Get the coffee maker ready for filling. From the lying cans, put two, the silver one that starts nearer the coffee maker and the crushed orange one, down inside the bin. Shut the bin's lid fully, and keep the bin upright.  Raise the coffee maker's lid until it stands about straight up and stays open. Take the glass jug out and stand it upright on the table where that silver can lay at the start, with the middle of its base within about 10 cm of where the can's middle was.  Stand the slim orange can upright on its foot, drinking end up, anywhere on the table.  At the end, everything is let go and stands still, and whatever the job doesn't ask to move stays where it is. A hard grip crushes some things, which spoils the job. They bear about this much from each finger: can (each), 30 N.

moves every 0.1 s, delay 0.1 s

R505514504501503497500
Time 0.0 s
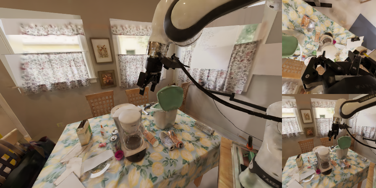C521 R505543353475597505438488423088e628475294

R511527507503505495500
R516539511504508493500
R512532511504507494500
R512533513504508494500
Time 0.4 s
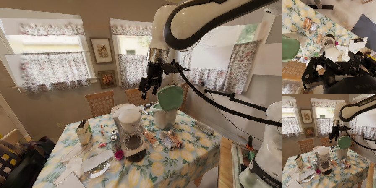C521 R508550354480598506435491425088e627475295

R513534515505509494500
R515540517506510493500
R511531513505508495500
R512532513505508495500
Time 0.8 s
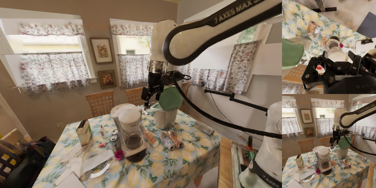C521 R512561357488599510429499430088e625475295

R514534514505508494500
R517539516505509493500
R512530514504507495500
R511532514504508495500
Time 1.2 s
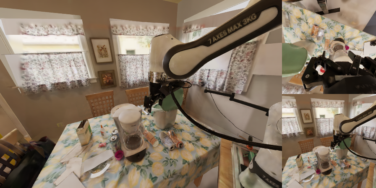C521 R516571359495599514424506435088e622475297

R513534515504508494500
R515539516505509493500
R511531513504507495500
R511533513504507496488
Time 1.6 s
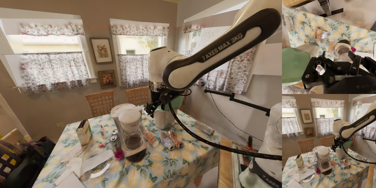C521 R521581362504599516421513441088e618475299

R513534514504508495488
R516539515504509494490
R511530512503507496500
R511533512503507496500
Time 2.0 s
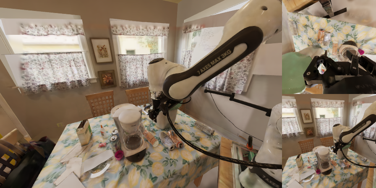C521 R525591365511598518418519447076e614475303

R513535513504507496500
R516540515504508495500
R512531512503506496500
R512533512503506496500
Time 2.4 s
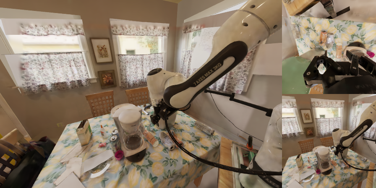C521 R530601368518596519416525453076e609476308

R512535513503506496500
R515540514503507495500
R511532511502505497500
R510535510502505497500
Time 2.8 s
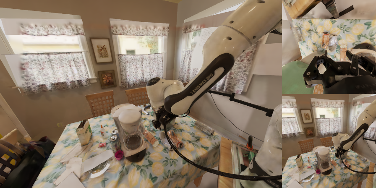C521 R534611370524595520415531458076e604478313

R511537511503505498500
R513539512503506497500
R510533510502505498500
R508531508502504499500
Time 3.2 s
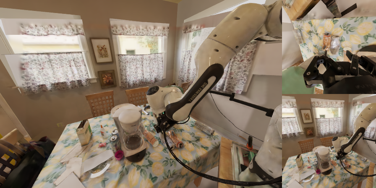C521 R538621372529593521415535462076e599480319

R505526507502503500500
R503523506
R503520506
R502517505
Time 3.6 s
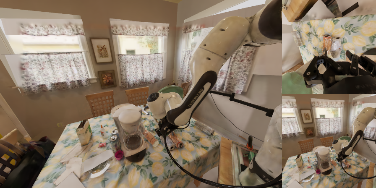C521 R541629372531593521414537464076e595483324

R502515505
R502513505
R502512505
R502511504501501500500
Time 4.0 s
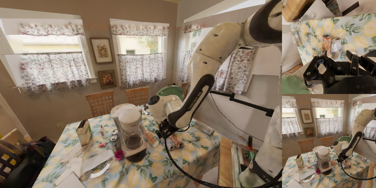C521 R542633372532593521414537464076e593484327

R502511504
R500508504
R499506505
R498503505
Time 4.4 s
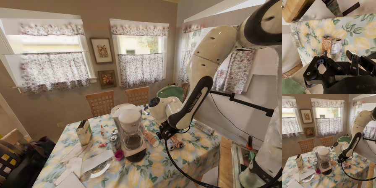C521 R543636372533592520415538464076e592485328

R497502506
R497501506
R497501506
R498501505
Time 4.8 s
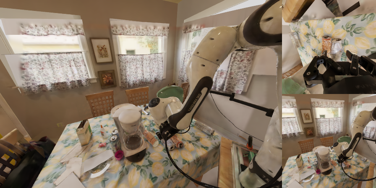C521 R543636372532592520414538465076e592486328

R498502503
R499501501
hold
hold
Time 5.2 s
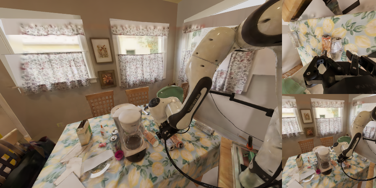C521 R542637373532592521414537465076e592486329

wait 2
R506511492502499501500
R513522485504498502500
R520532477505497502500
R520527477503498501500
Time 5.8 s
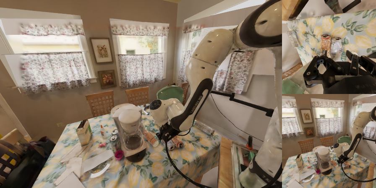C521 R543640373530592525414537465076e591487329

R518530479503498501500
R515532484503498502500
R514532487503498502500
R512532490
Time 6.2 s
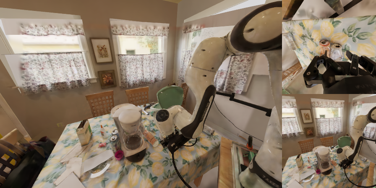C521 R548649367528592529414537464076e587489332

R508529494502500501500
R504519498
R500515503
R497513507
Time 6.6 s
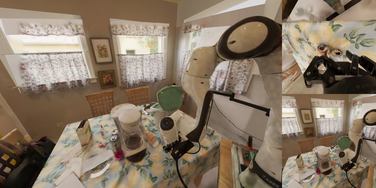C521 R551658365527591531414537464076e582494335

R496512509
R497509507
R497507506
R497505507
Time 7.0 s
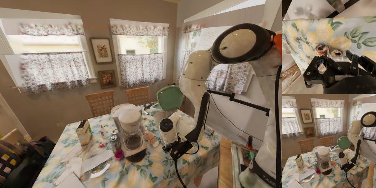C521 R550661367527591531414537465076e580496337

R496504508
R496504509
R497504509
R498503507
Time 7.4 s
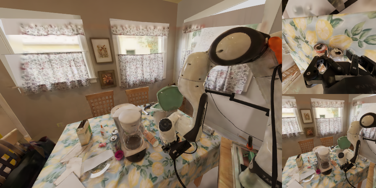C521 R550662370527591532414537465076e579498338

R498502504
R499501502
hold
hold
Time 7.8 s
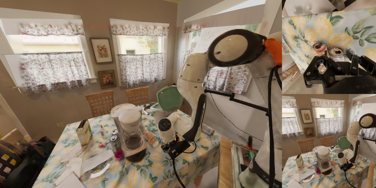C521 R549662371527591532414537466076e578498339

hold
R500500501499499500481
R500500501499499500481
R500500501500499499484
R500500500500499499494
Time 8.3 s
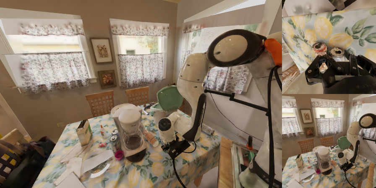C521 R549662371526591531414537465061e578498339

hold
hold
hold
hold
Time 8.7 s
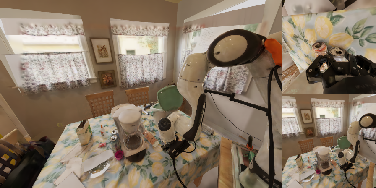C521 R549662371526591532414537464058e578498339

hold
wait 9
R498486500500500501500
R496472500
R493450502501497504500
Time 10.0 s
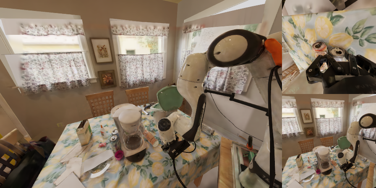C521 R549662371527591531414537464058e579498338

R491429505502495507500
R494414507502493509500
R502430504502494507500
R504429504501493508500
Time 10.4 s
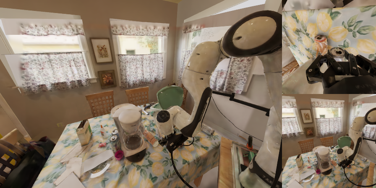C521 R543648373521592533414533461058e586490332

R503429503501492509500
R498423505500490511500
R500439504500492509500
R505459501501495507500
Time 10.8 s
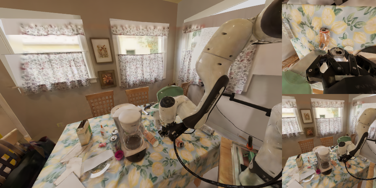C521 R540630376512593535415528455058e599481322

R508478496501497505500
R507491494500498503500
R505495496499499503500
R504495498499499503500
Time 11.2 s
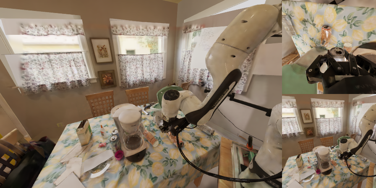C521 R541623376509593536416526453058e605478316

R504494500
R503494500
R502495499
R500497498
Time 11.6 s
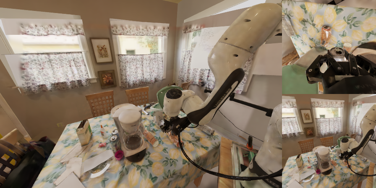C521 R542622376506593535416524452058e607478315

hold
hold
R499502501
R499502501
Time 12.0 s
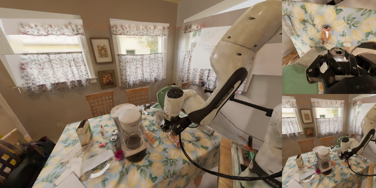C521 R542621375506593536416524452058e608477314

R499502501
R499502501
R499502501
R499502501
R499502501
R499502501
R499502501
R499502501
R499502501
R499501502
R498500502
R499500502
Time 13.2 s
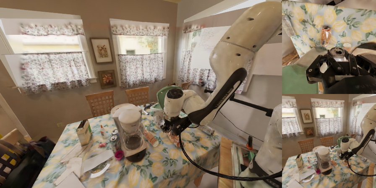C521 R542622375506593535416524452058e607477314

hold
hold
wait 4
R494477505500496503500
R488455510500492506500
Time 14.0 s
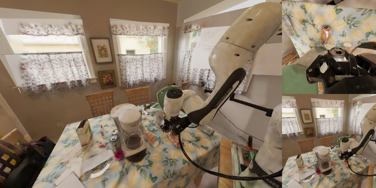C521 R541622376506593535416524452058e608477314

R482436515500489508500
R480423517500487509500
R478421516499485508500
R477423515498484507500
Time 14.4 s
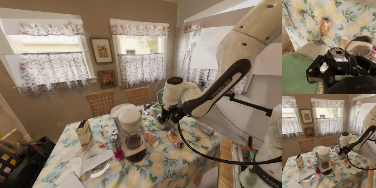C521 R535606382495594534419516443058e614476309

R476429517496483504500
R474434520494482502500
R471440527492481499500
R468445533491480497500
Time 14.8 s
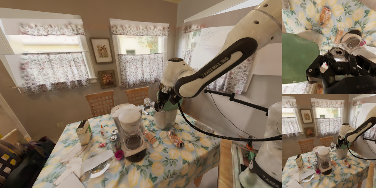C521 R527585390484594529429510430058e621475305

R470457535491482495500
R470469536490484494500
R471478536490485493500
R476488526492489494500
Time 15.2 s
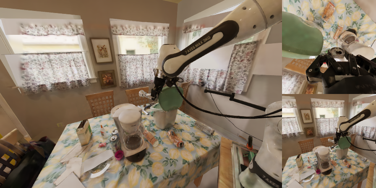C521 R521570401483597519442506418058e617476310

R478491528492489493500
R481491531492488491500
R482488536491488490500
R487489542490487488500
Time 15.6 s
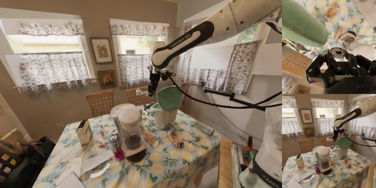C521 R518567410488599511452504412058e606479319

R491493546489486487500
R492497540491489489500
R497502541491489487500
R503504540491488485500
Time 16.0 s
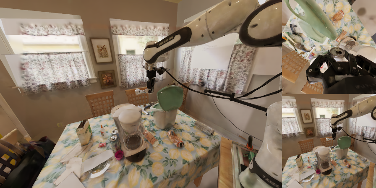C521 R518565423500600502464502407058e594486330

R503502532493489488500
R509505534494489486500
R516507534494488484500
R515505529496490486500
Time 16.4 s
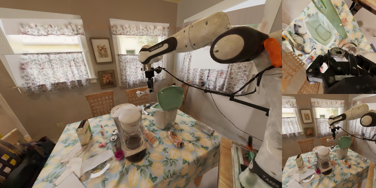C521 R521568432513599495474498403058e584496340

R519507530497490485500
R524509529497490484500
R522507525498491485500
R525509525498490485500
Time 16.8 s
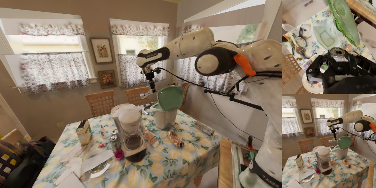C521 R528572440528596493484497401058e579506349

R527510523499490485500
R528509521499491485500
R520504514499494489500
R517501511500495491500
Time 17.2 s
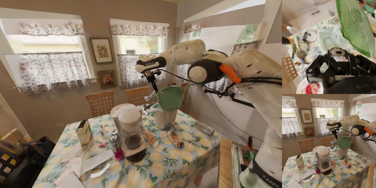C521 R536577447542591494494497400058e575514354

R516499509500495492500
R516498507500496492500
R515499506500496493500
R513499505500497493500
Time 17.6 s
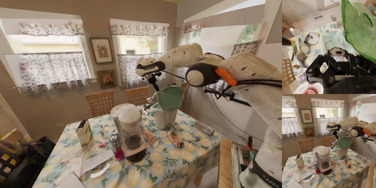C521 R541580450548587496498496400058e575518355

R512498503500497494500
R510498503500498495500
R510497502501498495500
R510498502501498495500
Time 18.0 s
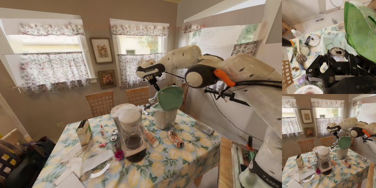C521 R544581452552585497501496400058e574519356

R509498501501498495500
R506497500501498497500
R503496500
R502495499
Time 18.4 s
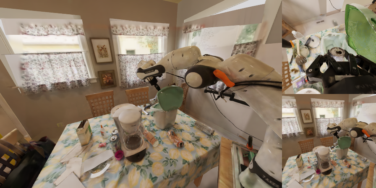C521 R546582452555584497502496400058e574519356

R501495499
R501495499
R501495498
R500495497
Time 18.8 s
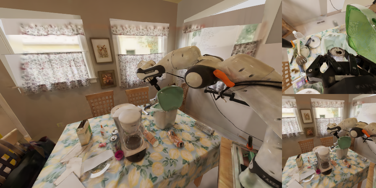C521 R547582453556583499503496400058e574519356

R501495497
R501496497
R501498498
hold
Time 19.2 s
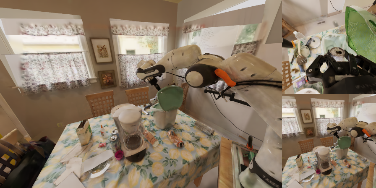C521 R547581452556583499503497400058e574518355

hold
hold
hold
hold
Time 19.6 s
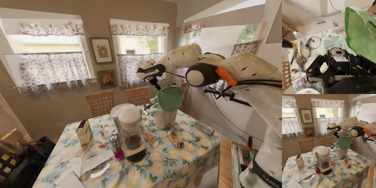C521 R547581452556583499503497400058e574517355

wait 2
R507511496497501495500
R515521491495502491500
R520533488493503487500
R521540487493503486500
R518544488495505486500
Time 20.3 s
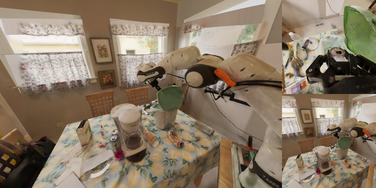C521 R551586450561579495502492400058e573519355

R516544488496506487500
R513543489498507489500
R512542491500508490500
R509537492501508491500
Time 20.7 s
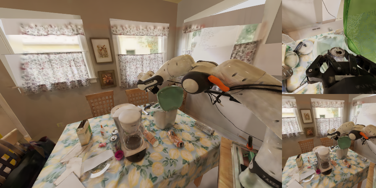C521 R555600446569572489496488401058e571526357

R508533493502507493500
R505530494503507494500
R503528495503507495500
R502529496504507496500
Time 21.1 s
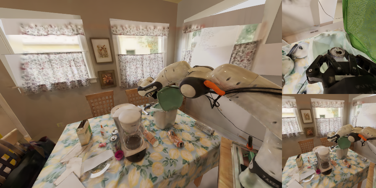C521 R558610444572568485489490401058e569531359

R501531496504507497500
R499524498503506498500
R498524498503506499500
R497523499503506500500
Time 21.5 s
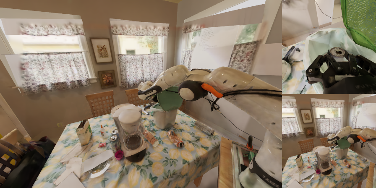C521 R559617442574565484484494401058e568535359

R496523499504505500500
R496519500503504500500
R496518500502504500500
R496516499502504501500
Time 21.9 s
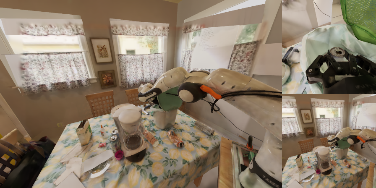C521 R559622442575564484481497402058e568537360

R496516500502504501500
R496516500502504501500
R496516499502504501500
R496517499502504501500
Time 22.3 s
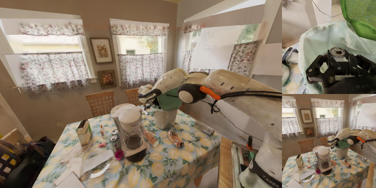C521 R559624441575564483479499402058e568538360

R496514499502504501500
R497511500501503501500
R497509500501503501500
R497508500
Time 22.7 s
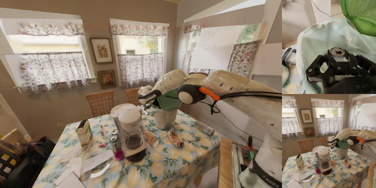C521 R559626441575564483478500402058e568539360

R497507500
R496507500
R497506501
R497505502
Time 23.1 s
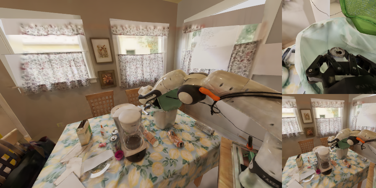C521 R559627441574565482476500403058e568540360

R498503502
hold
hold
R500497499
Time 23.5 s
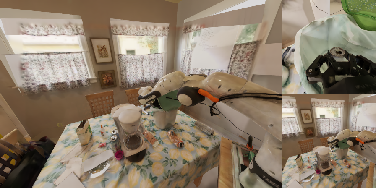C521 R558629442573566483476501403058e567542360

R501497498
R502497497
R502498498
R502499498
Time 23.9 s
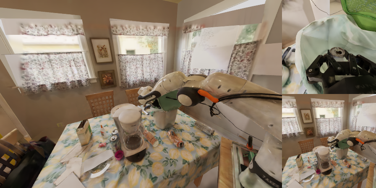C521 R558628442574565483476501403058e567542360

hold
hold
hold
R501500499499500500507
R501500499499500500507
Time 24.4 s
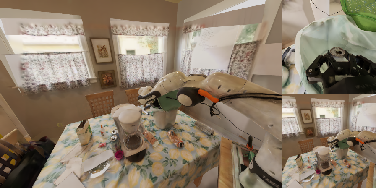C521 R558628441574565482476501403059e567542360

R500500500499500500506
hold
hold
hold
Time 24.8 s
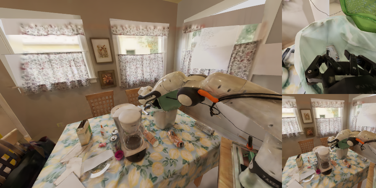C521 R559628441574565482475501403065e567542361

hold
hold
hold
hold
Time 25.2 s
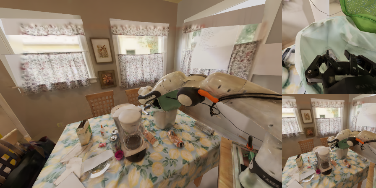C521 R558628441574565482475500403065e568542361

R499489502498497501500
R499476504496495502500
R499464506495493502500
R499454506494492502500
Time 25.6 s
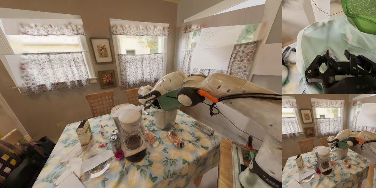C521 R558626442573565482478497402065e568542361

R500449507495492503500
R500447507496491503500
R498440508497490504500
R496433508497489505500
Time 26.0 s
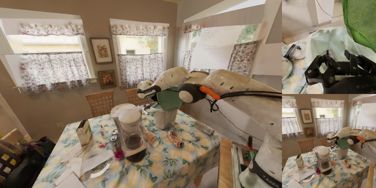C521 R556613445572568484486491401065e569537360

R491429509499489508500
R486426511501489511500
R480430514505491515500
R475435516509493517500
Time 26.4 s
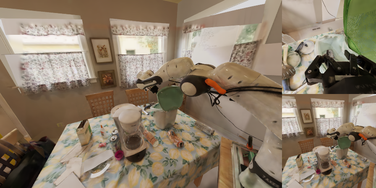C521 R552594449566574490497490401065e571528358

R482458513508495513500
R489479507505497508500
R496496502502498504500
R498506500
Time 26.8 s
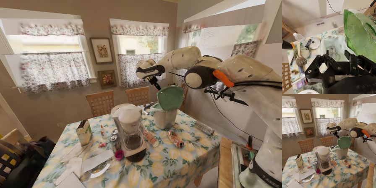C521 R547579452557582498502496400065e574520356

R499507500
R499505500
R500503498
R502501497
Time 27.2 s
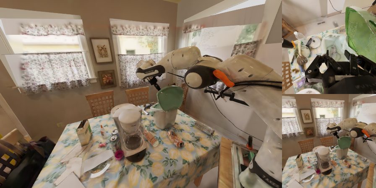C521 R546581453556583499503497400065e574520356

R502499496
R502499496
R501499497
R500500498
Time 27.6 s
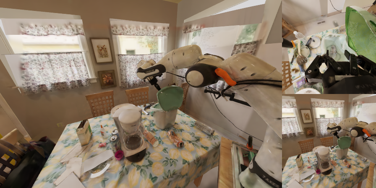C521 R547581453556583499503497400065e575518355

hold
hold
hold
hold
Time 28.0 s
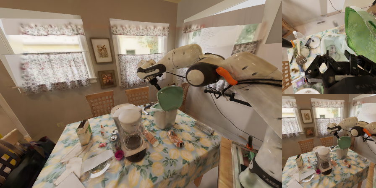C521 R547581452556583499503496400065e575517355

hold
hold
R501500502
R490494494501504502500
R478488486501508505500
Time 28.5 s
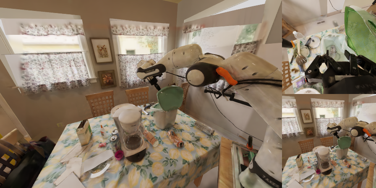C521 R546581452556583499503497400065e575517355

R467482478501511508500
R472482480500510507500
R471482478500511507500
R470483476500512508500
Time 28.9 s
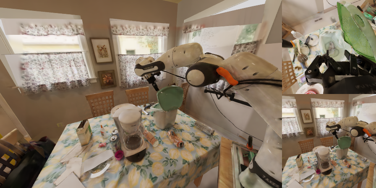C521 R539577447550587496494499400065e574517354

R466482473501513509500
R474485478500510507500
R474484474500511507500
R473484471501513508500
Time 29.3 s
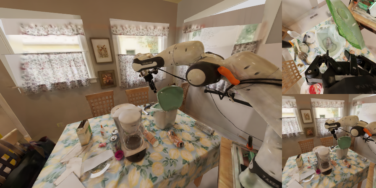C521 R530573441542590494483501402065e573516353

R471483467501514509500
R471483462502515509500
R471485459503515510500
R475488461503514509500
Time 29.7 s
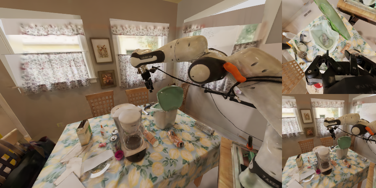C521 R520568433533594492469503405065e574512349

R479492456503515509500
R483495453504517509500
R488498456503515508500
R496504452503515508500
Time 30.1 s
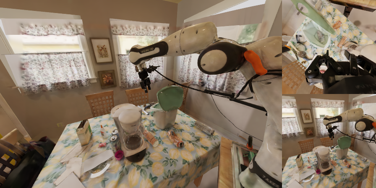C521 R511565423523597494454506411065e577502341

R502509450504516508500
R506512452504515507500
R515517452503513506516
R522522454503512506516
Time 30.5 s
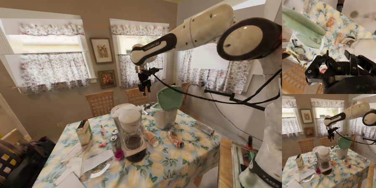C521 R509568412516599496440507420067e584491332

R528526457504512505513
R525519467503509504505
R528520472503508503500
R530522476503508502500
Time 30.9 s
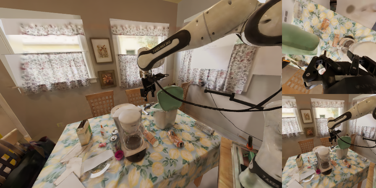C521 R514575401510599497430505428081e593484324

R533526477504508502500
R527520482503506501500
R528520484503506501500
R529521485504506501500
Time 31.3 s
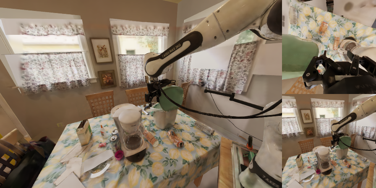C521 R521583395508600498424505435081e601480320

R533525486504507502500
R528519490503506501500
R530520492503506501500
R530521494503507502500
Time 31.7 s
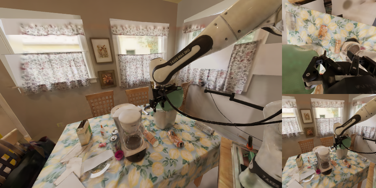C521 R529591390507600499419505441081e606478317

R534526494503508502500
R528520497503506501500
R529521498503506501500
R529522499503507502500
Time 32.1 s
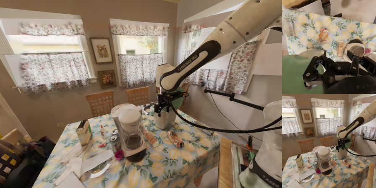C521 R537600386505600499415504448081e610477315

R533526499503508502500
R528519501503506501500
R528520501503506501500
R528522502503506502500
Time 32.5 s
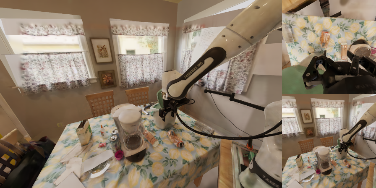C521 R544609384503600500411503455081e612477315

R531527502503507502500
R526521503502505501500
R526523504502505501500
R525526505502506501500
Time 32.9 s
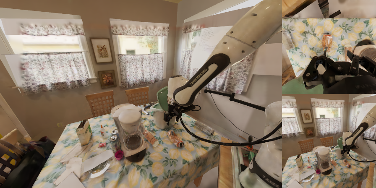C521 R552617382501600501408501461081e613477315

R526530505502506501500
R522527506502505500500
R517527507502504500500
R512525507501503500500
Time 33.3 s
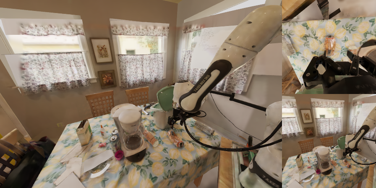C521 R559625381499600503406500467081e612477317

R510523508
R509521508501502500500
R507519510
R507516510500501499500
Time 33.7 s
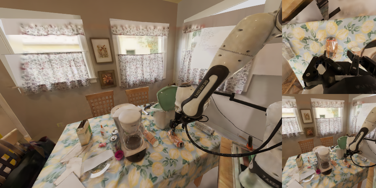C521 R562631379498600504405499470081e609478319

R506514510
R505512511
R505512511501499500500
R505512510
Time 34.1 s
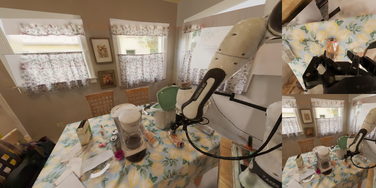C521 R563634379499600503404500472081e607479321

R505510510
R503508510
R502505510
R501504511
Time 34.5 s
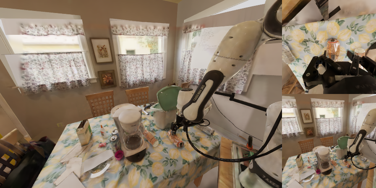C521 R564636379498600504404499473081e605479322

R501503510
R501503510
R500503510
R498503508
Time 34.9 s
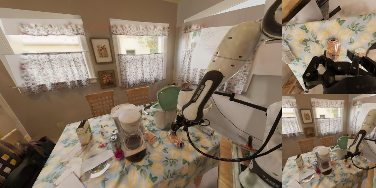C521 R565636380498600504404499472081e605480323

R497502506
R498501503
hold
hold
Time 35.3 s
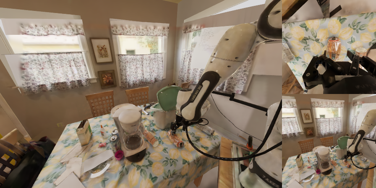C521 R564637382499600504404500471081e604480324

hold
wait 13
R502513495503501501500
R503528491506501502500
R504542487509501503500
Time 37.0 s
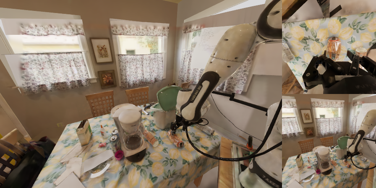C521 R564637382498600505404500471081e603481325

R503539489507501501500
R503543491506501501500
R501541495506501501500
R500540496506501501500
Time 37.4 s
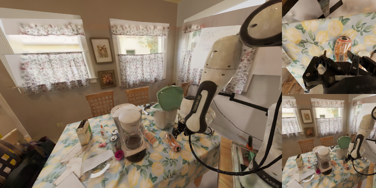C521 R566646378496599512404499471081e595485329

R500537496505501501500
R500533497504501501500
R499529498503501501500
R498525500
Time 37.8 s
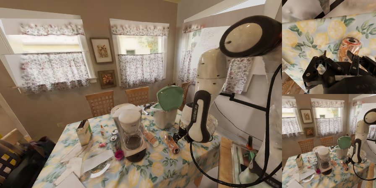C521 R567654376495599516404500471081e587491336

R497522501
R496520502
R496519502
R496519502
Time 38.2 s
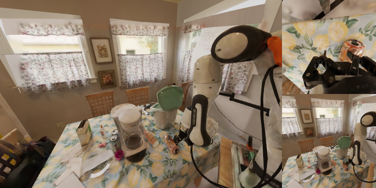C521 R567658375495599516404500471081e584495339

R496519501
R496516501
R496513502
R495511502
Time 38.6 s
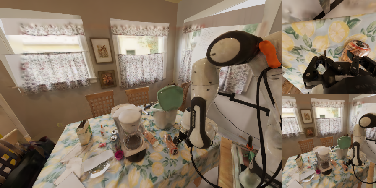C521 R567661375495599516404500471081e582497341

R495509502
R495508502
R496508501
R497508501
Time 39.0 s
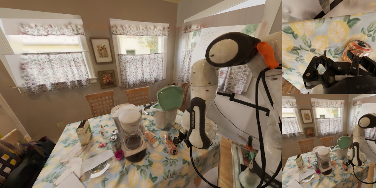C521 R567662375495598517404500471081e581498341

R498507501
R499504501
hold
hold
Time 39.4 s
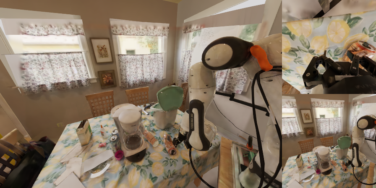C521 R566664375495598517404500472081e580500343

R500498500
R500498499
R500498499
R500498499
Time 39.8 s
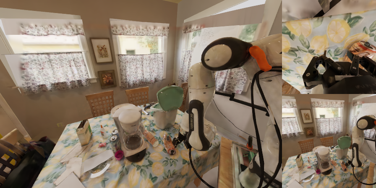C521 R566664376495598518404500472081e580501343

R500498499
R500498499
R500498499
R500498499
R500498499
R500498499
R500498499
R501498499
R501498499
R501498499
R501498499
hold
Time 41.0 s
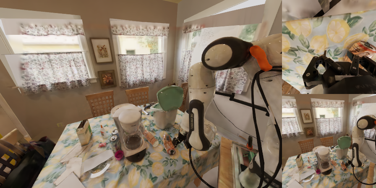C521 R566664376494598518404500471081e580500343

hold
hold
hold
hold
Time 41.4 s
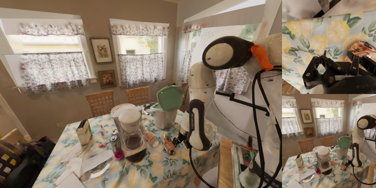C521 R566663375494598518404499471081e580500343

R502489500
R504478501500501500500
R501462499499504499500
R497450497497506498500
R481444493495510498500
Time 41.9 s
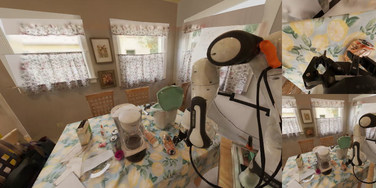C521 R567659376495598517404500474081e584495338

R465442487493513498500
R454452481492513500500
R450464480492514500500e513481455
R453474485493513500500
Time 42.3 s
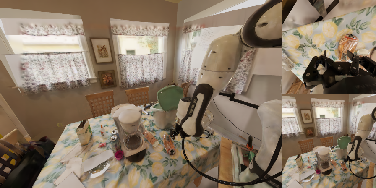C521 R560644374499599512401501485081e591484322

R467485494496510499500
R474491499497508499500
R477495502498507499500
R477496502498506499500
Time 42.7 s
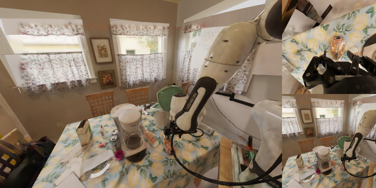C521 R550638370499600506400500495081e593482316

R477496501498505499500
R478497501498504499500
R479498500499504499500
R480499500499504499500
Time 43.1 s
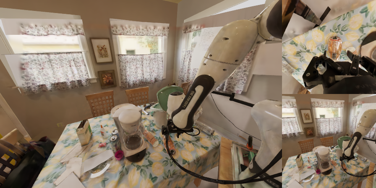C521 R546637370500600504400500499081e593482316

R480500500499504499500
R480500500499503499500
R482501500499503499500
R485502501
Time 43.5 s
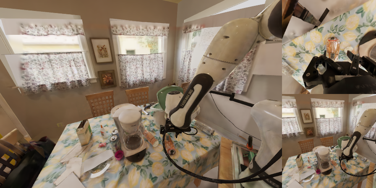C521 R543636369500600503400500502081e593482315

R487503501
R489504501
R489504501
R489504501
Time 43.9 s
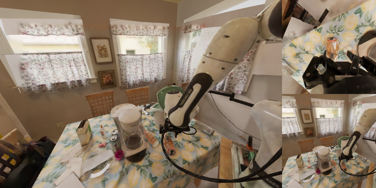C521 R542635369500600502400500503081e593482315

R491504502
R494504503
R498503503
R500502502
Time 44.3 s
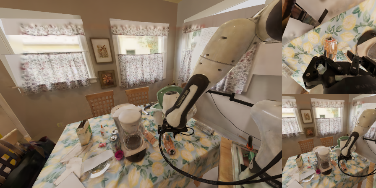C521 R540636369501600502400500504081e590483314

hold
hold
R501498499
R501498499
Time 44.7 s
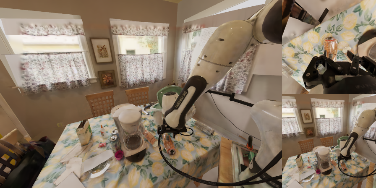C521 R540637369501600503400501504081e589483314

R501498499
R501498499
R501498499
R501498499
R501498499
R501498499
R501498499
R501498499
R501499499
R502499499
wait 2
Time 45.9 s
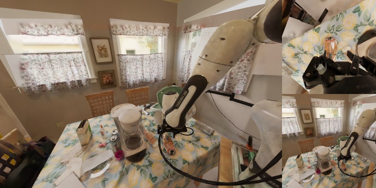C521 R540636369501600502400501504081e589483314

hold
hold
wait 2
R503514496505499500500
R506528492510499499500
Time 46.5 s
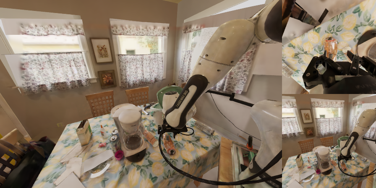C521 R540636369501600502400501504081e589483314

R508541488514499499500
R507539490512500498500
R506543492512501498500
R504542496511501498500
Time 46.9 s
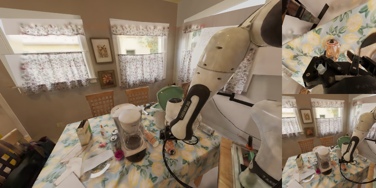C521 R542644365500599510400500502081e583486313

R504540498511502499500
R505537499509502499500
R504533501507502499500
R502529502505502500500
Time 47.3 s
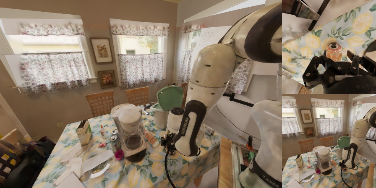C521 R544653362501598518400501501081e573492312

R500525502504502500500
R499521503503502501500
R497520503503502501500
R496519502503502501500
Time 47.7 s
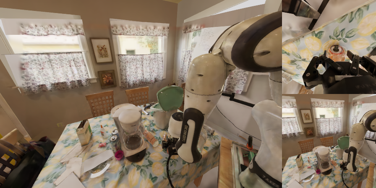C521 R546658362502598521400501501081e569496313

R496519502503502501500
R496520501503502501500
R496517501502502500500
R497515502
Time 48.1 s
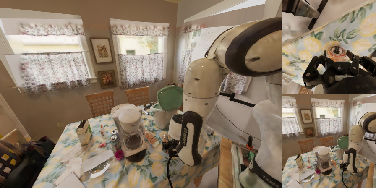C521 R546660362501598522400501501081e566498314

R496512503
R495510502
R496510502
R496510502
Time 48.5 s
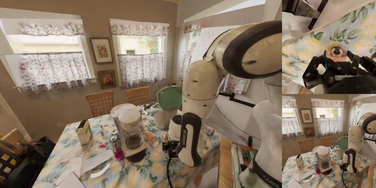C521 R546661362502598522400502501081e565499314

R497509502
R498507502
R499504501
hold
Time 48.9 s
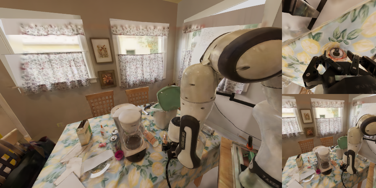C521 R545663362502597523400501503081e563501315

hold
R500498500
R500497500
R500498499
R500498499
R500498499
R500498499
R500498499
R500498499
R500498499
R500498499
R500498499
R500498499
R501498499
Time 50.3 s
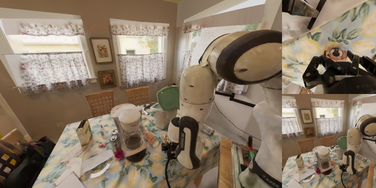C521 R545664362502597523400501503081e563502315

R502499499
R502499499
R502500499
R502500499
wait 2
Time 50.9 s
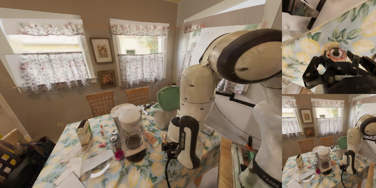C521 R545663362502597523400501503081e563502315

hold
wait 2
R500500500500500500486
R500500500500500500486
R500500500500500500488
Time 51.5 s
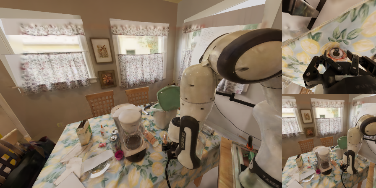C521 R545663362502597523400501503074e563502315

hold
hold
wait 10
R500500500500500500505
R500500500500500500505
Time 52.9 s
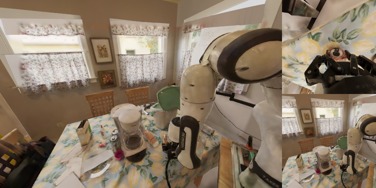C521 R545663362502597523400501503068e563502315

hold
hold
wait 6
R500500500500500500494
R500500500500500500494
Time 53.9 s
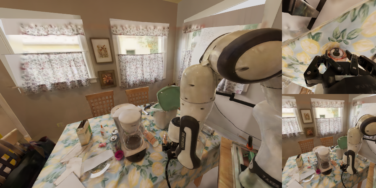C521 R545663362502597523400501503072e563502315

R500500500500500500495
hold
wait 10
R499487501499499500500
R498473503498498499500
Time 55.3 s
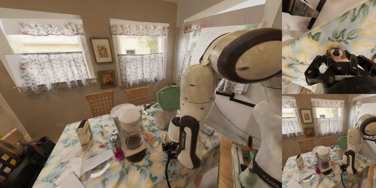C521 R545663362501597523400501503066e564501314

R493453509496496497500
R488435512493494496500
R481425513491492495500
R476422512488491494500
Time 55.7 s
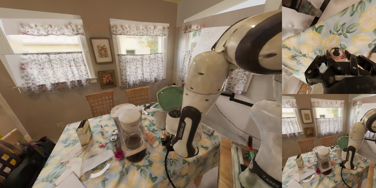C521 R545652367506598520400506499066e571494310

R476423515488490493500
R476425520488489492500
R482447517492492495500
R487468512497495498500
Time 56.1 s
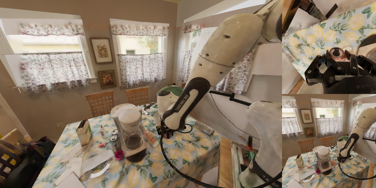C521 R539631371512599508402513487066e586483307

R493486506
R496495502502499498500
R496497502502499498500
R495497504503499498500
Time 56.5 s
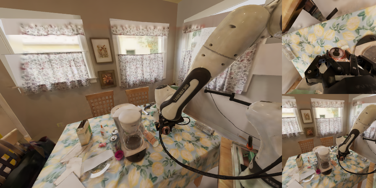C521 R537626373512599504402513484066e591482309

R496497505503500499500
R497497506
R498498505
R499500504
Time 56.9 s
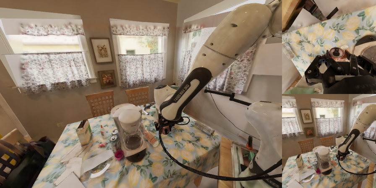C521 R536625373513599506402513483066e590482308

R500501502
hold
hold
hold
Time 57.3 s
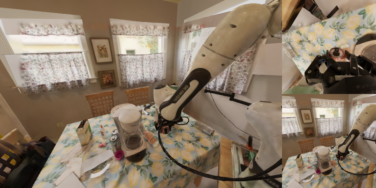C521 R536625374514599507402515484066e590482308

hold
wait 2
R493479508496496497500
R487459516493492493500
R480441525491489491500
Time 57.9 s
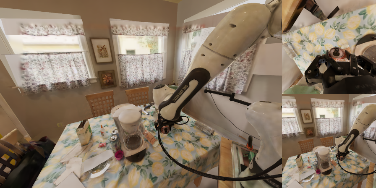C521 R536624374516598506403517483066e589482308

R477432531490487491500
R478430534490485491500
R479432535490484490500
R478437536491482489500
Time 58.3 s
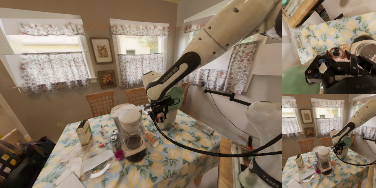C521 R530603382525597499407524471066e589482309

R476441537492481489500
R474446540492480489500
R472450543492479490500
R471455550491478492500
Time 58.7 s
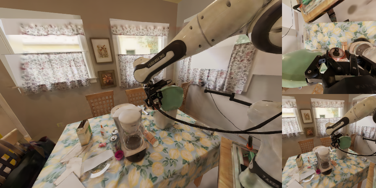C521 R525582392536593498417530453066e581487312

R470459555490477494500
R474469555490477496500
R478479554490478498500
R482486548490480499500
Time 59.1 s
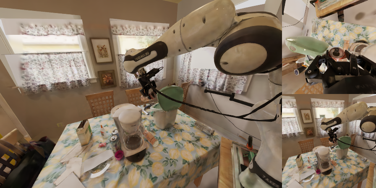C521 R519568406542591500431532435066e570496319

R489493548489480500500
R494497550488479501500
R496500543490482502500
R502506543489482502500
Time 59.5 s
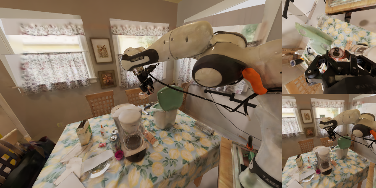C521 R518565419545589500445528421066e565506330

R507509542489481503500
R508510537490483503500e505525537
R513513536489483503500
R518514536489482503500
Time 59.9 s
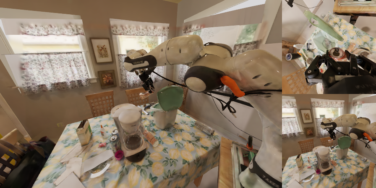C521 R522567430546589499458521412066e564513339

R521513535490482502500
R525515535491482501500
R526518535491482501500
R525519535492482501500
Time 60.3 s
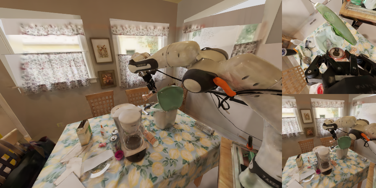C521 R530571438547588496471511405066e566516346

R518516529494486502500
R515515525495487502500
R513513521496488502500
R512512519496489502500
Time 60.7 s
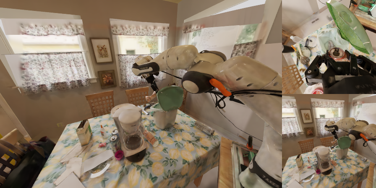C521 R537576445549587496482505402066e568519349

R511511517496490502500
R510511516497492503500
R509510515497493503500
R508509514498493503500
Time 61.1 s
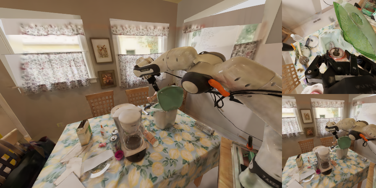C521 R540578448550586496488502401066e568519350

R507508513498493503500
R506508512498493503500
R506508511498493503500
R505507510498494503500
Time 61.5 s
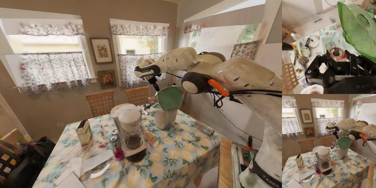C521 R543580450551586496492501400066e568520351

R503506509498496504500
R501504508499496504500
R500504508499496504500
R499503507499496504500
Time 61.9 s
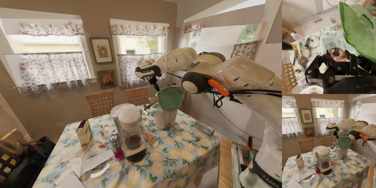C521 R544580450551586496493500400066e569520351

R500503507499497504500
R501502505499498503500
R501501503499499503500
hold
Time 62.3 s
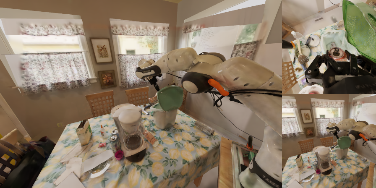C521 R544581452550587497495499400066e569520352

R498498498
R498498497
R499498497
R500499497
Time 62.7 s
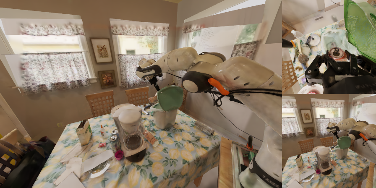C521 R544581453548587497496499400066e570519352

R500500498
hold
hold
hold
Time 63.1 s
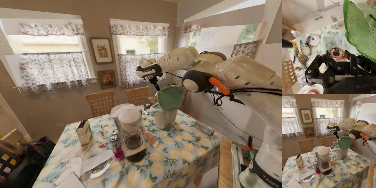C521 R544581452548588497496499400066e570519352

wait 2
R509511496497500495500
R519521492494499490500
R526531490492499487500
R529538490491499484500
R527541491492498483500
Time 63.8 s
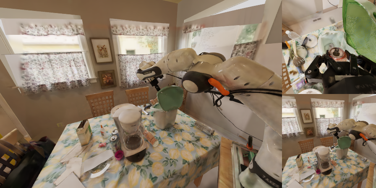C521 R548587450552585492495493400066e569520352

R524542492493498483500
R520539493494498485500
R516534494495499487500
R513530495496499489500
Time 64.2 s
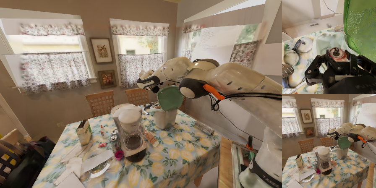C521 R554600446562577486495486401066e567527353

R511526496497499490500
R510525496498499490500
R509525496498499491500
R507517498499500492500
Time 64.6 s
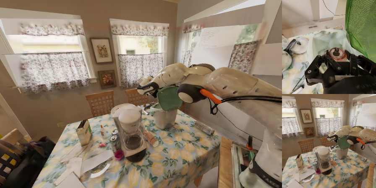C521 R556610444567572483494482402066e565532354

R506517499500500493500
R505515500500500493500
R504515500501500493500
R504511501501500494500
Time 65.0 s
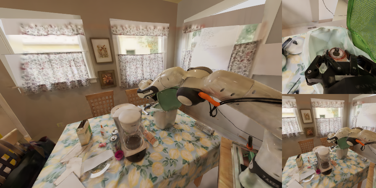C521 R557616442569570481494480402066e564535355

R503510502502500494500
R503508503502500494500
R502508503502501495500
R502509503502500495500
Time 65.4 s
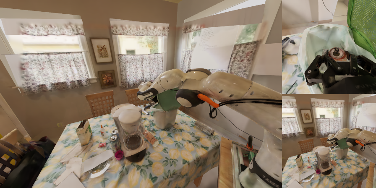C521 R558619441571568481494479402066e563537355

R502509504502500495500
R502510504502500495500
R501508504502500495500
R500506505502500496500
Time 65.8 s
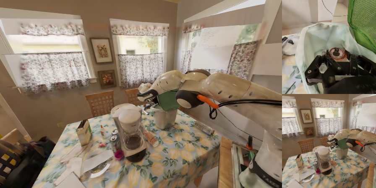C521 R558621440572567480493479403066e563539355

R500504506502500496500
R499502506502500496500
R500501506502500497500
R500501505502500497500
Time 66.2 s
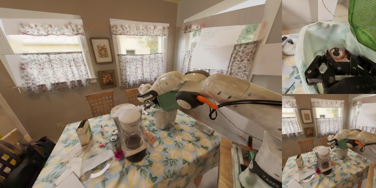C521 R558622440572567480493479403066e563540355

R501500505502500497500
R500499505
R498497505
R498497504
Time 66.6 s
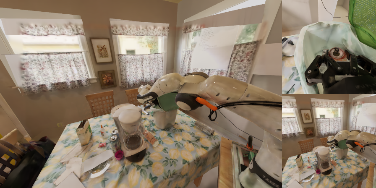C521 R559623441574565481492480402066e563542356

R498497502
R499498501
hold
hold
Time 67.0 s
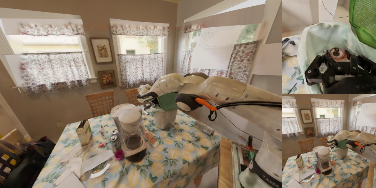C521 R558622442574565482493481402066e563543356

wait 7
R501500499500500500508
R501500499500500500508
R501500499500500500506
hold
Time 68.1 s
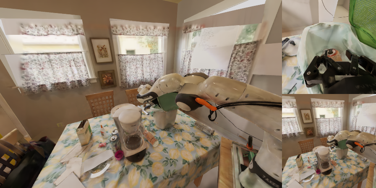C521 R558622442574565482492481402074e563543356

hold
hold
hold
hold
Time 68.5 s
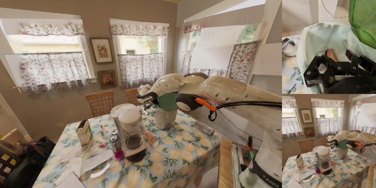C521 R559623441574565481492481402074e563542356

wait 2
R498488502501500502500
R498476505501500503500
R497466507502499504500
R497460508502499505500
R497458508501499506500
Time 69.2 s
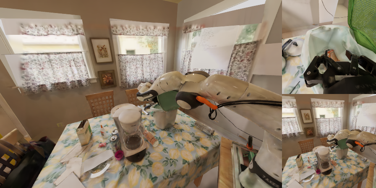C521 R557617443573567483493483402074e564540356

R497459507501499506500
R495454508502499508500
R492449509503499509500
R485444510505499513500
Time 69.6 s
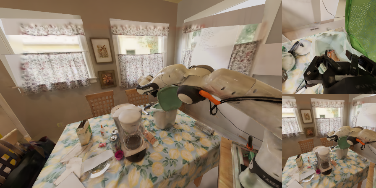C521 R555604447568572486494487401074e565532355

R479441511507499516500
R470445512509500518500
R464451512510500520500e513468492
R472470507507500515500
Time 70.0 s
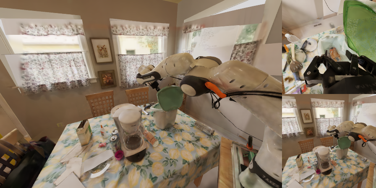C521 R550586451558581494496495400074e568523353

R481488503503501510500
R489502500500501506500
R494509501500501504500
R495509502500501504500
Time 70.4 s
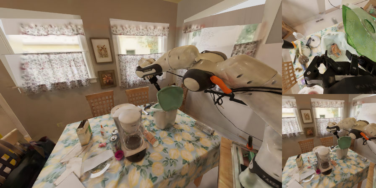C521 R545579452551586498497499400074e570518351

R496507502500501504500
R497504501499501503500
R498501501
R499499501
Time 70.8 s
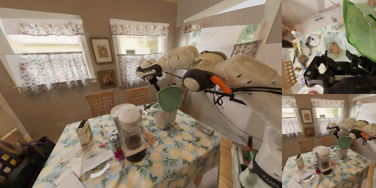C521 R544581452549587497496499400074e570518351

R499499502
R498498501
R498498501
R498498501
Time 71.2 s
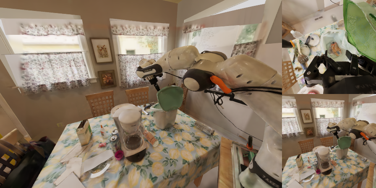C521 R544581452548588497496499400074e571518352

hold
hold
hold
R502501499
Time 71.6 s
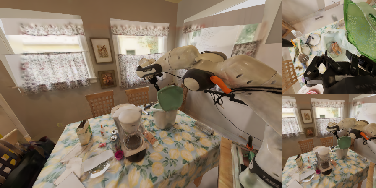C521 R543581452548588497496499400074e571518352

R502501499
hold
hold
hold
hold
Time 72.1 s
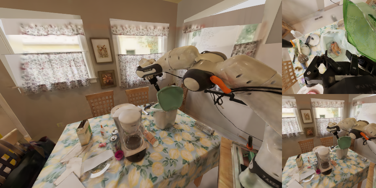C521 R544581452548588497496499400074e571518352

hold
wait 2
R490488496498493499508
R478477490496486498508
R470469485494480497507
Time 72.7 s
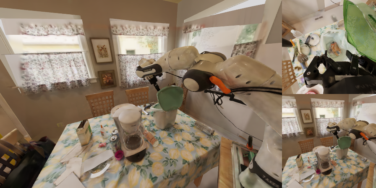C521 R543580451548587497499497400079e570519352

R467466481494477495500
R471467479494476494500
R475471478493476493500
R480476475492477492500
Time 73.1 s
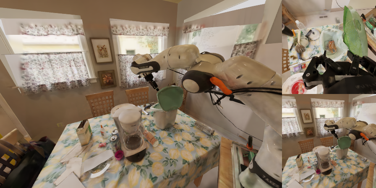C521 R533570445550587501520489403082e568519350

R485478473492478492500
R490483471491478491500
R494485466490478491500
R503493460489478491500
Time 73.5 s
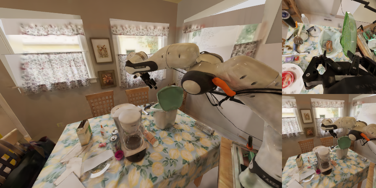C521 R527565438556583506540479411082e565518346

R512500454488479490500
R519510458490483492500
R523517464492486495500
R525520471493489497500
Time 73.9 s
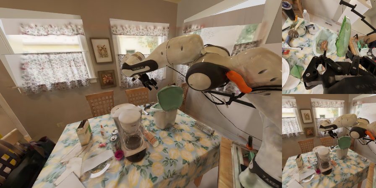C521 R527565429563577508552466421082e564511337

R523517477495491499500
R520515482497493500500
R517513485498494500500
R514511486499495501500
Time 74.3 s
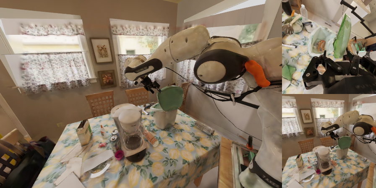C521 R532570424565576508555461426082e567505332

R512511488499495501500
R510510489500496501500
R510509490500496501500
R509509490501496501500
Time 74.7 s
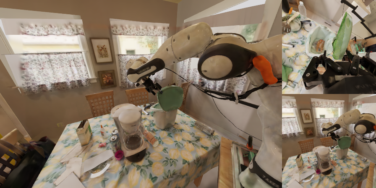C521 R535573423565576507555460427082e569502331

R508507490501496501500
R507505491501496501500
R505503491501497501500
R504501492501497501500
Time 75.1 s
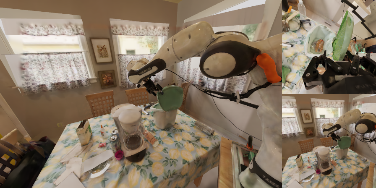C521 R536574422565576507556459428082e570501330

R503501493502497501500
R503501493502497501500
R503501493502497501500
R504502491
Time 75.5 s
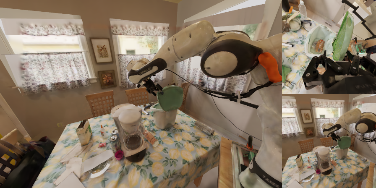C521 R536574423564576509557460428082e570500330

R506504491
R508506493
R508507497
R506507500
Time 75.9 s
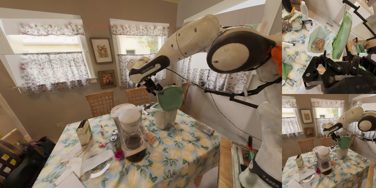C521 R536573420563577511559462429082e572497328

R502504501
R500501502
R499499503
R498499503
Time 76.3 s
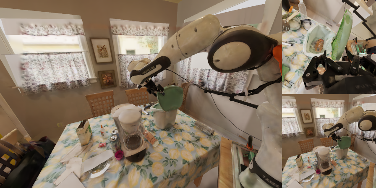C521 R537575420564576510558461429082e573497328

R498499503
R498499503
R498499503
R498499503
R499500502
R499500502
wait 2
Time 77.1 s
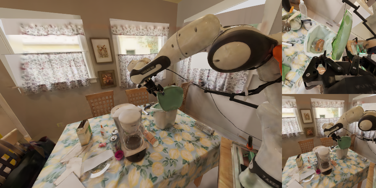C521 R537574420563577511559461429082e573497328

hold
hold
hold
hold
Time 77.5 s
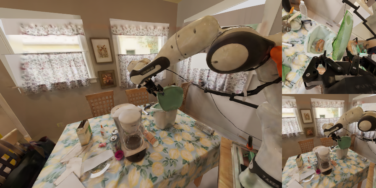C521 R537575421564576511558461429082e572497328

R501499498
R501499498
R501499498
hold
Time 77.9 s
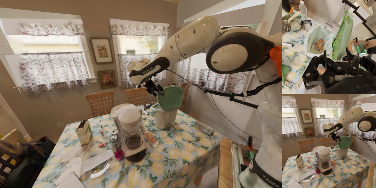C521 R537575421564576511558461429082e572498328

hold
hold
R499506513497496498500
R498512527495491496500
R498512526495492496500
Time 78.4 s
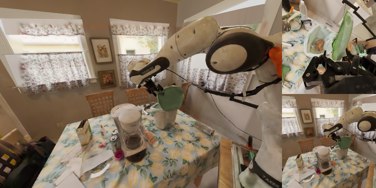C521 R537575422564576511559460430082e572498329

R495519533494489495500
R491523537493486494500
R490519531495488495500
R488522534495486494500
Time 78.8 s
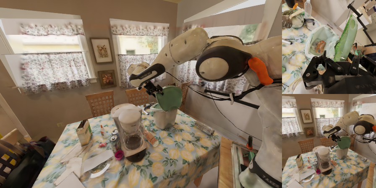C521 R537579429567574512563452439082e568505333

R487525537494483493500
R488520531495486495500
R488525532494485495500
R488529534493483494500
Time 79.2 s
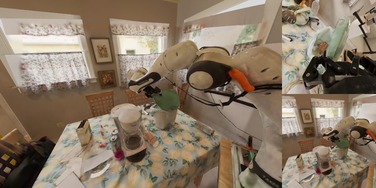C521 R535586437570570515567444451082e564513338

R489522529495486496500
R490528528494485496500
R489532529493483496500
R491525523495486497500
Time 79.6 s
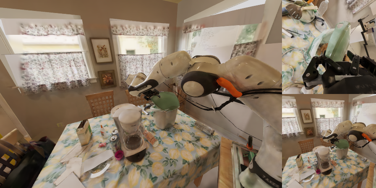C521 R534594443571568519570437465082e561521342

R491527521495487497500
R491526519495487497500
R491519515496489498500
R486515509498492499500
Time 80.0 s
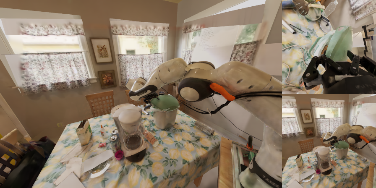C521 R533602448571567522570433477082e560526345

R482511503499494500500
R479508500500496501500
R483505500500497501500
R486504499
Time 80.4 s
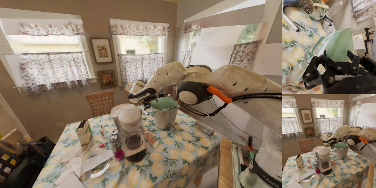C521 R529606448570567524571432481082e559530345

R489503498
R489503497
R489503496
R488504495
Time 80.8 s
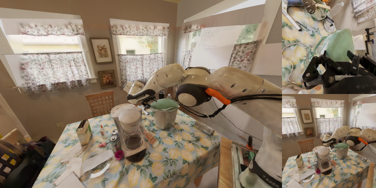C521 R526607447570567525571432482082e558532346

R488504494
R489504495
R492503496
R494502498
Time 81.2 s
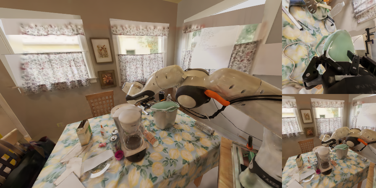C521 R524608446570567525571432482082e557534346

R495502498
R495501498
R496501498
R496502498
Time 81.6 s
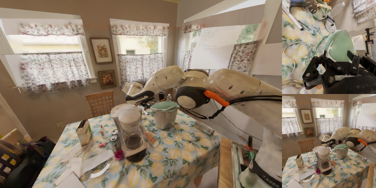C521 R524608446570567525571432482082e557534346

R497502498
R498501498
hold
hold
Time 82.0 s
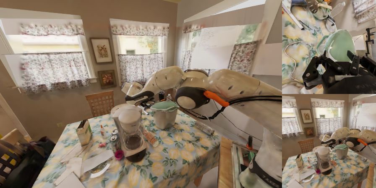C521 R523608446570567525571432482082e557535346

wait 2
R497488489499505504500
R493476479498510508500
R491475473497514513500
R491477472496517516500
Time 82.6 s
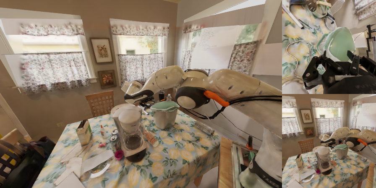C521 R522606442568570520573435479082e557534346

R494483473496518518500
R498490475495519519500
R500495476495520519500
R501499474495520519500
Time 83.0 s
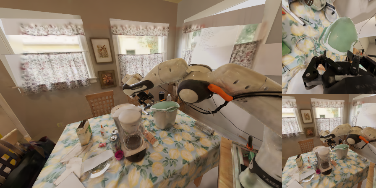C521 R518602435558581507578447467082e560528346

R500500474496519520500
R499501473496519520500
R500501471497519520500
R500501470497519521500
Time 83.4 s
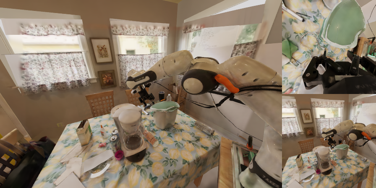C521 R516602430542591493579460453082e565519346

R500501469497519521468
R501501467497519521468
R502501466497519520471
R503501466497520520480
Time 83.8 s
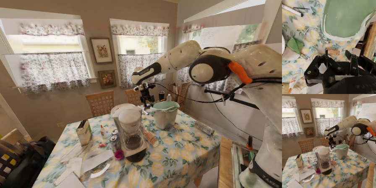C521 R513603425521597484575474439066e571509344

R503501465498520520489
R503501466498520520500
R503501465499519520500
R504501465499519520500
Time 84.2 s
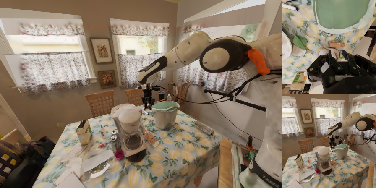C521 R510604418498598479565486425050e578500340

R504501465500519519500
R505502465500520519500
R505504465501520519500
R506506466502519518500
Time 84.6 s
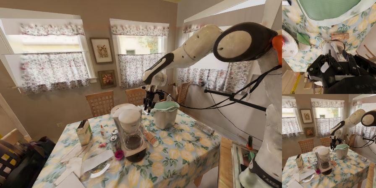C521 R506605411474594481550496413050e585492335

R511504473502512513500
R513507477503508509500
R512508483503505506500
R511509486504504505500
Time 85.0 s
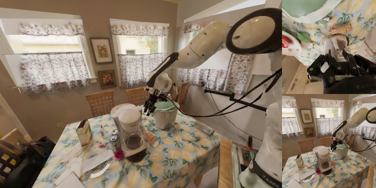C521 R504608405458590485536501407050e589488332

R510509488504503504500
R510509490504502504500
R511508491504502503500
R511507492504502503500
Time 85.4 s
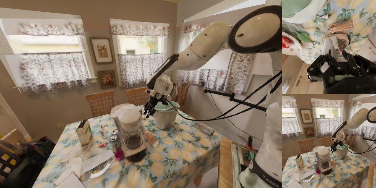C521 R503611402453588487531503405050e589488331

R511508492504501503500
R512506493504500502500
R513504495504500501500
R514503497504499500500
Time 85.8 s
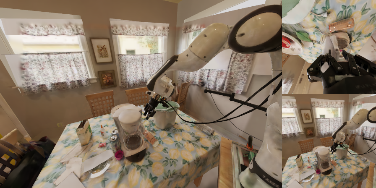C521 R502613401450586489529504404050e589488331

R514502497504499499500
R514501497504499499500
R514501497504499499500
R512500496
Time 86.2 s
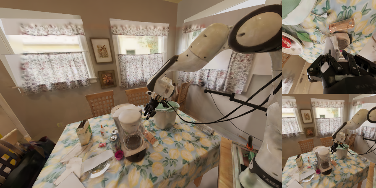C521 R503613401450586490528505404050e589488331

R509498496
R505497497
R502498499
hold
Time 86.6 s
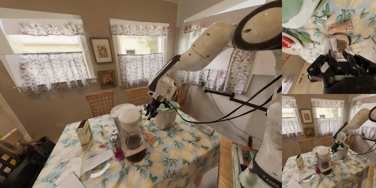C521 R506613400451587492529507405050e591487330

hold
R499502501
R499502501
R499502501
R499502502
R499502502
R499502502
R499502502
R499502501
R499502501
R499502501
R499502502
R498501502
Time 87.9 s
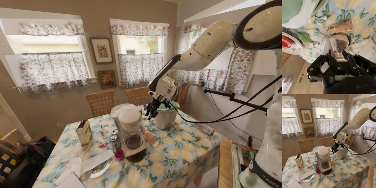C521 R506613400451587491529507405050e591486329

R498500502
R498499502
R499499501
R499500501
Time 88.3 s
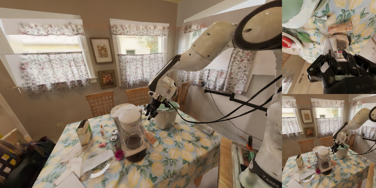C521 R506613400451587492529507405050e591486330

hold
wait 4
R494513498
R488526497500499500500
R484533496
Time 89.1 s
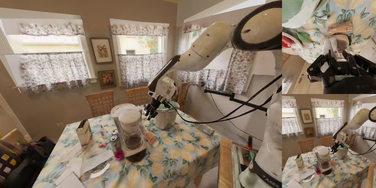C521 R505614400451587491529507405050e590487330

R480540497
R479539499500499500500
R481532501
R483526502
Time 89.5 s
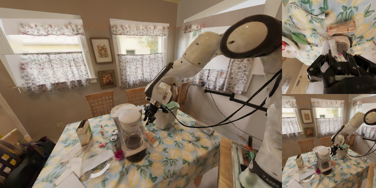C521 R501625398452587490531505405050e584492334

R484521502
R486517502
R489511501
R491509501
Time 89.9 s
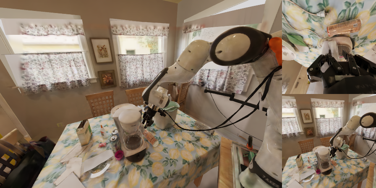C521 R497632398453588489531505405050e579497337

R492507501
R492507501
R492508500
R493510500
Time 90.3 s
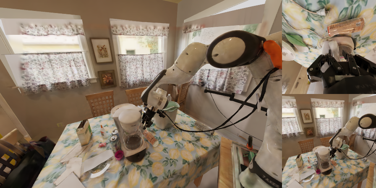C521 R495634398453587489531505405050e577499338

R493511500
R495509500
R497507500
R499505501
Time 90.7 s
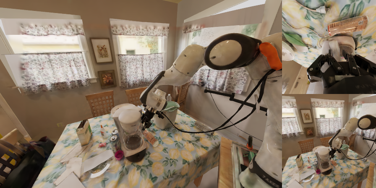C521 R494636397452587490531506405050e576500338

R500504501
R501504500
R502504500
R503504500
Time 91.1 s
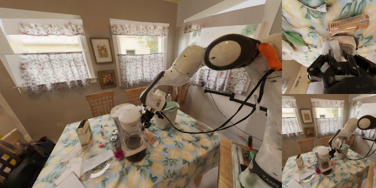C521 R493636398451587490531507405050e576500338

R503504499
R503505499
R503501498
R502497497
R509497487
R514497479
R518497475
R521496471500500499477
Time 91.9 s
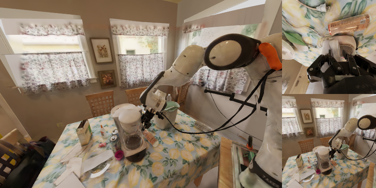C521 R493636397451587491531507405050e576500338

R522494472500499499477
R518489474500499500479
R515486476500499500489
R513485479501499500495
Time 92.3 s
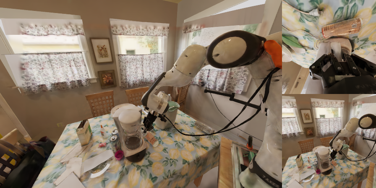C521 R497639392452587491530506405032e577499337

R511485481501499500495
R510485481500499501469
R509485482500498501469
R510485482500498501469
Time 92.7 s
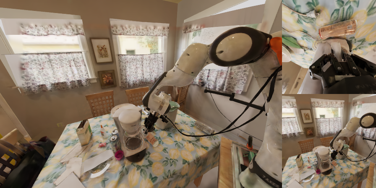C521 R500639389452587491530506405032e578497336

R508485484
R507485486
R505485488
R504485489
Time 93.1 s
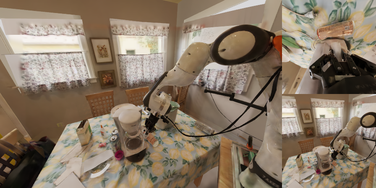C521 R501639387452587490531506405032e579496335

R503485491
R500486495
R498488499
R497492501
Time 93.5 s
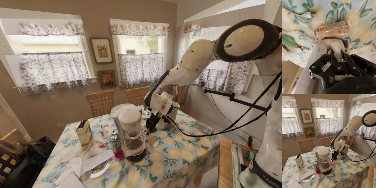C521 R502637384452587490532506405032e580494334

R498497502
R498501502
R499503502
R499503502
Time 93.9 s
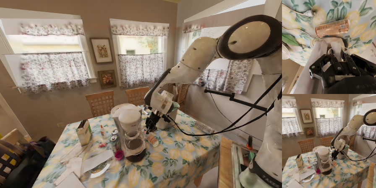C521 R502634384451587490532507406032e582493333

R499503502
R505506495498500503490
R512509488497500507490
R519509478496499507490
R523508470496498506490
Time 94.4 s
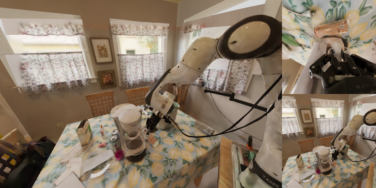C521 R503636383448585490530507405032e582493333

R529503464497497504490
R533499460498497503490
R532496461499497502490
R538490471499497502490
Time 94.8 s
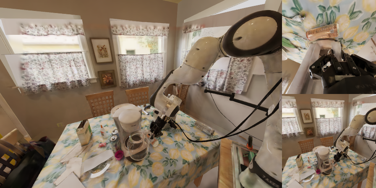C521 R510638374446583488530506405032e585491332

R544486482499497502490
R547483490499497502490
R549481498499497503490
R549479503499496503490
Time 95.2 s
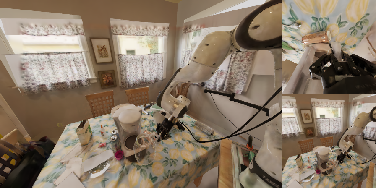C521 R522637369447584488531506405032e591486329

R548478506499496503490
R547479509499496503490
R546481511499497503490
R545484512499497503490
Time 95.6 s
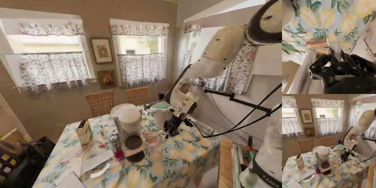C521 R537634373447584487532506405031e599483327

R544487515499497503490
R543490517499497503490
R542491519499497503490
R541494521499498503490
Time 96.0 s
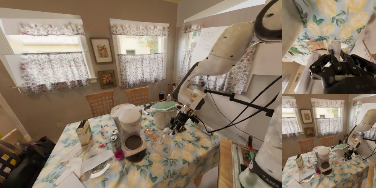C521 R550632378447584487532506406031e605481326

R540496523499498503490
R539497525499498502490
R537501528499498502490
R533505530499498502490
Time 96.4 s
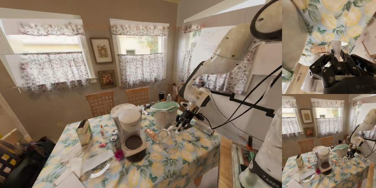C521 R563632385446583488532507405031e608481329

R529509529498498502490
R525512525498498501490
R519517520498497501490
R515521515498497500490
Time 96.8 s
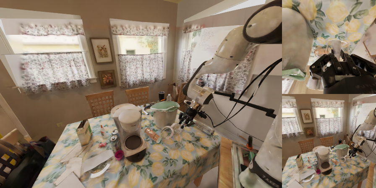C521 R571632392444582489530508405031e610482332

R513523512498497499490
R512523511499497499490e496514527
R511523510499498499490e497514526
R511522509
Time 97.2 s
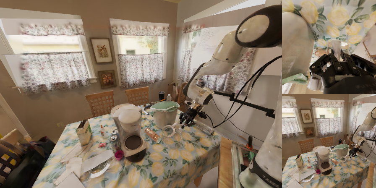C521 R573635394444582488531507405031e609484336

R510522509
R508521509
R507520508
R505517507
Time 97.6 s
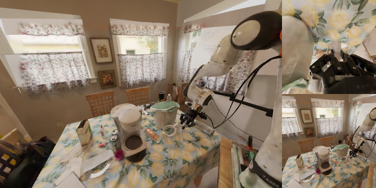C521 R575638396444582488531507405031e609485339

R504514506
R503512505
R502511505
R502511504
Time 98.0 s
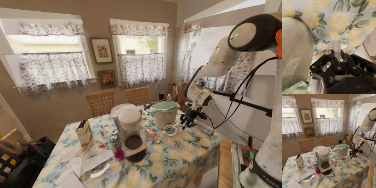C521 R576639396444582488531507405031e608486341

R502511504
R502510504
R501508502
R500505501
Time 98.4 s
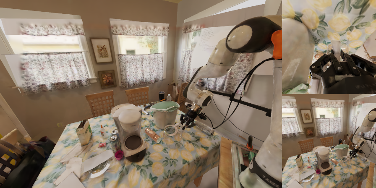C521 R576641397445582487532507405031e608488342

hold
hold
R499497498
R499496498
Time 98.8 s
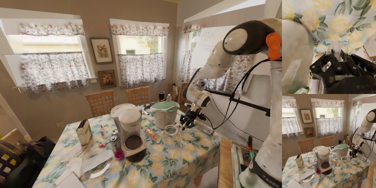C521 R577643398445582486532506406031e607489344

R500496498
R500496498
R500496498
R500496498
R500496498
R500496498
R500496498
R500496498
R500496499
R500497499
R500497500
R500498500
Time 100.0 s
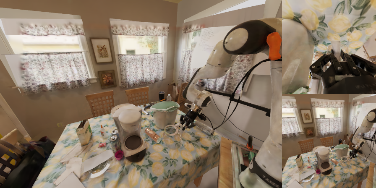C521 R576642397445582486532506406031e607489344

hold
hold
hold
hold
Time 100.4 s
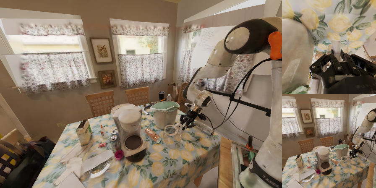C521 R576642397444582487532506406030e608488343

hold
R504506501501500498490
R506511502501500497490
R509517502502500495490
R511522502503501494490
R511522502503501494490
R512526503503501493490
R512528504503500493490
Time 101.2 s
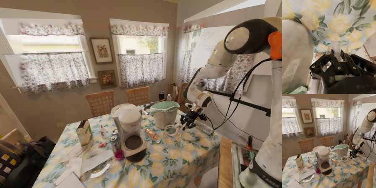C521 R577642397444582488531508405030e608488344

R512530504503500492490e495513519
R511528504502500492490e497513518
R509527503502500493490
R509526503502500494490
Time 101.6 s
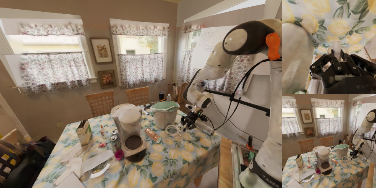C521 R579645397447584490531508405031e608489345

R508527503502500494490
R508527503502500494490
R507525503501500494490
R506522504501500495490
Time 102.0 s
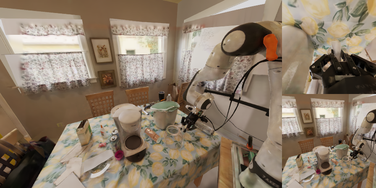C521 R580648397448585491531509405030e607490346

R505520504501499495490e499511516
R504519504501499496490
R504518504501499496490
R504517504500500496490
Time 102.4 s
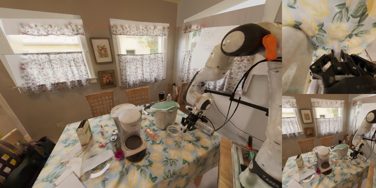C521 R580649397449586492531509405030e608491347

R504516504500500496490
R503513503
R502508502
R500504501
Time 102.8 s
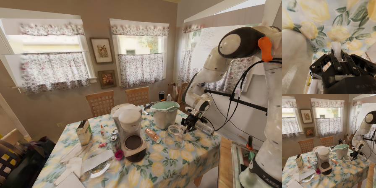C521 R581652398451587492531509405030e607492350

R500503500
R500503500
R500503500500500500526
R500503500500500500526
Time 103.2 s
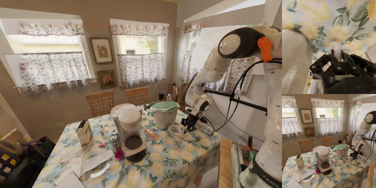C521 R581652398451587492531509405030e607493350

R500503500500500500526
R500502500500500500519
R499500500500500500510
R499497501
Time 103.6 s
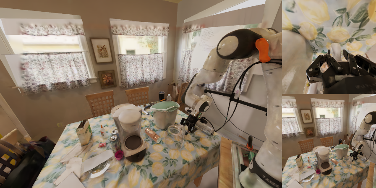C521 R581654398452587491532508406056e607493351

R499496501
R499497500
R500497499
R500497499
R500497499
R500497499
R500497499
R500497499
R500497499
R500497499
R500498498
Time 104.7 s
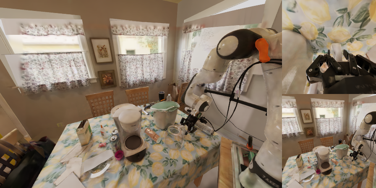C521 R581653398452587492532509406057e607493351

R500499498
R500499497
R500500498
hold
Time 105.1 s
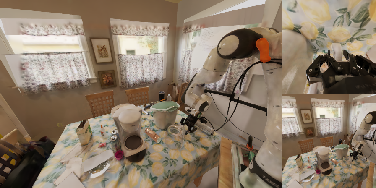C521 R581653398452587492532509406057e607493351

hold
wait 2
R507485501
R515471502
R518451502501498499516
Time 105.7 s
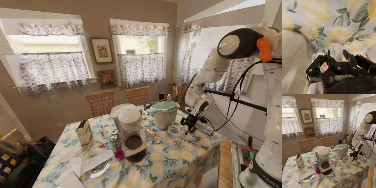C521 R582652398452588492532509406057e608492349

R518436500502496498516
R506426497504492496513
R494423493506490495500
R477426489508487493500
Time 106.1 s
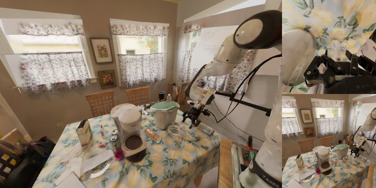C521 R587636401456589493536511407073e613484337

R466432487509486492500
R458439487510485492500
R454444490510485492500
R452449492511485491500
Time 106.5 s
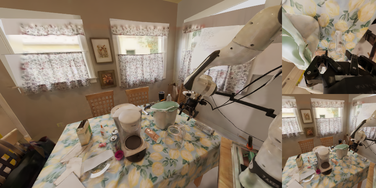C521 R577616399463593495550516415072e618477317

R451453495511486491500
R450455496512486492500
R448456498512486493500
R446457501512486494500
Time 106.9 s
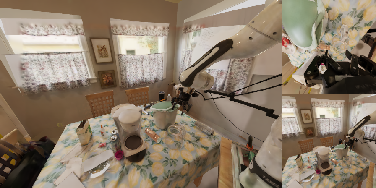C521 R562601397470596502564521426072e620475305

R444457503512486494500
R442458503512486494500
R440459503511486495500
R457472503507490496500
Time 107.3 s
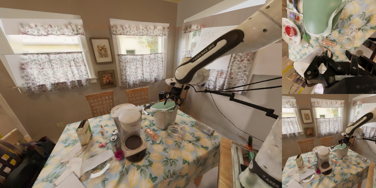C521 R546588396474596511575527440072e620475299

R474484503503495497500
R489495505501498498500
R495500505
R496501505
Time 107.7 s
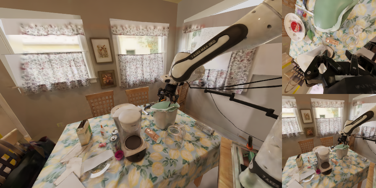C521 R538582396475596515579529446072e620475298

R496501505
R495501504
R495501504
R496502503
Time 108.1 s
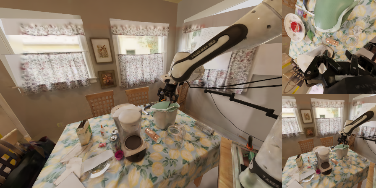C521 R538582396476596515579528446072e619475299

R497502502
R498502500
hold
hold
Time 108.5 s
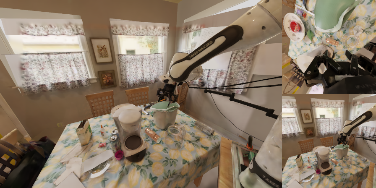C521 R537582397476596514580528446072e619475301

hold
hold
hold
hold
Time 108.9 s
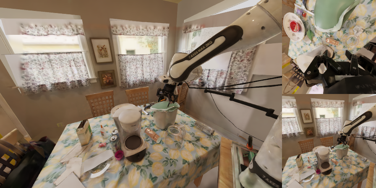C521 R537582397476596514580528446072e619475301

hold
hold
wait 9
R501506500500497498500e497500503
R501518501500490492500e488501513
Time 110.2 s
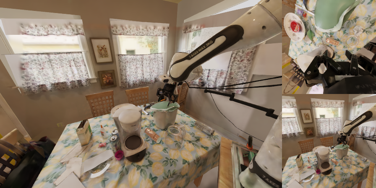C521 R537582397476596515580528446072e618475301

R499537502500479485500e477503529
R496557504498467480500e466506549
R489574507495457477500e460512572
R481583509491449479500e461521592
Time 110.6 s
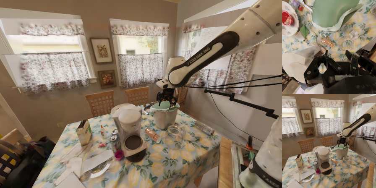C521 R539591395489599512593515465072e615476305

R472583509488443483500e469530606
R461575509487440490500e484539612
R451559512486440498500e503546614
R444539517487446506500e519550608
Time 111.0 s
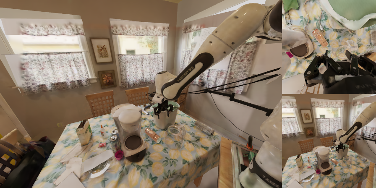C521 R536612394508600505598491518072e607481326

R444518523489456512500e530550593
R450503525491466514500e533545574
R460496522493477513500e528536553
R471495515494487510500e520525535
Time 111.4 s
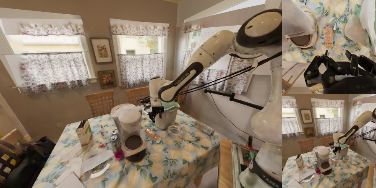C521 R525619399503600501581497559072e611491348

R480496508495493507500
R486496503496496505500
R489496501497497504500
R490496502497497504500
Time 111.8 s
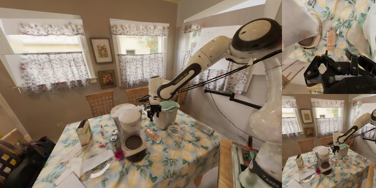C521 R521619401499600499576501565072e614495354

R492497502497498504500
R493498503497499504500
R496500502498499503500
R497501500
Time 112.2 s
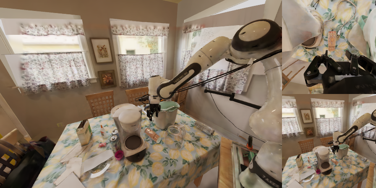C521 R519618402497600497575504566072e615496355

R498501499
R498500498
hold
hold
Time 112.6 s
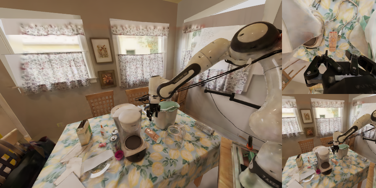C521 R519618402495600496575506566072e616497357

hold
hold
hold
hold
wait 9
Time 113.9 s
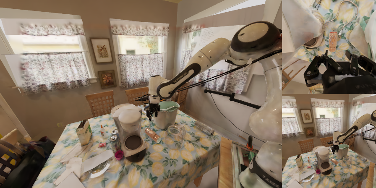C521 R518618402495600496574506566072e616497357

hold
hold
hold
hold
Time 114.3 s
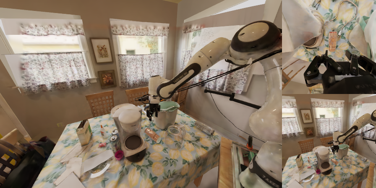C521 R519618402496600497574505567072e615497356

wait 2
R495514503499500499500
R491528505497500498500
R490526505497500499500
R484534506495500499500
R481541508494500499500e492547540
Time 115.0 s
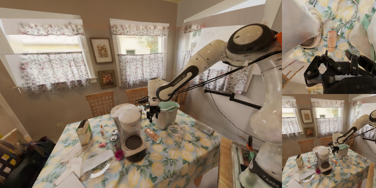C521 R519623402499600497575503566072e613499358

R483535508494500499500e496544537
R483541507492500499500
R483546508491500498500
R486537507493500498500
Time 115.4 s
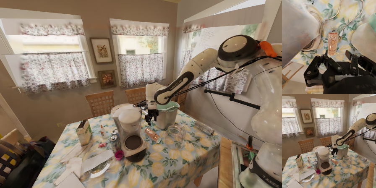C521 R517632404501600494574503567072e610507365

R485542506492500497500
R485545506492499496500e485554528
R488537506493499497500e490548524
R487540506493500498500
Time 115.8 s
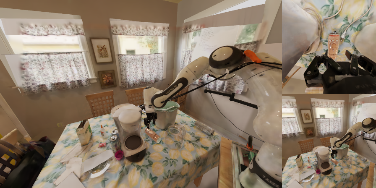C521 R514642405505599490574503567072e606516370

R489541506493500498500
R491535505494500498500
R492533503494500498500
R493531503495499498500
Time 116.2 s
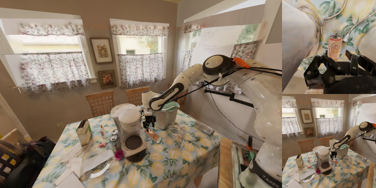C521 R512651406507599486575504566072e603525374

R494528503495499498500e495538512
R495523502496499498500e499534511
R495521501496499499500
R495520500496500500500
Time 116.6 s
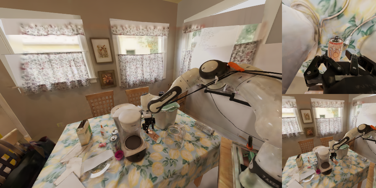C521 R512656407509598485574503567072e601531376

R496518499496501500500
R496518498496501500500
R496517498496501500500
R496518498496500500500e501528507
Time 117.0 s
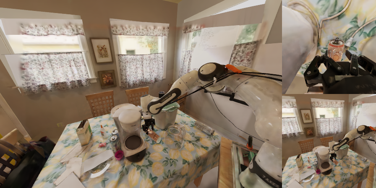C521 R511659407509598484574504567072e601534377

R496516499496500499500e502527507
R496514498496501500500
R496511498496501500500
R498509498496501500500
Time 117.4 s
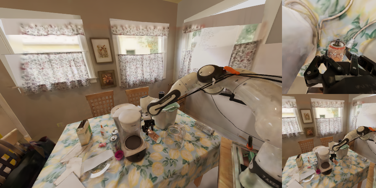C521 R511662408510598484573504568072e601537378

R499507498496501500500
R499507497496501500500
R499507497497501501500
R500506498
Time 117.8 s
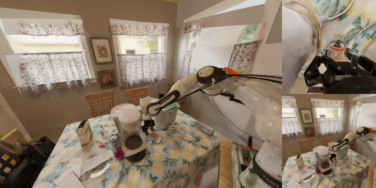C521 R510662408510598483574504567072e601539378

R500504499
hold
hold
R500498499
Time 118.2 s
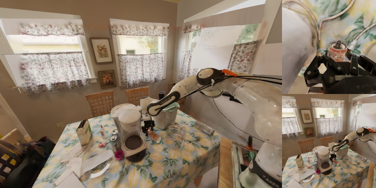C521 R510664407509598481575506566072e602542379

R501498499
R501498499
R502499500
R502499500
R502499500
R502499500
R502499500
R502499500
R502499500
R502499500
R502499500
R502499500
R502499501
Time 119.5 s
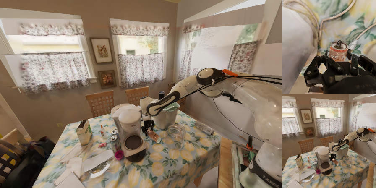C521 R510664407509598481574507567072e602542379

hold
hold
hold
hold
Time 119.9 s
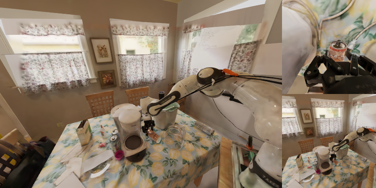C521 R511664407509598481574506567072e602541379

hold
hold
R498500500500500500490
R498500500500500500490
R498500500500500500492
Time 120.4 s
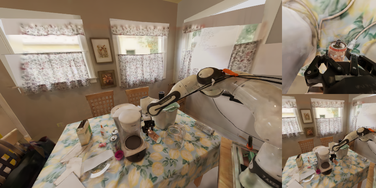C521 R511664407509598481574506567066e602541379

hold
hold
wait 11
R500501499499500500506
R500501499499500500506
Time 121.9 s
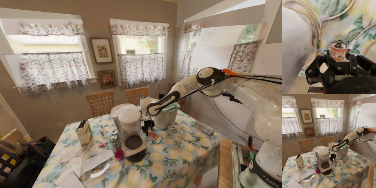C521 R510664407509598482574505567062e601541379

R500501499499500500506
hold
hold
hold
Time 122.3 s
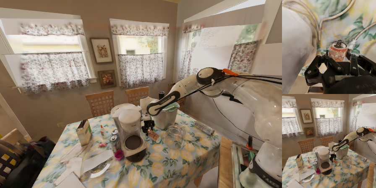C521 R510664407509598482574506567068e601541379

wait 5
R500500499500501500493
R499500499500501500493
R499500499500501500495
hold
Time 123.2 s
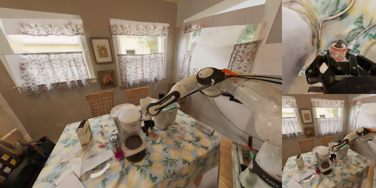C521 R510664407510598481574506567062e601541379

hold
hold
hold
hold
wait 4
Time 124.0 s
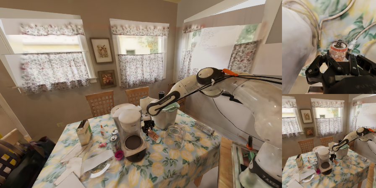C521 R510664407510598481574505567061e601541379

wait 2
R500486499
R500472498500500502500
R502454496502501504500
R508440495504502506500
R517433491508504509500
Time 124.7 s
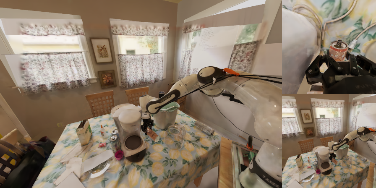C521 R507658407506598481575508566061e603538378

R523432487511506512500
R528438482514508514500
R532445478516509515500
R534454476519510514500
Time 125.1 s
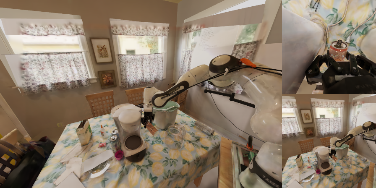C521 R507639406491599489579514560061e615524376

R534460474520511513500
R531464472521512511500
R529466472522513509500
R525475478517509505500
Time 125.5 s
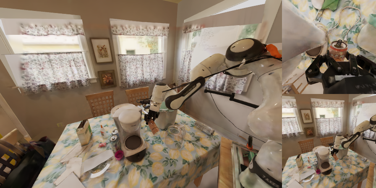C521 R511627401474596508583518552061e625508367

R523484486512505501500
R519490495508502499500
R515494500505501500500
R511497500504500500500
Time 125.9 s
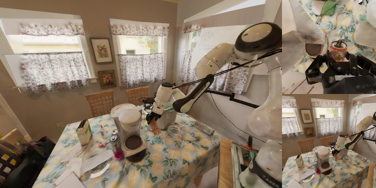C521 R514622396473594519586515548061e623497358

R510498499
R508499498e503495494
R506498499e504497496
R502498499
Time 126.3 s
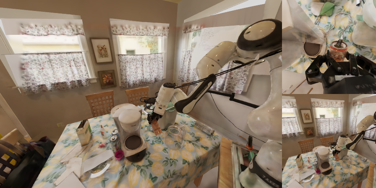C521 R517622396473594521586514548061e623496356

R499497499
R497497499
R498498499
hold
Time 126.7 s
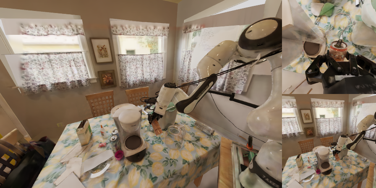C521 R517622396473594522586514549061e623495355

hold
hold
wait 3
R499494494506505501500
R499486488512510502500
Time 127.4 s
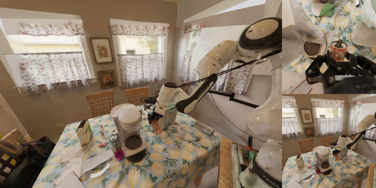C521 R517621396472593523586514548061e623494354

R497482480517513500500
R495478475521515497500
R492479471524515495500
R491481470526516494500
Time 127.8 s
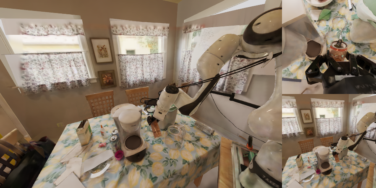C521 R516619389476590537592509539061e617489347

R490487467527515495500
R490492464527513497500
R489499462526511499500
R488505460525509501500
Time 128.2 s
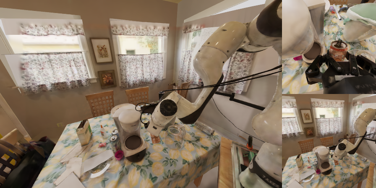C521 R513617378488577563597494525061e604485335

R490507470517506501500
R489516469516505502500
R490521469517505502500
R491522474513504501500
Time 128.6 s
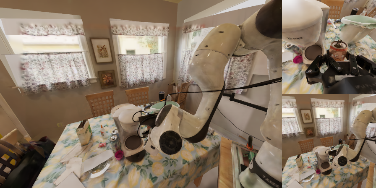C521 R511615368492559580598491517061e594488334

R488527467514504501500
R487528466516504502500
R489526474513503501500
R489532471514503501500
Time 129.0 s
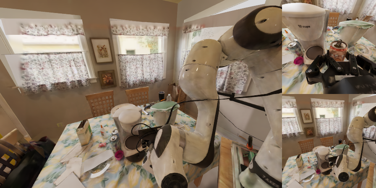C521 R510618358492544589599493512061e580496337

R491534474514503501500
R492533476514504501500
R493536479512503500500
R495534484510503500500
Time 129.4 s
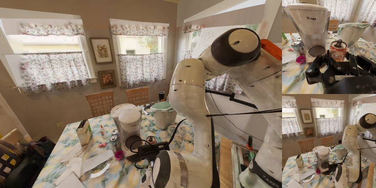C521 R508624350492531595599495510061e566508335

R496532489508503499500
R498527493506502499500
R498523495505502498500
R499519496505502498500
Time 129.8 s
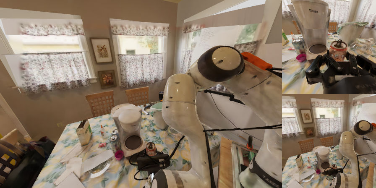C521 R507631347493524597600497508061e557518333

R499518497504501498500
R500518497504501497500
R500518497503501497500
R501516497503501497500
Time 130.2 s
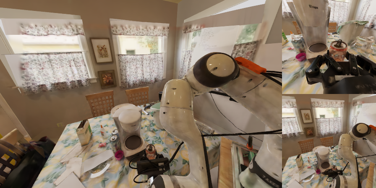C521 R506634346493523597600497507061e555522332

R501513498503500497500
R501511498503500497500
R501509498503500498500
R501508498503500498500
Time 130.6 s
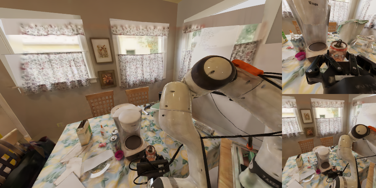C521 R506636346494523597600497507061e554524332

R501507498503500497500
R501507499503500497500
R501507498502500497500
R501505498
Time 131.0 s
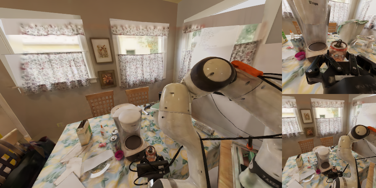C521 R506637346493521598600496507061e553525331

R500503499
hold
R500499502
R500498501
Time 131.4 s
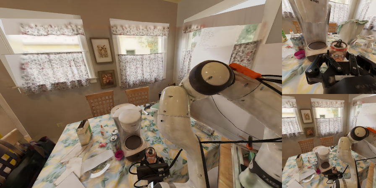C521 R506638345494520598600495507061e552527330

R501498501
R501498501
R501498500
R501498500
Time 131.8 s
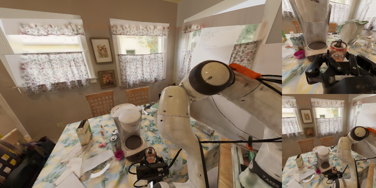C521 R506638346494520598600494507061e552527330

R501498500
R501498500
R501498500
R501498500
R501498500
R501498500
R502499500
R502499500
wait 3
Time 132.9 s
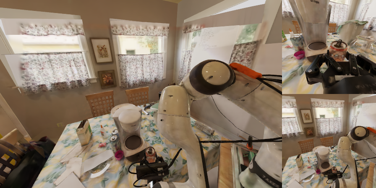C521 R506638346494520598600494507061e552526330

hold
hold
hold
hold
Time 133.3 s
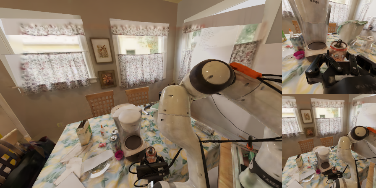C521 R507638346494520598600494507061e552526330

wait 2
R499501500500500501519
R499501500500500501519
R499501500500500501517
R499501500500500501508
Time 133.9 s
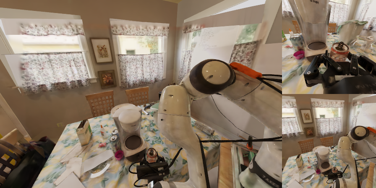C521 R507638346494520598600494507076e552526331

hold
hold
hold
hold
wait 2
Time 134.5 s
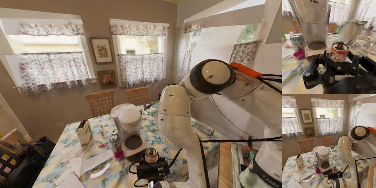C521 R507638346494521598600494507081e552526330

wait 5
R502498487
R505495474
R506490460
R508485451
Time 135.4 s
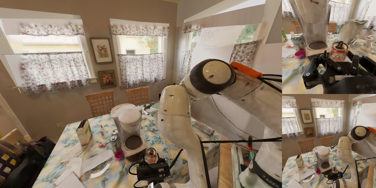C521 R506637343494522597600495507081e552526329

R508482452
R505472461499500499500
R501464470495500498500
R493450491489498497500
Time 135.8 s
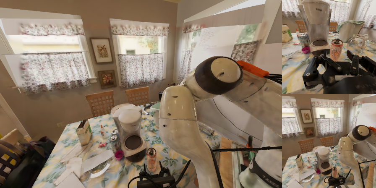C521 R507633329492524597599496509081e551523325

R487439508484496496500
R483435527479494495460
R482434540478493495460
R484438545479492495460
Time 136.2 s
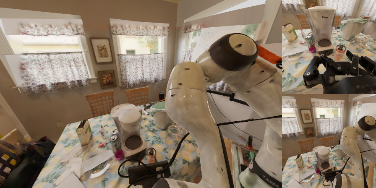C521 R499619328489542590599498513073e563510331

R486443544479492496460
R486450542480492496460
R484455542479492496460
R487470536485494496460
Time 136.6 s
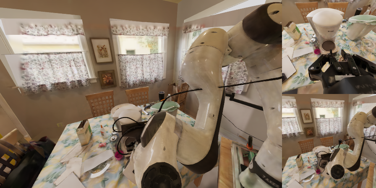C521 R492602341484563576598500520036e587493339

R489483529490496497468
R491493520494497497478
R491496512495498497487
R491497509496498498500
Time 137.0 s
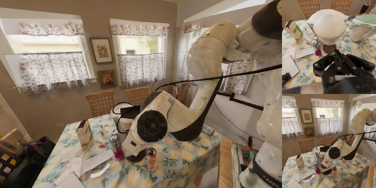C521 R489597351483570569597501524002e597490341

R491498509495499498500
R492500510495499498500
R492500511495499498500
R493501511495499498500
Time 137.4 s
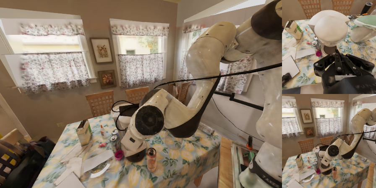C521 R487597354482571568597500525000e597490342

R493501510495500498500
R494501507495500499500
R494501504496500499500
R495501502496499499500
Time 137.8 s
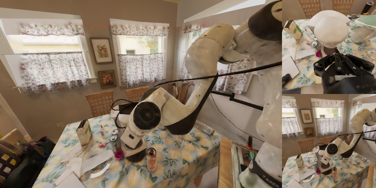C521 R486597356482572567597500525000e598491343

R496501502497499499500
R496500502497499499500
R496500502497499499500
R497500502497500499500
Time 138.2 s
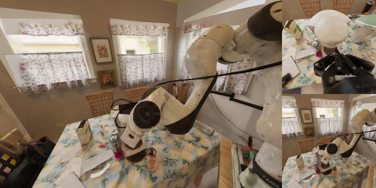C521 R486597356482573566597500526000e598491344

R498501501
hold
hold
R501499498
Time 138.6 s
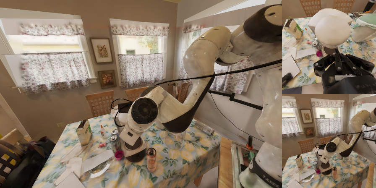C521 R485597357482574564597501526000e598492346

R501498499
R501498499
R501498500
R501498501
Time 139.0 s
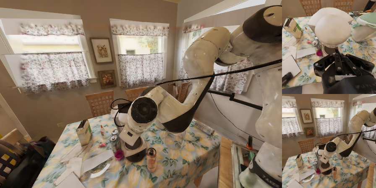C521 R485597356482575564597501526000e598493346

R501498501
R502498501
R502498501
R502498501
R501499501
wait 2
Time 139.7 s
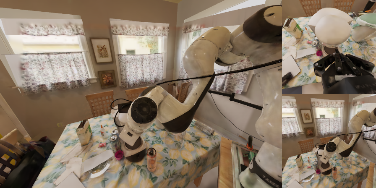C521 R485597356483575564597500526000e598493346

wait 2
R499499503
R498499506
R497499507
R496499509
R495500511
R495500511
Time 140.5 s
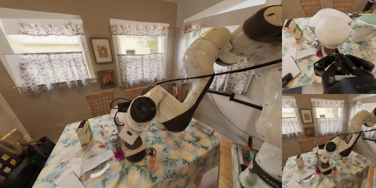C521 R485596357483574565597500525000e598493346

R494501511
R493501511
R493502509
R492502509
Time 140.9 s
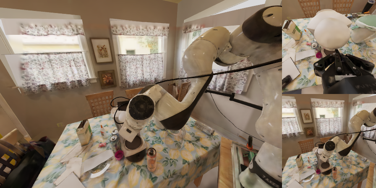C521 R484596360484574565597500524000e598493346

R491502512
R490502513
R500500500500500500500
R500500500
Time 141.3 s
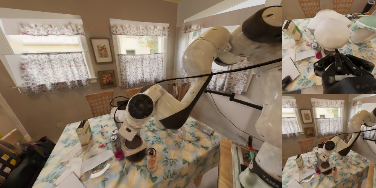C521 R484595361484574565597500525000e598493346

hold
R499499502
R499499503
R499499503
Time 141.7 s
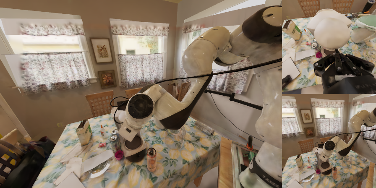C521 R484596360484575565597499524000e598493346

R497493505
R494487506501498501500
R493481509
R493476511
R492465515501499501500
R491455518502499501500
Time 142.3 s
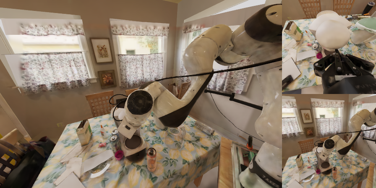C521 R483591361483574565597499526000e599492345

R491445522503500502500
R491441523504500502500
R491441525504500501500
R490443527505500501500
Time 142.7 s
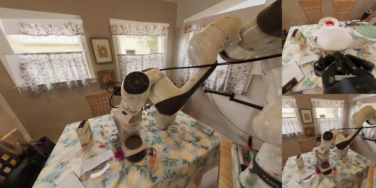C521 R480576367481571567597501526000e603489342

R488447532506500501500
R487450536507501501500
R485454541507501502500
R483457546508501502500
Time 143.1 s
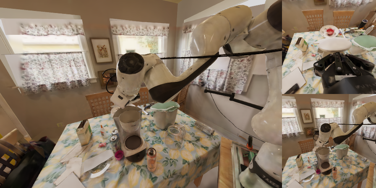C521 R476560376480567572596500526000e604487339

R481464548508500502500
R478471547508500502500
R479479539507499502500
R478484538506499502500
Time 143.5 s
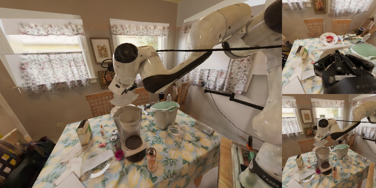C521 R472548390480560577597499525000e603487339

R476488539505499502500
R476493537504498502500
R475499536502498502500
R476505534
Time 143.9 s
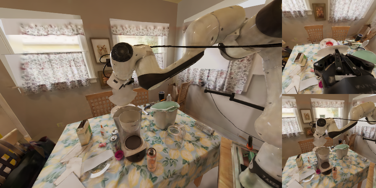C521 R468541400480553582597499524000e599488340

R477508530499498502500
R478510527
R481512518499497501500
R482513515498497501500
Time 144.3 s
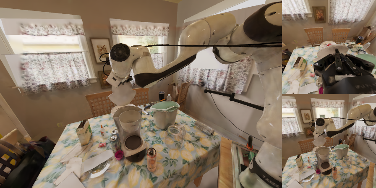C521 R465539408480551583597499524000e597491343

R483514513498497501500
R484513513
R484513514
R484514514
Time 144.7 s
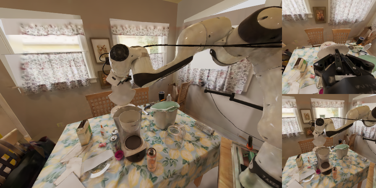C521 R463539411479551583597499524000e595493345

R484514513
R485515513
R486515510
R487516508
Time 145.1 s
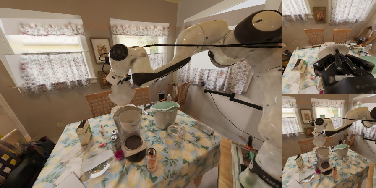C521 R462539414479551583597500524000e594495346

R488516505
R489515504
R489515504
R490515504
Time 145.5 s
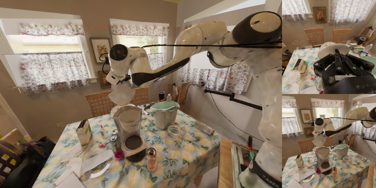C521 R461539415479552583597500525000e594495347

R491514504
R493510503
R496505502
hold
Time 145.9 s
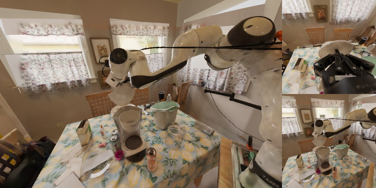C521 R459543416478553582596500526000e592497349

R500497499
R501496499
R502497499
R503498499
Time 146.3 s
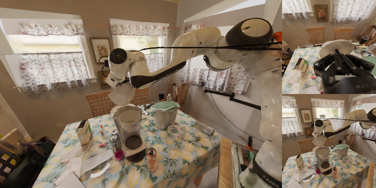C521 R458543416477553582596501527000e592498350

R503498499
R503498499
R503498499
R503498499
R503499499
R503499499
R503500499
R503501499
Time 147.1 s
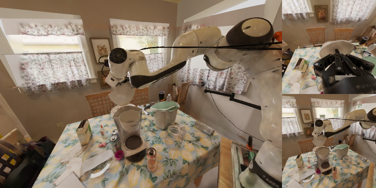C521 R458542416477553582596501527000e592498350

R503502500
R503502500
R503502500
R503501500
R502501500
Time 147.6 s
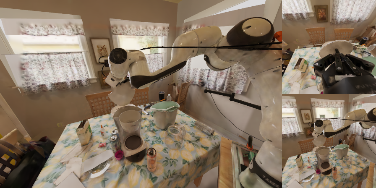C521 R458542416477552582596500527000e592498349

hold
hold
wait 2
R506499486
R512498472
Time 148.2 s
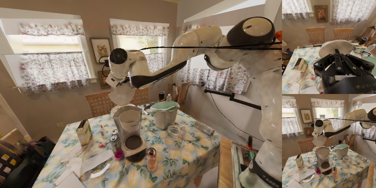C521 R459543416477553582596500527000e593497349

R515497467
R519495462502501500540
R522495460502502500540
R521495464502502500540
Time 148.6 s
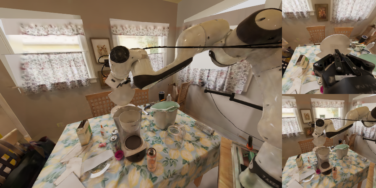C521 R462543406477554581596500527007e596493345

R523494463502502500540
R522493464502502501540
R521493466502502501540
R515492477502501501540
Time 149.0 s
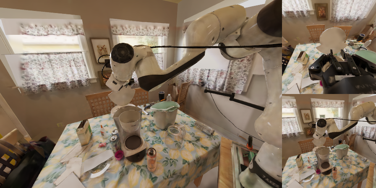C521 R467543394478554581596499527042e600487338

R511492481502501501540
R508491484501501502534
R506491484500500503525
R504490485500500503516
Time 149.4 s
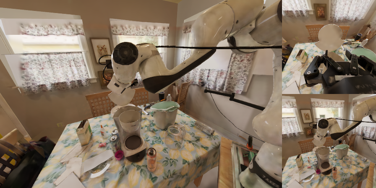C521 R472543388479553582597498526076e603484332

R502490487501500503508
R499489489501499503500
R498489489500499503500
R498488490500499503500
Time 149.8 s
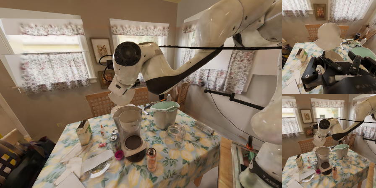C521 R474543384480553583597497525089e604482330

R498488490500499504500
R497488492500500504500
R495488494500500504500
R494487496499500504500
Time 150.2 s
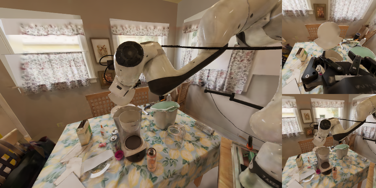C521 R476543382480552583597497526089e606481328

R493486498499499504500
R493486498499499504500
R493487498500499503500
R492488498499499503500
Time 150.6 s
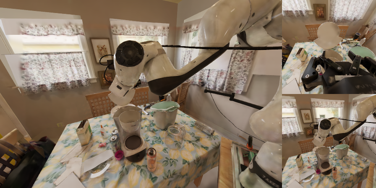C521 R476543382480552583597498525089e606481327

R493490499
R495493501
R497497501
hold
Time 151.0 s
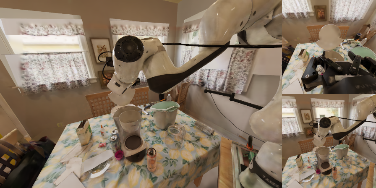C521 R474540381478552583597500526089e606481327

R500502500
R500503500
R500502500
R500502500
R500502500
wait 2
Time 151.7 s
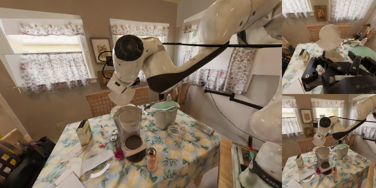C521 R474540381478552582597501526089e606481328

hold
hold
hold
hold
hold
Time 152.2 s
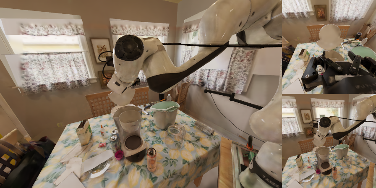C521 R474540382478553582597500526089e606481328

hold
hold
hold
hold
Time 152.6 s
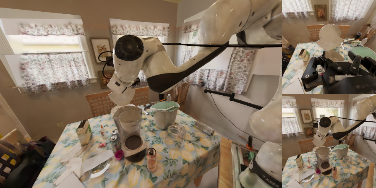C521 R474540382478553582597500526089e606481328

hold
hold
hold
hold
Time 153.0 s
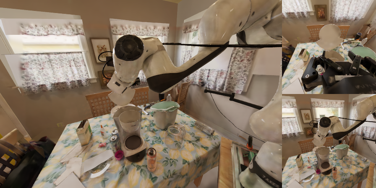C521 R474540381478553582597500526089e606481328

hold
hold
hold
hold
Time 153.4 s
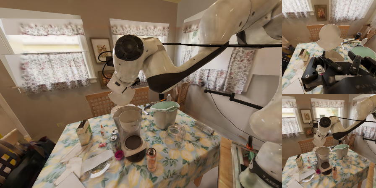C521 R474540381478553582597500526089e606481328

done
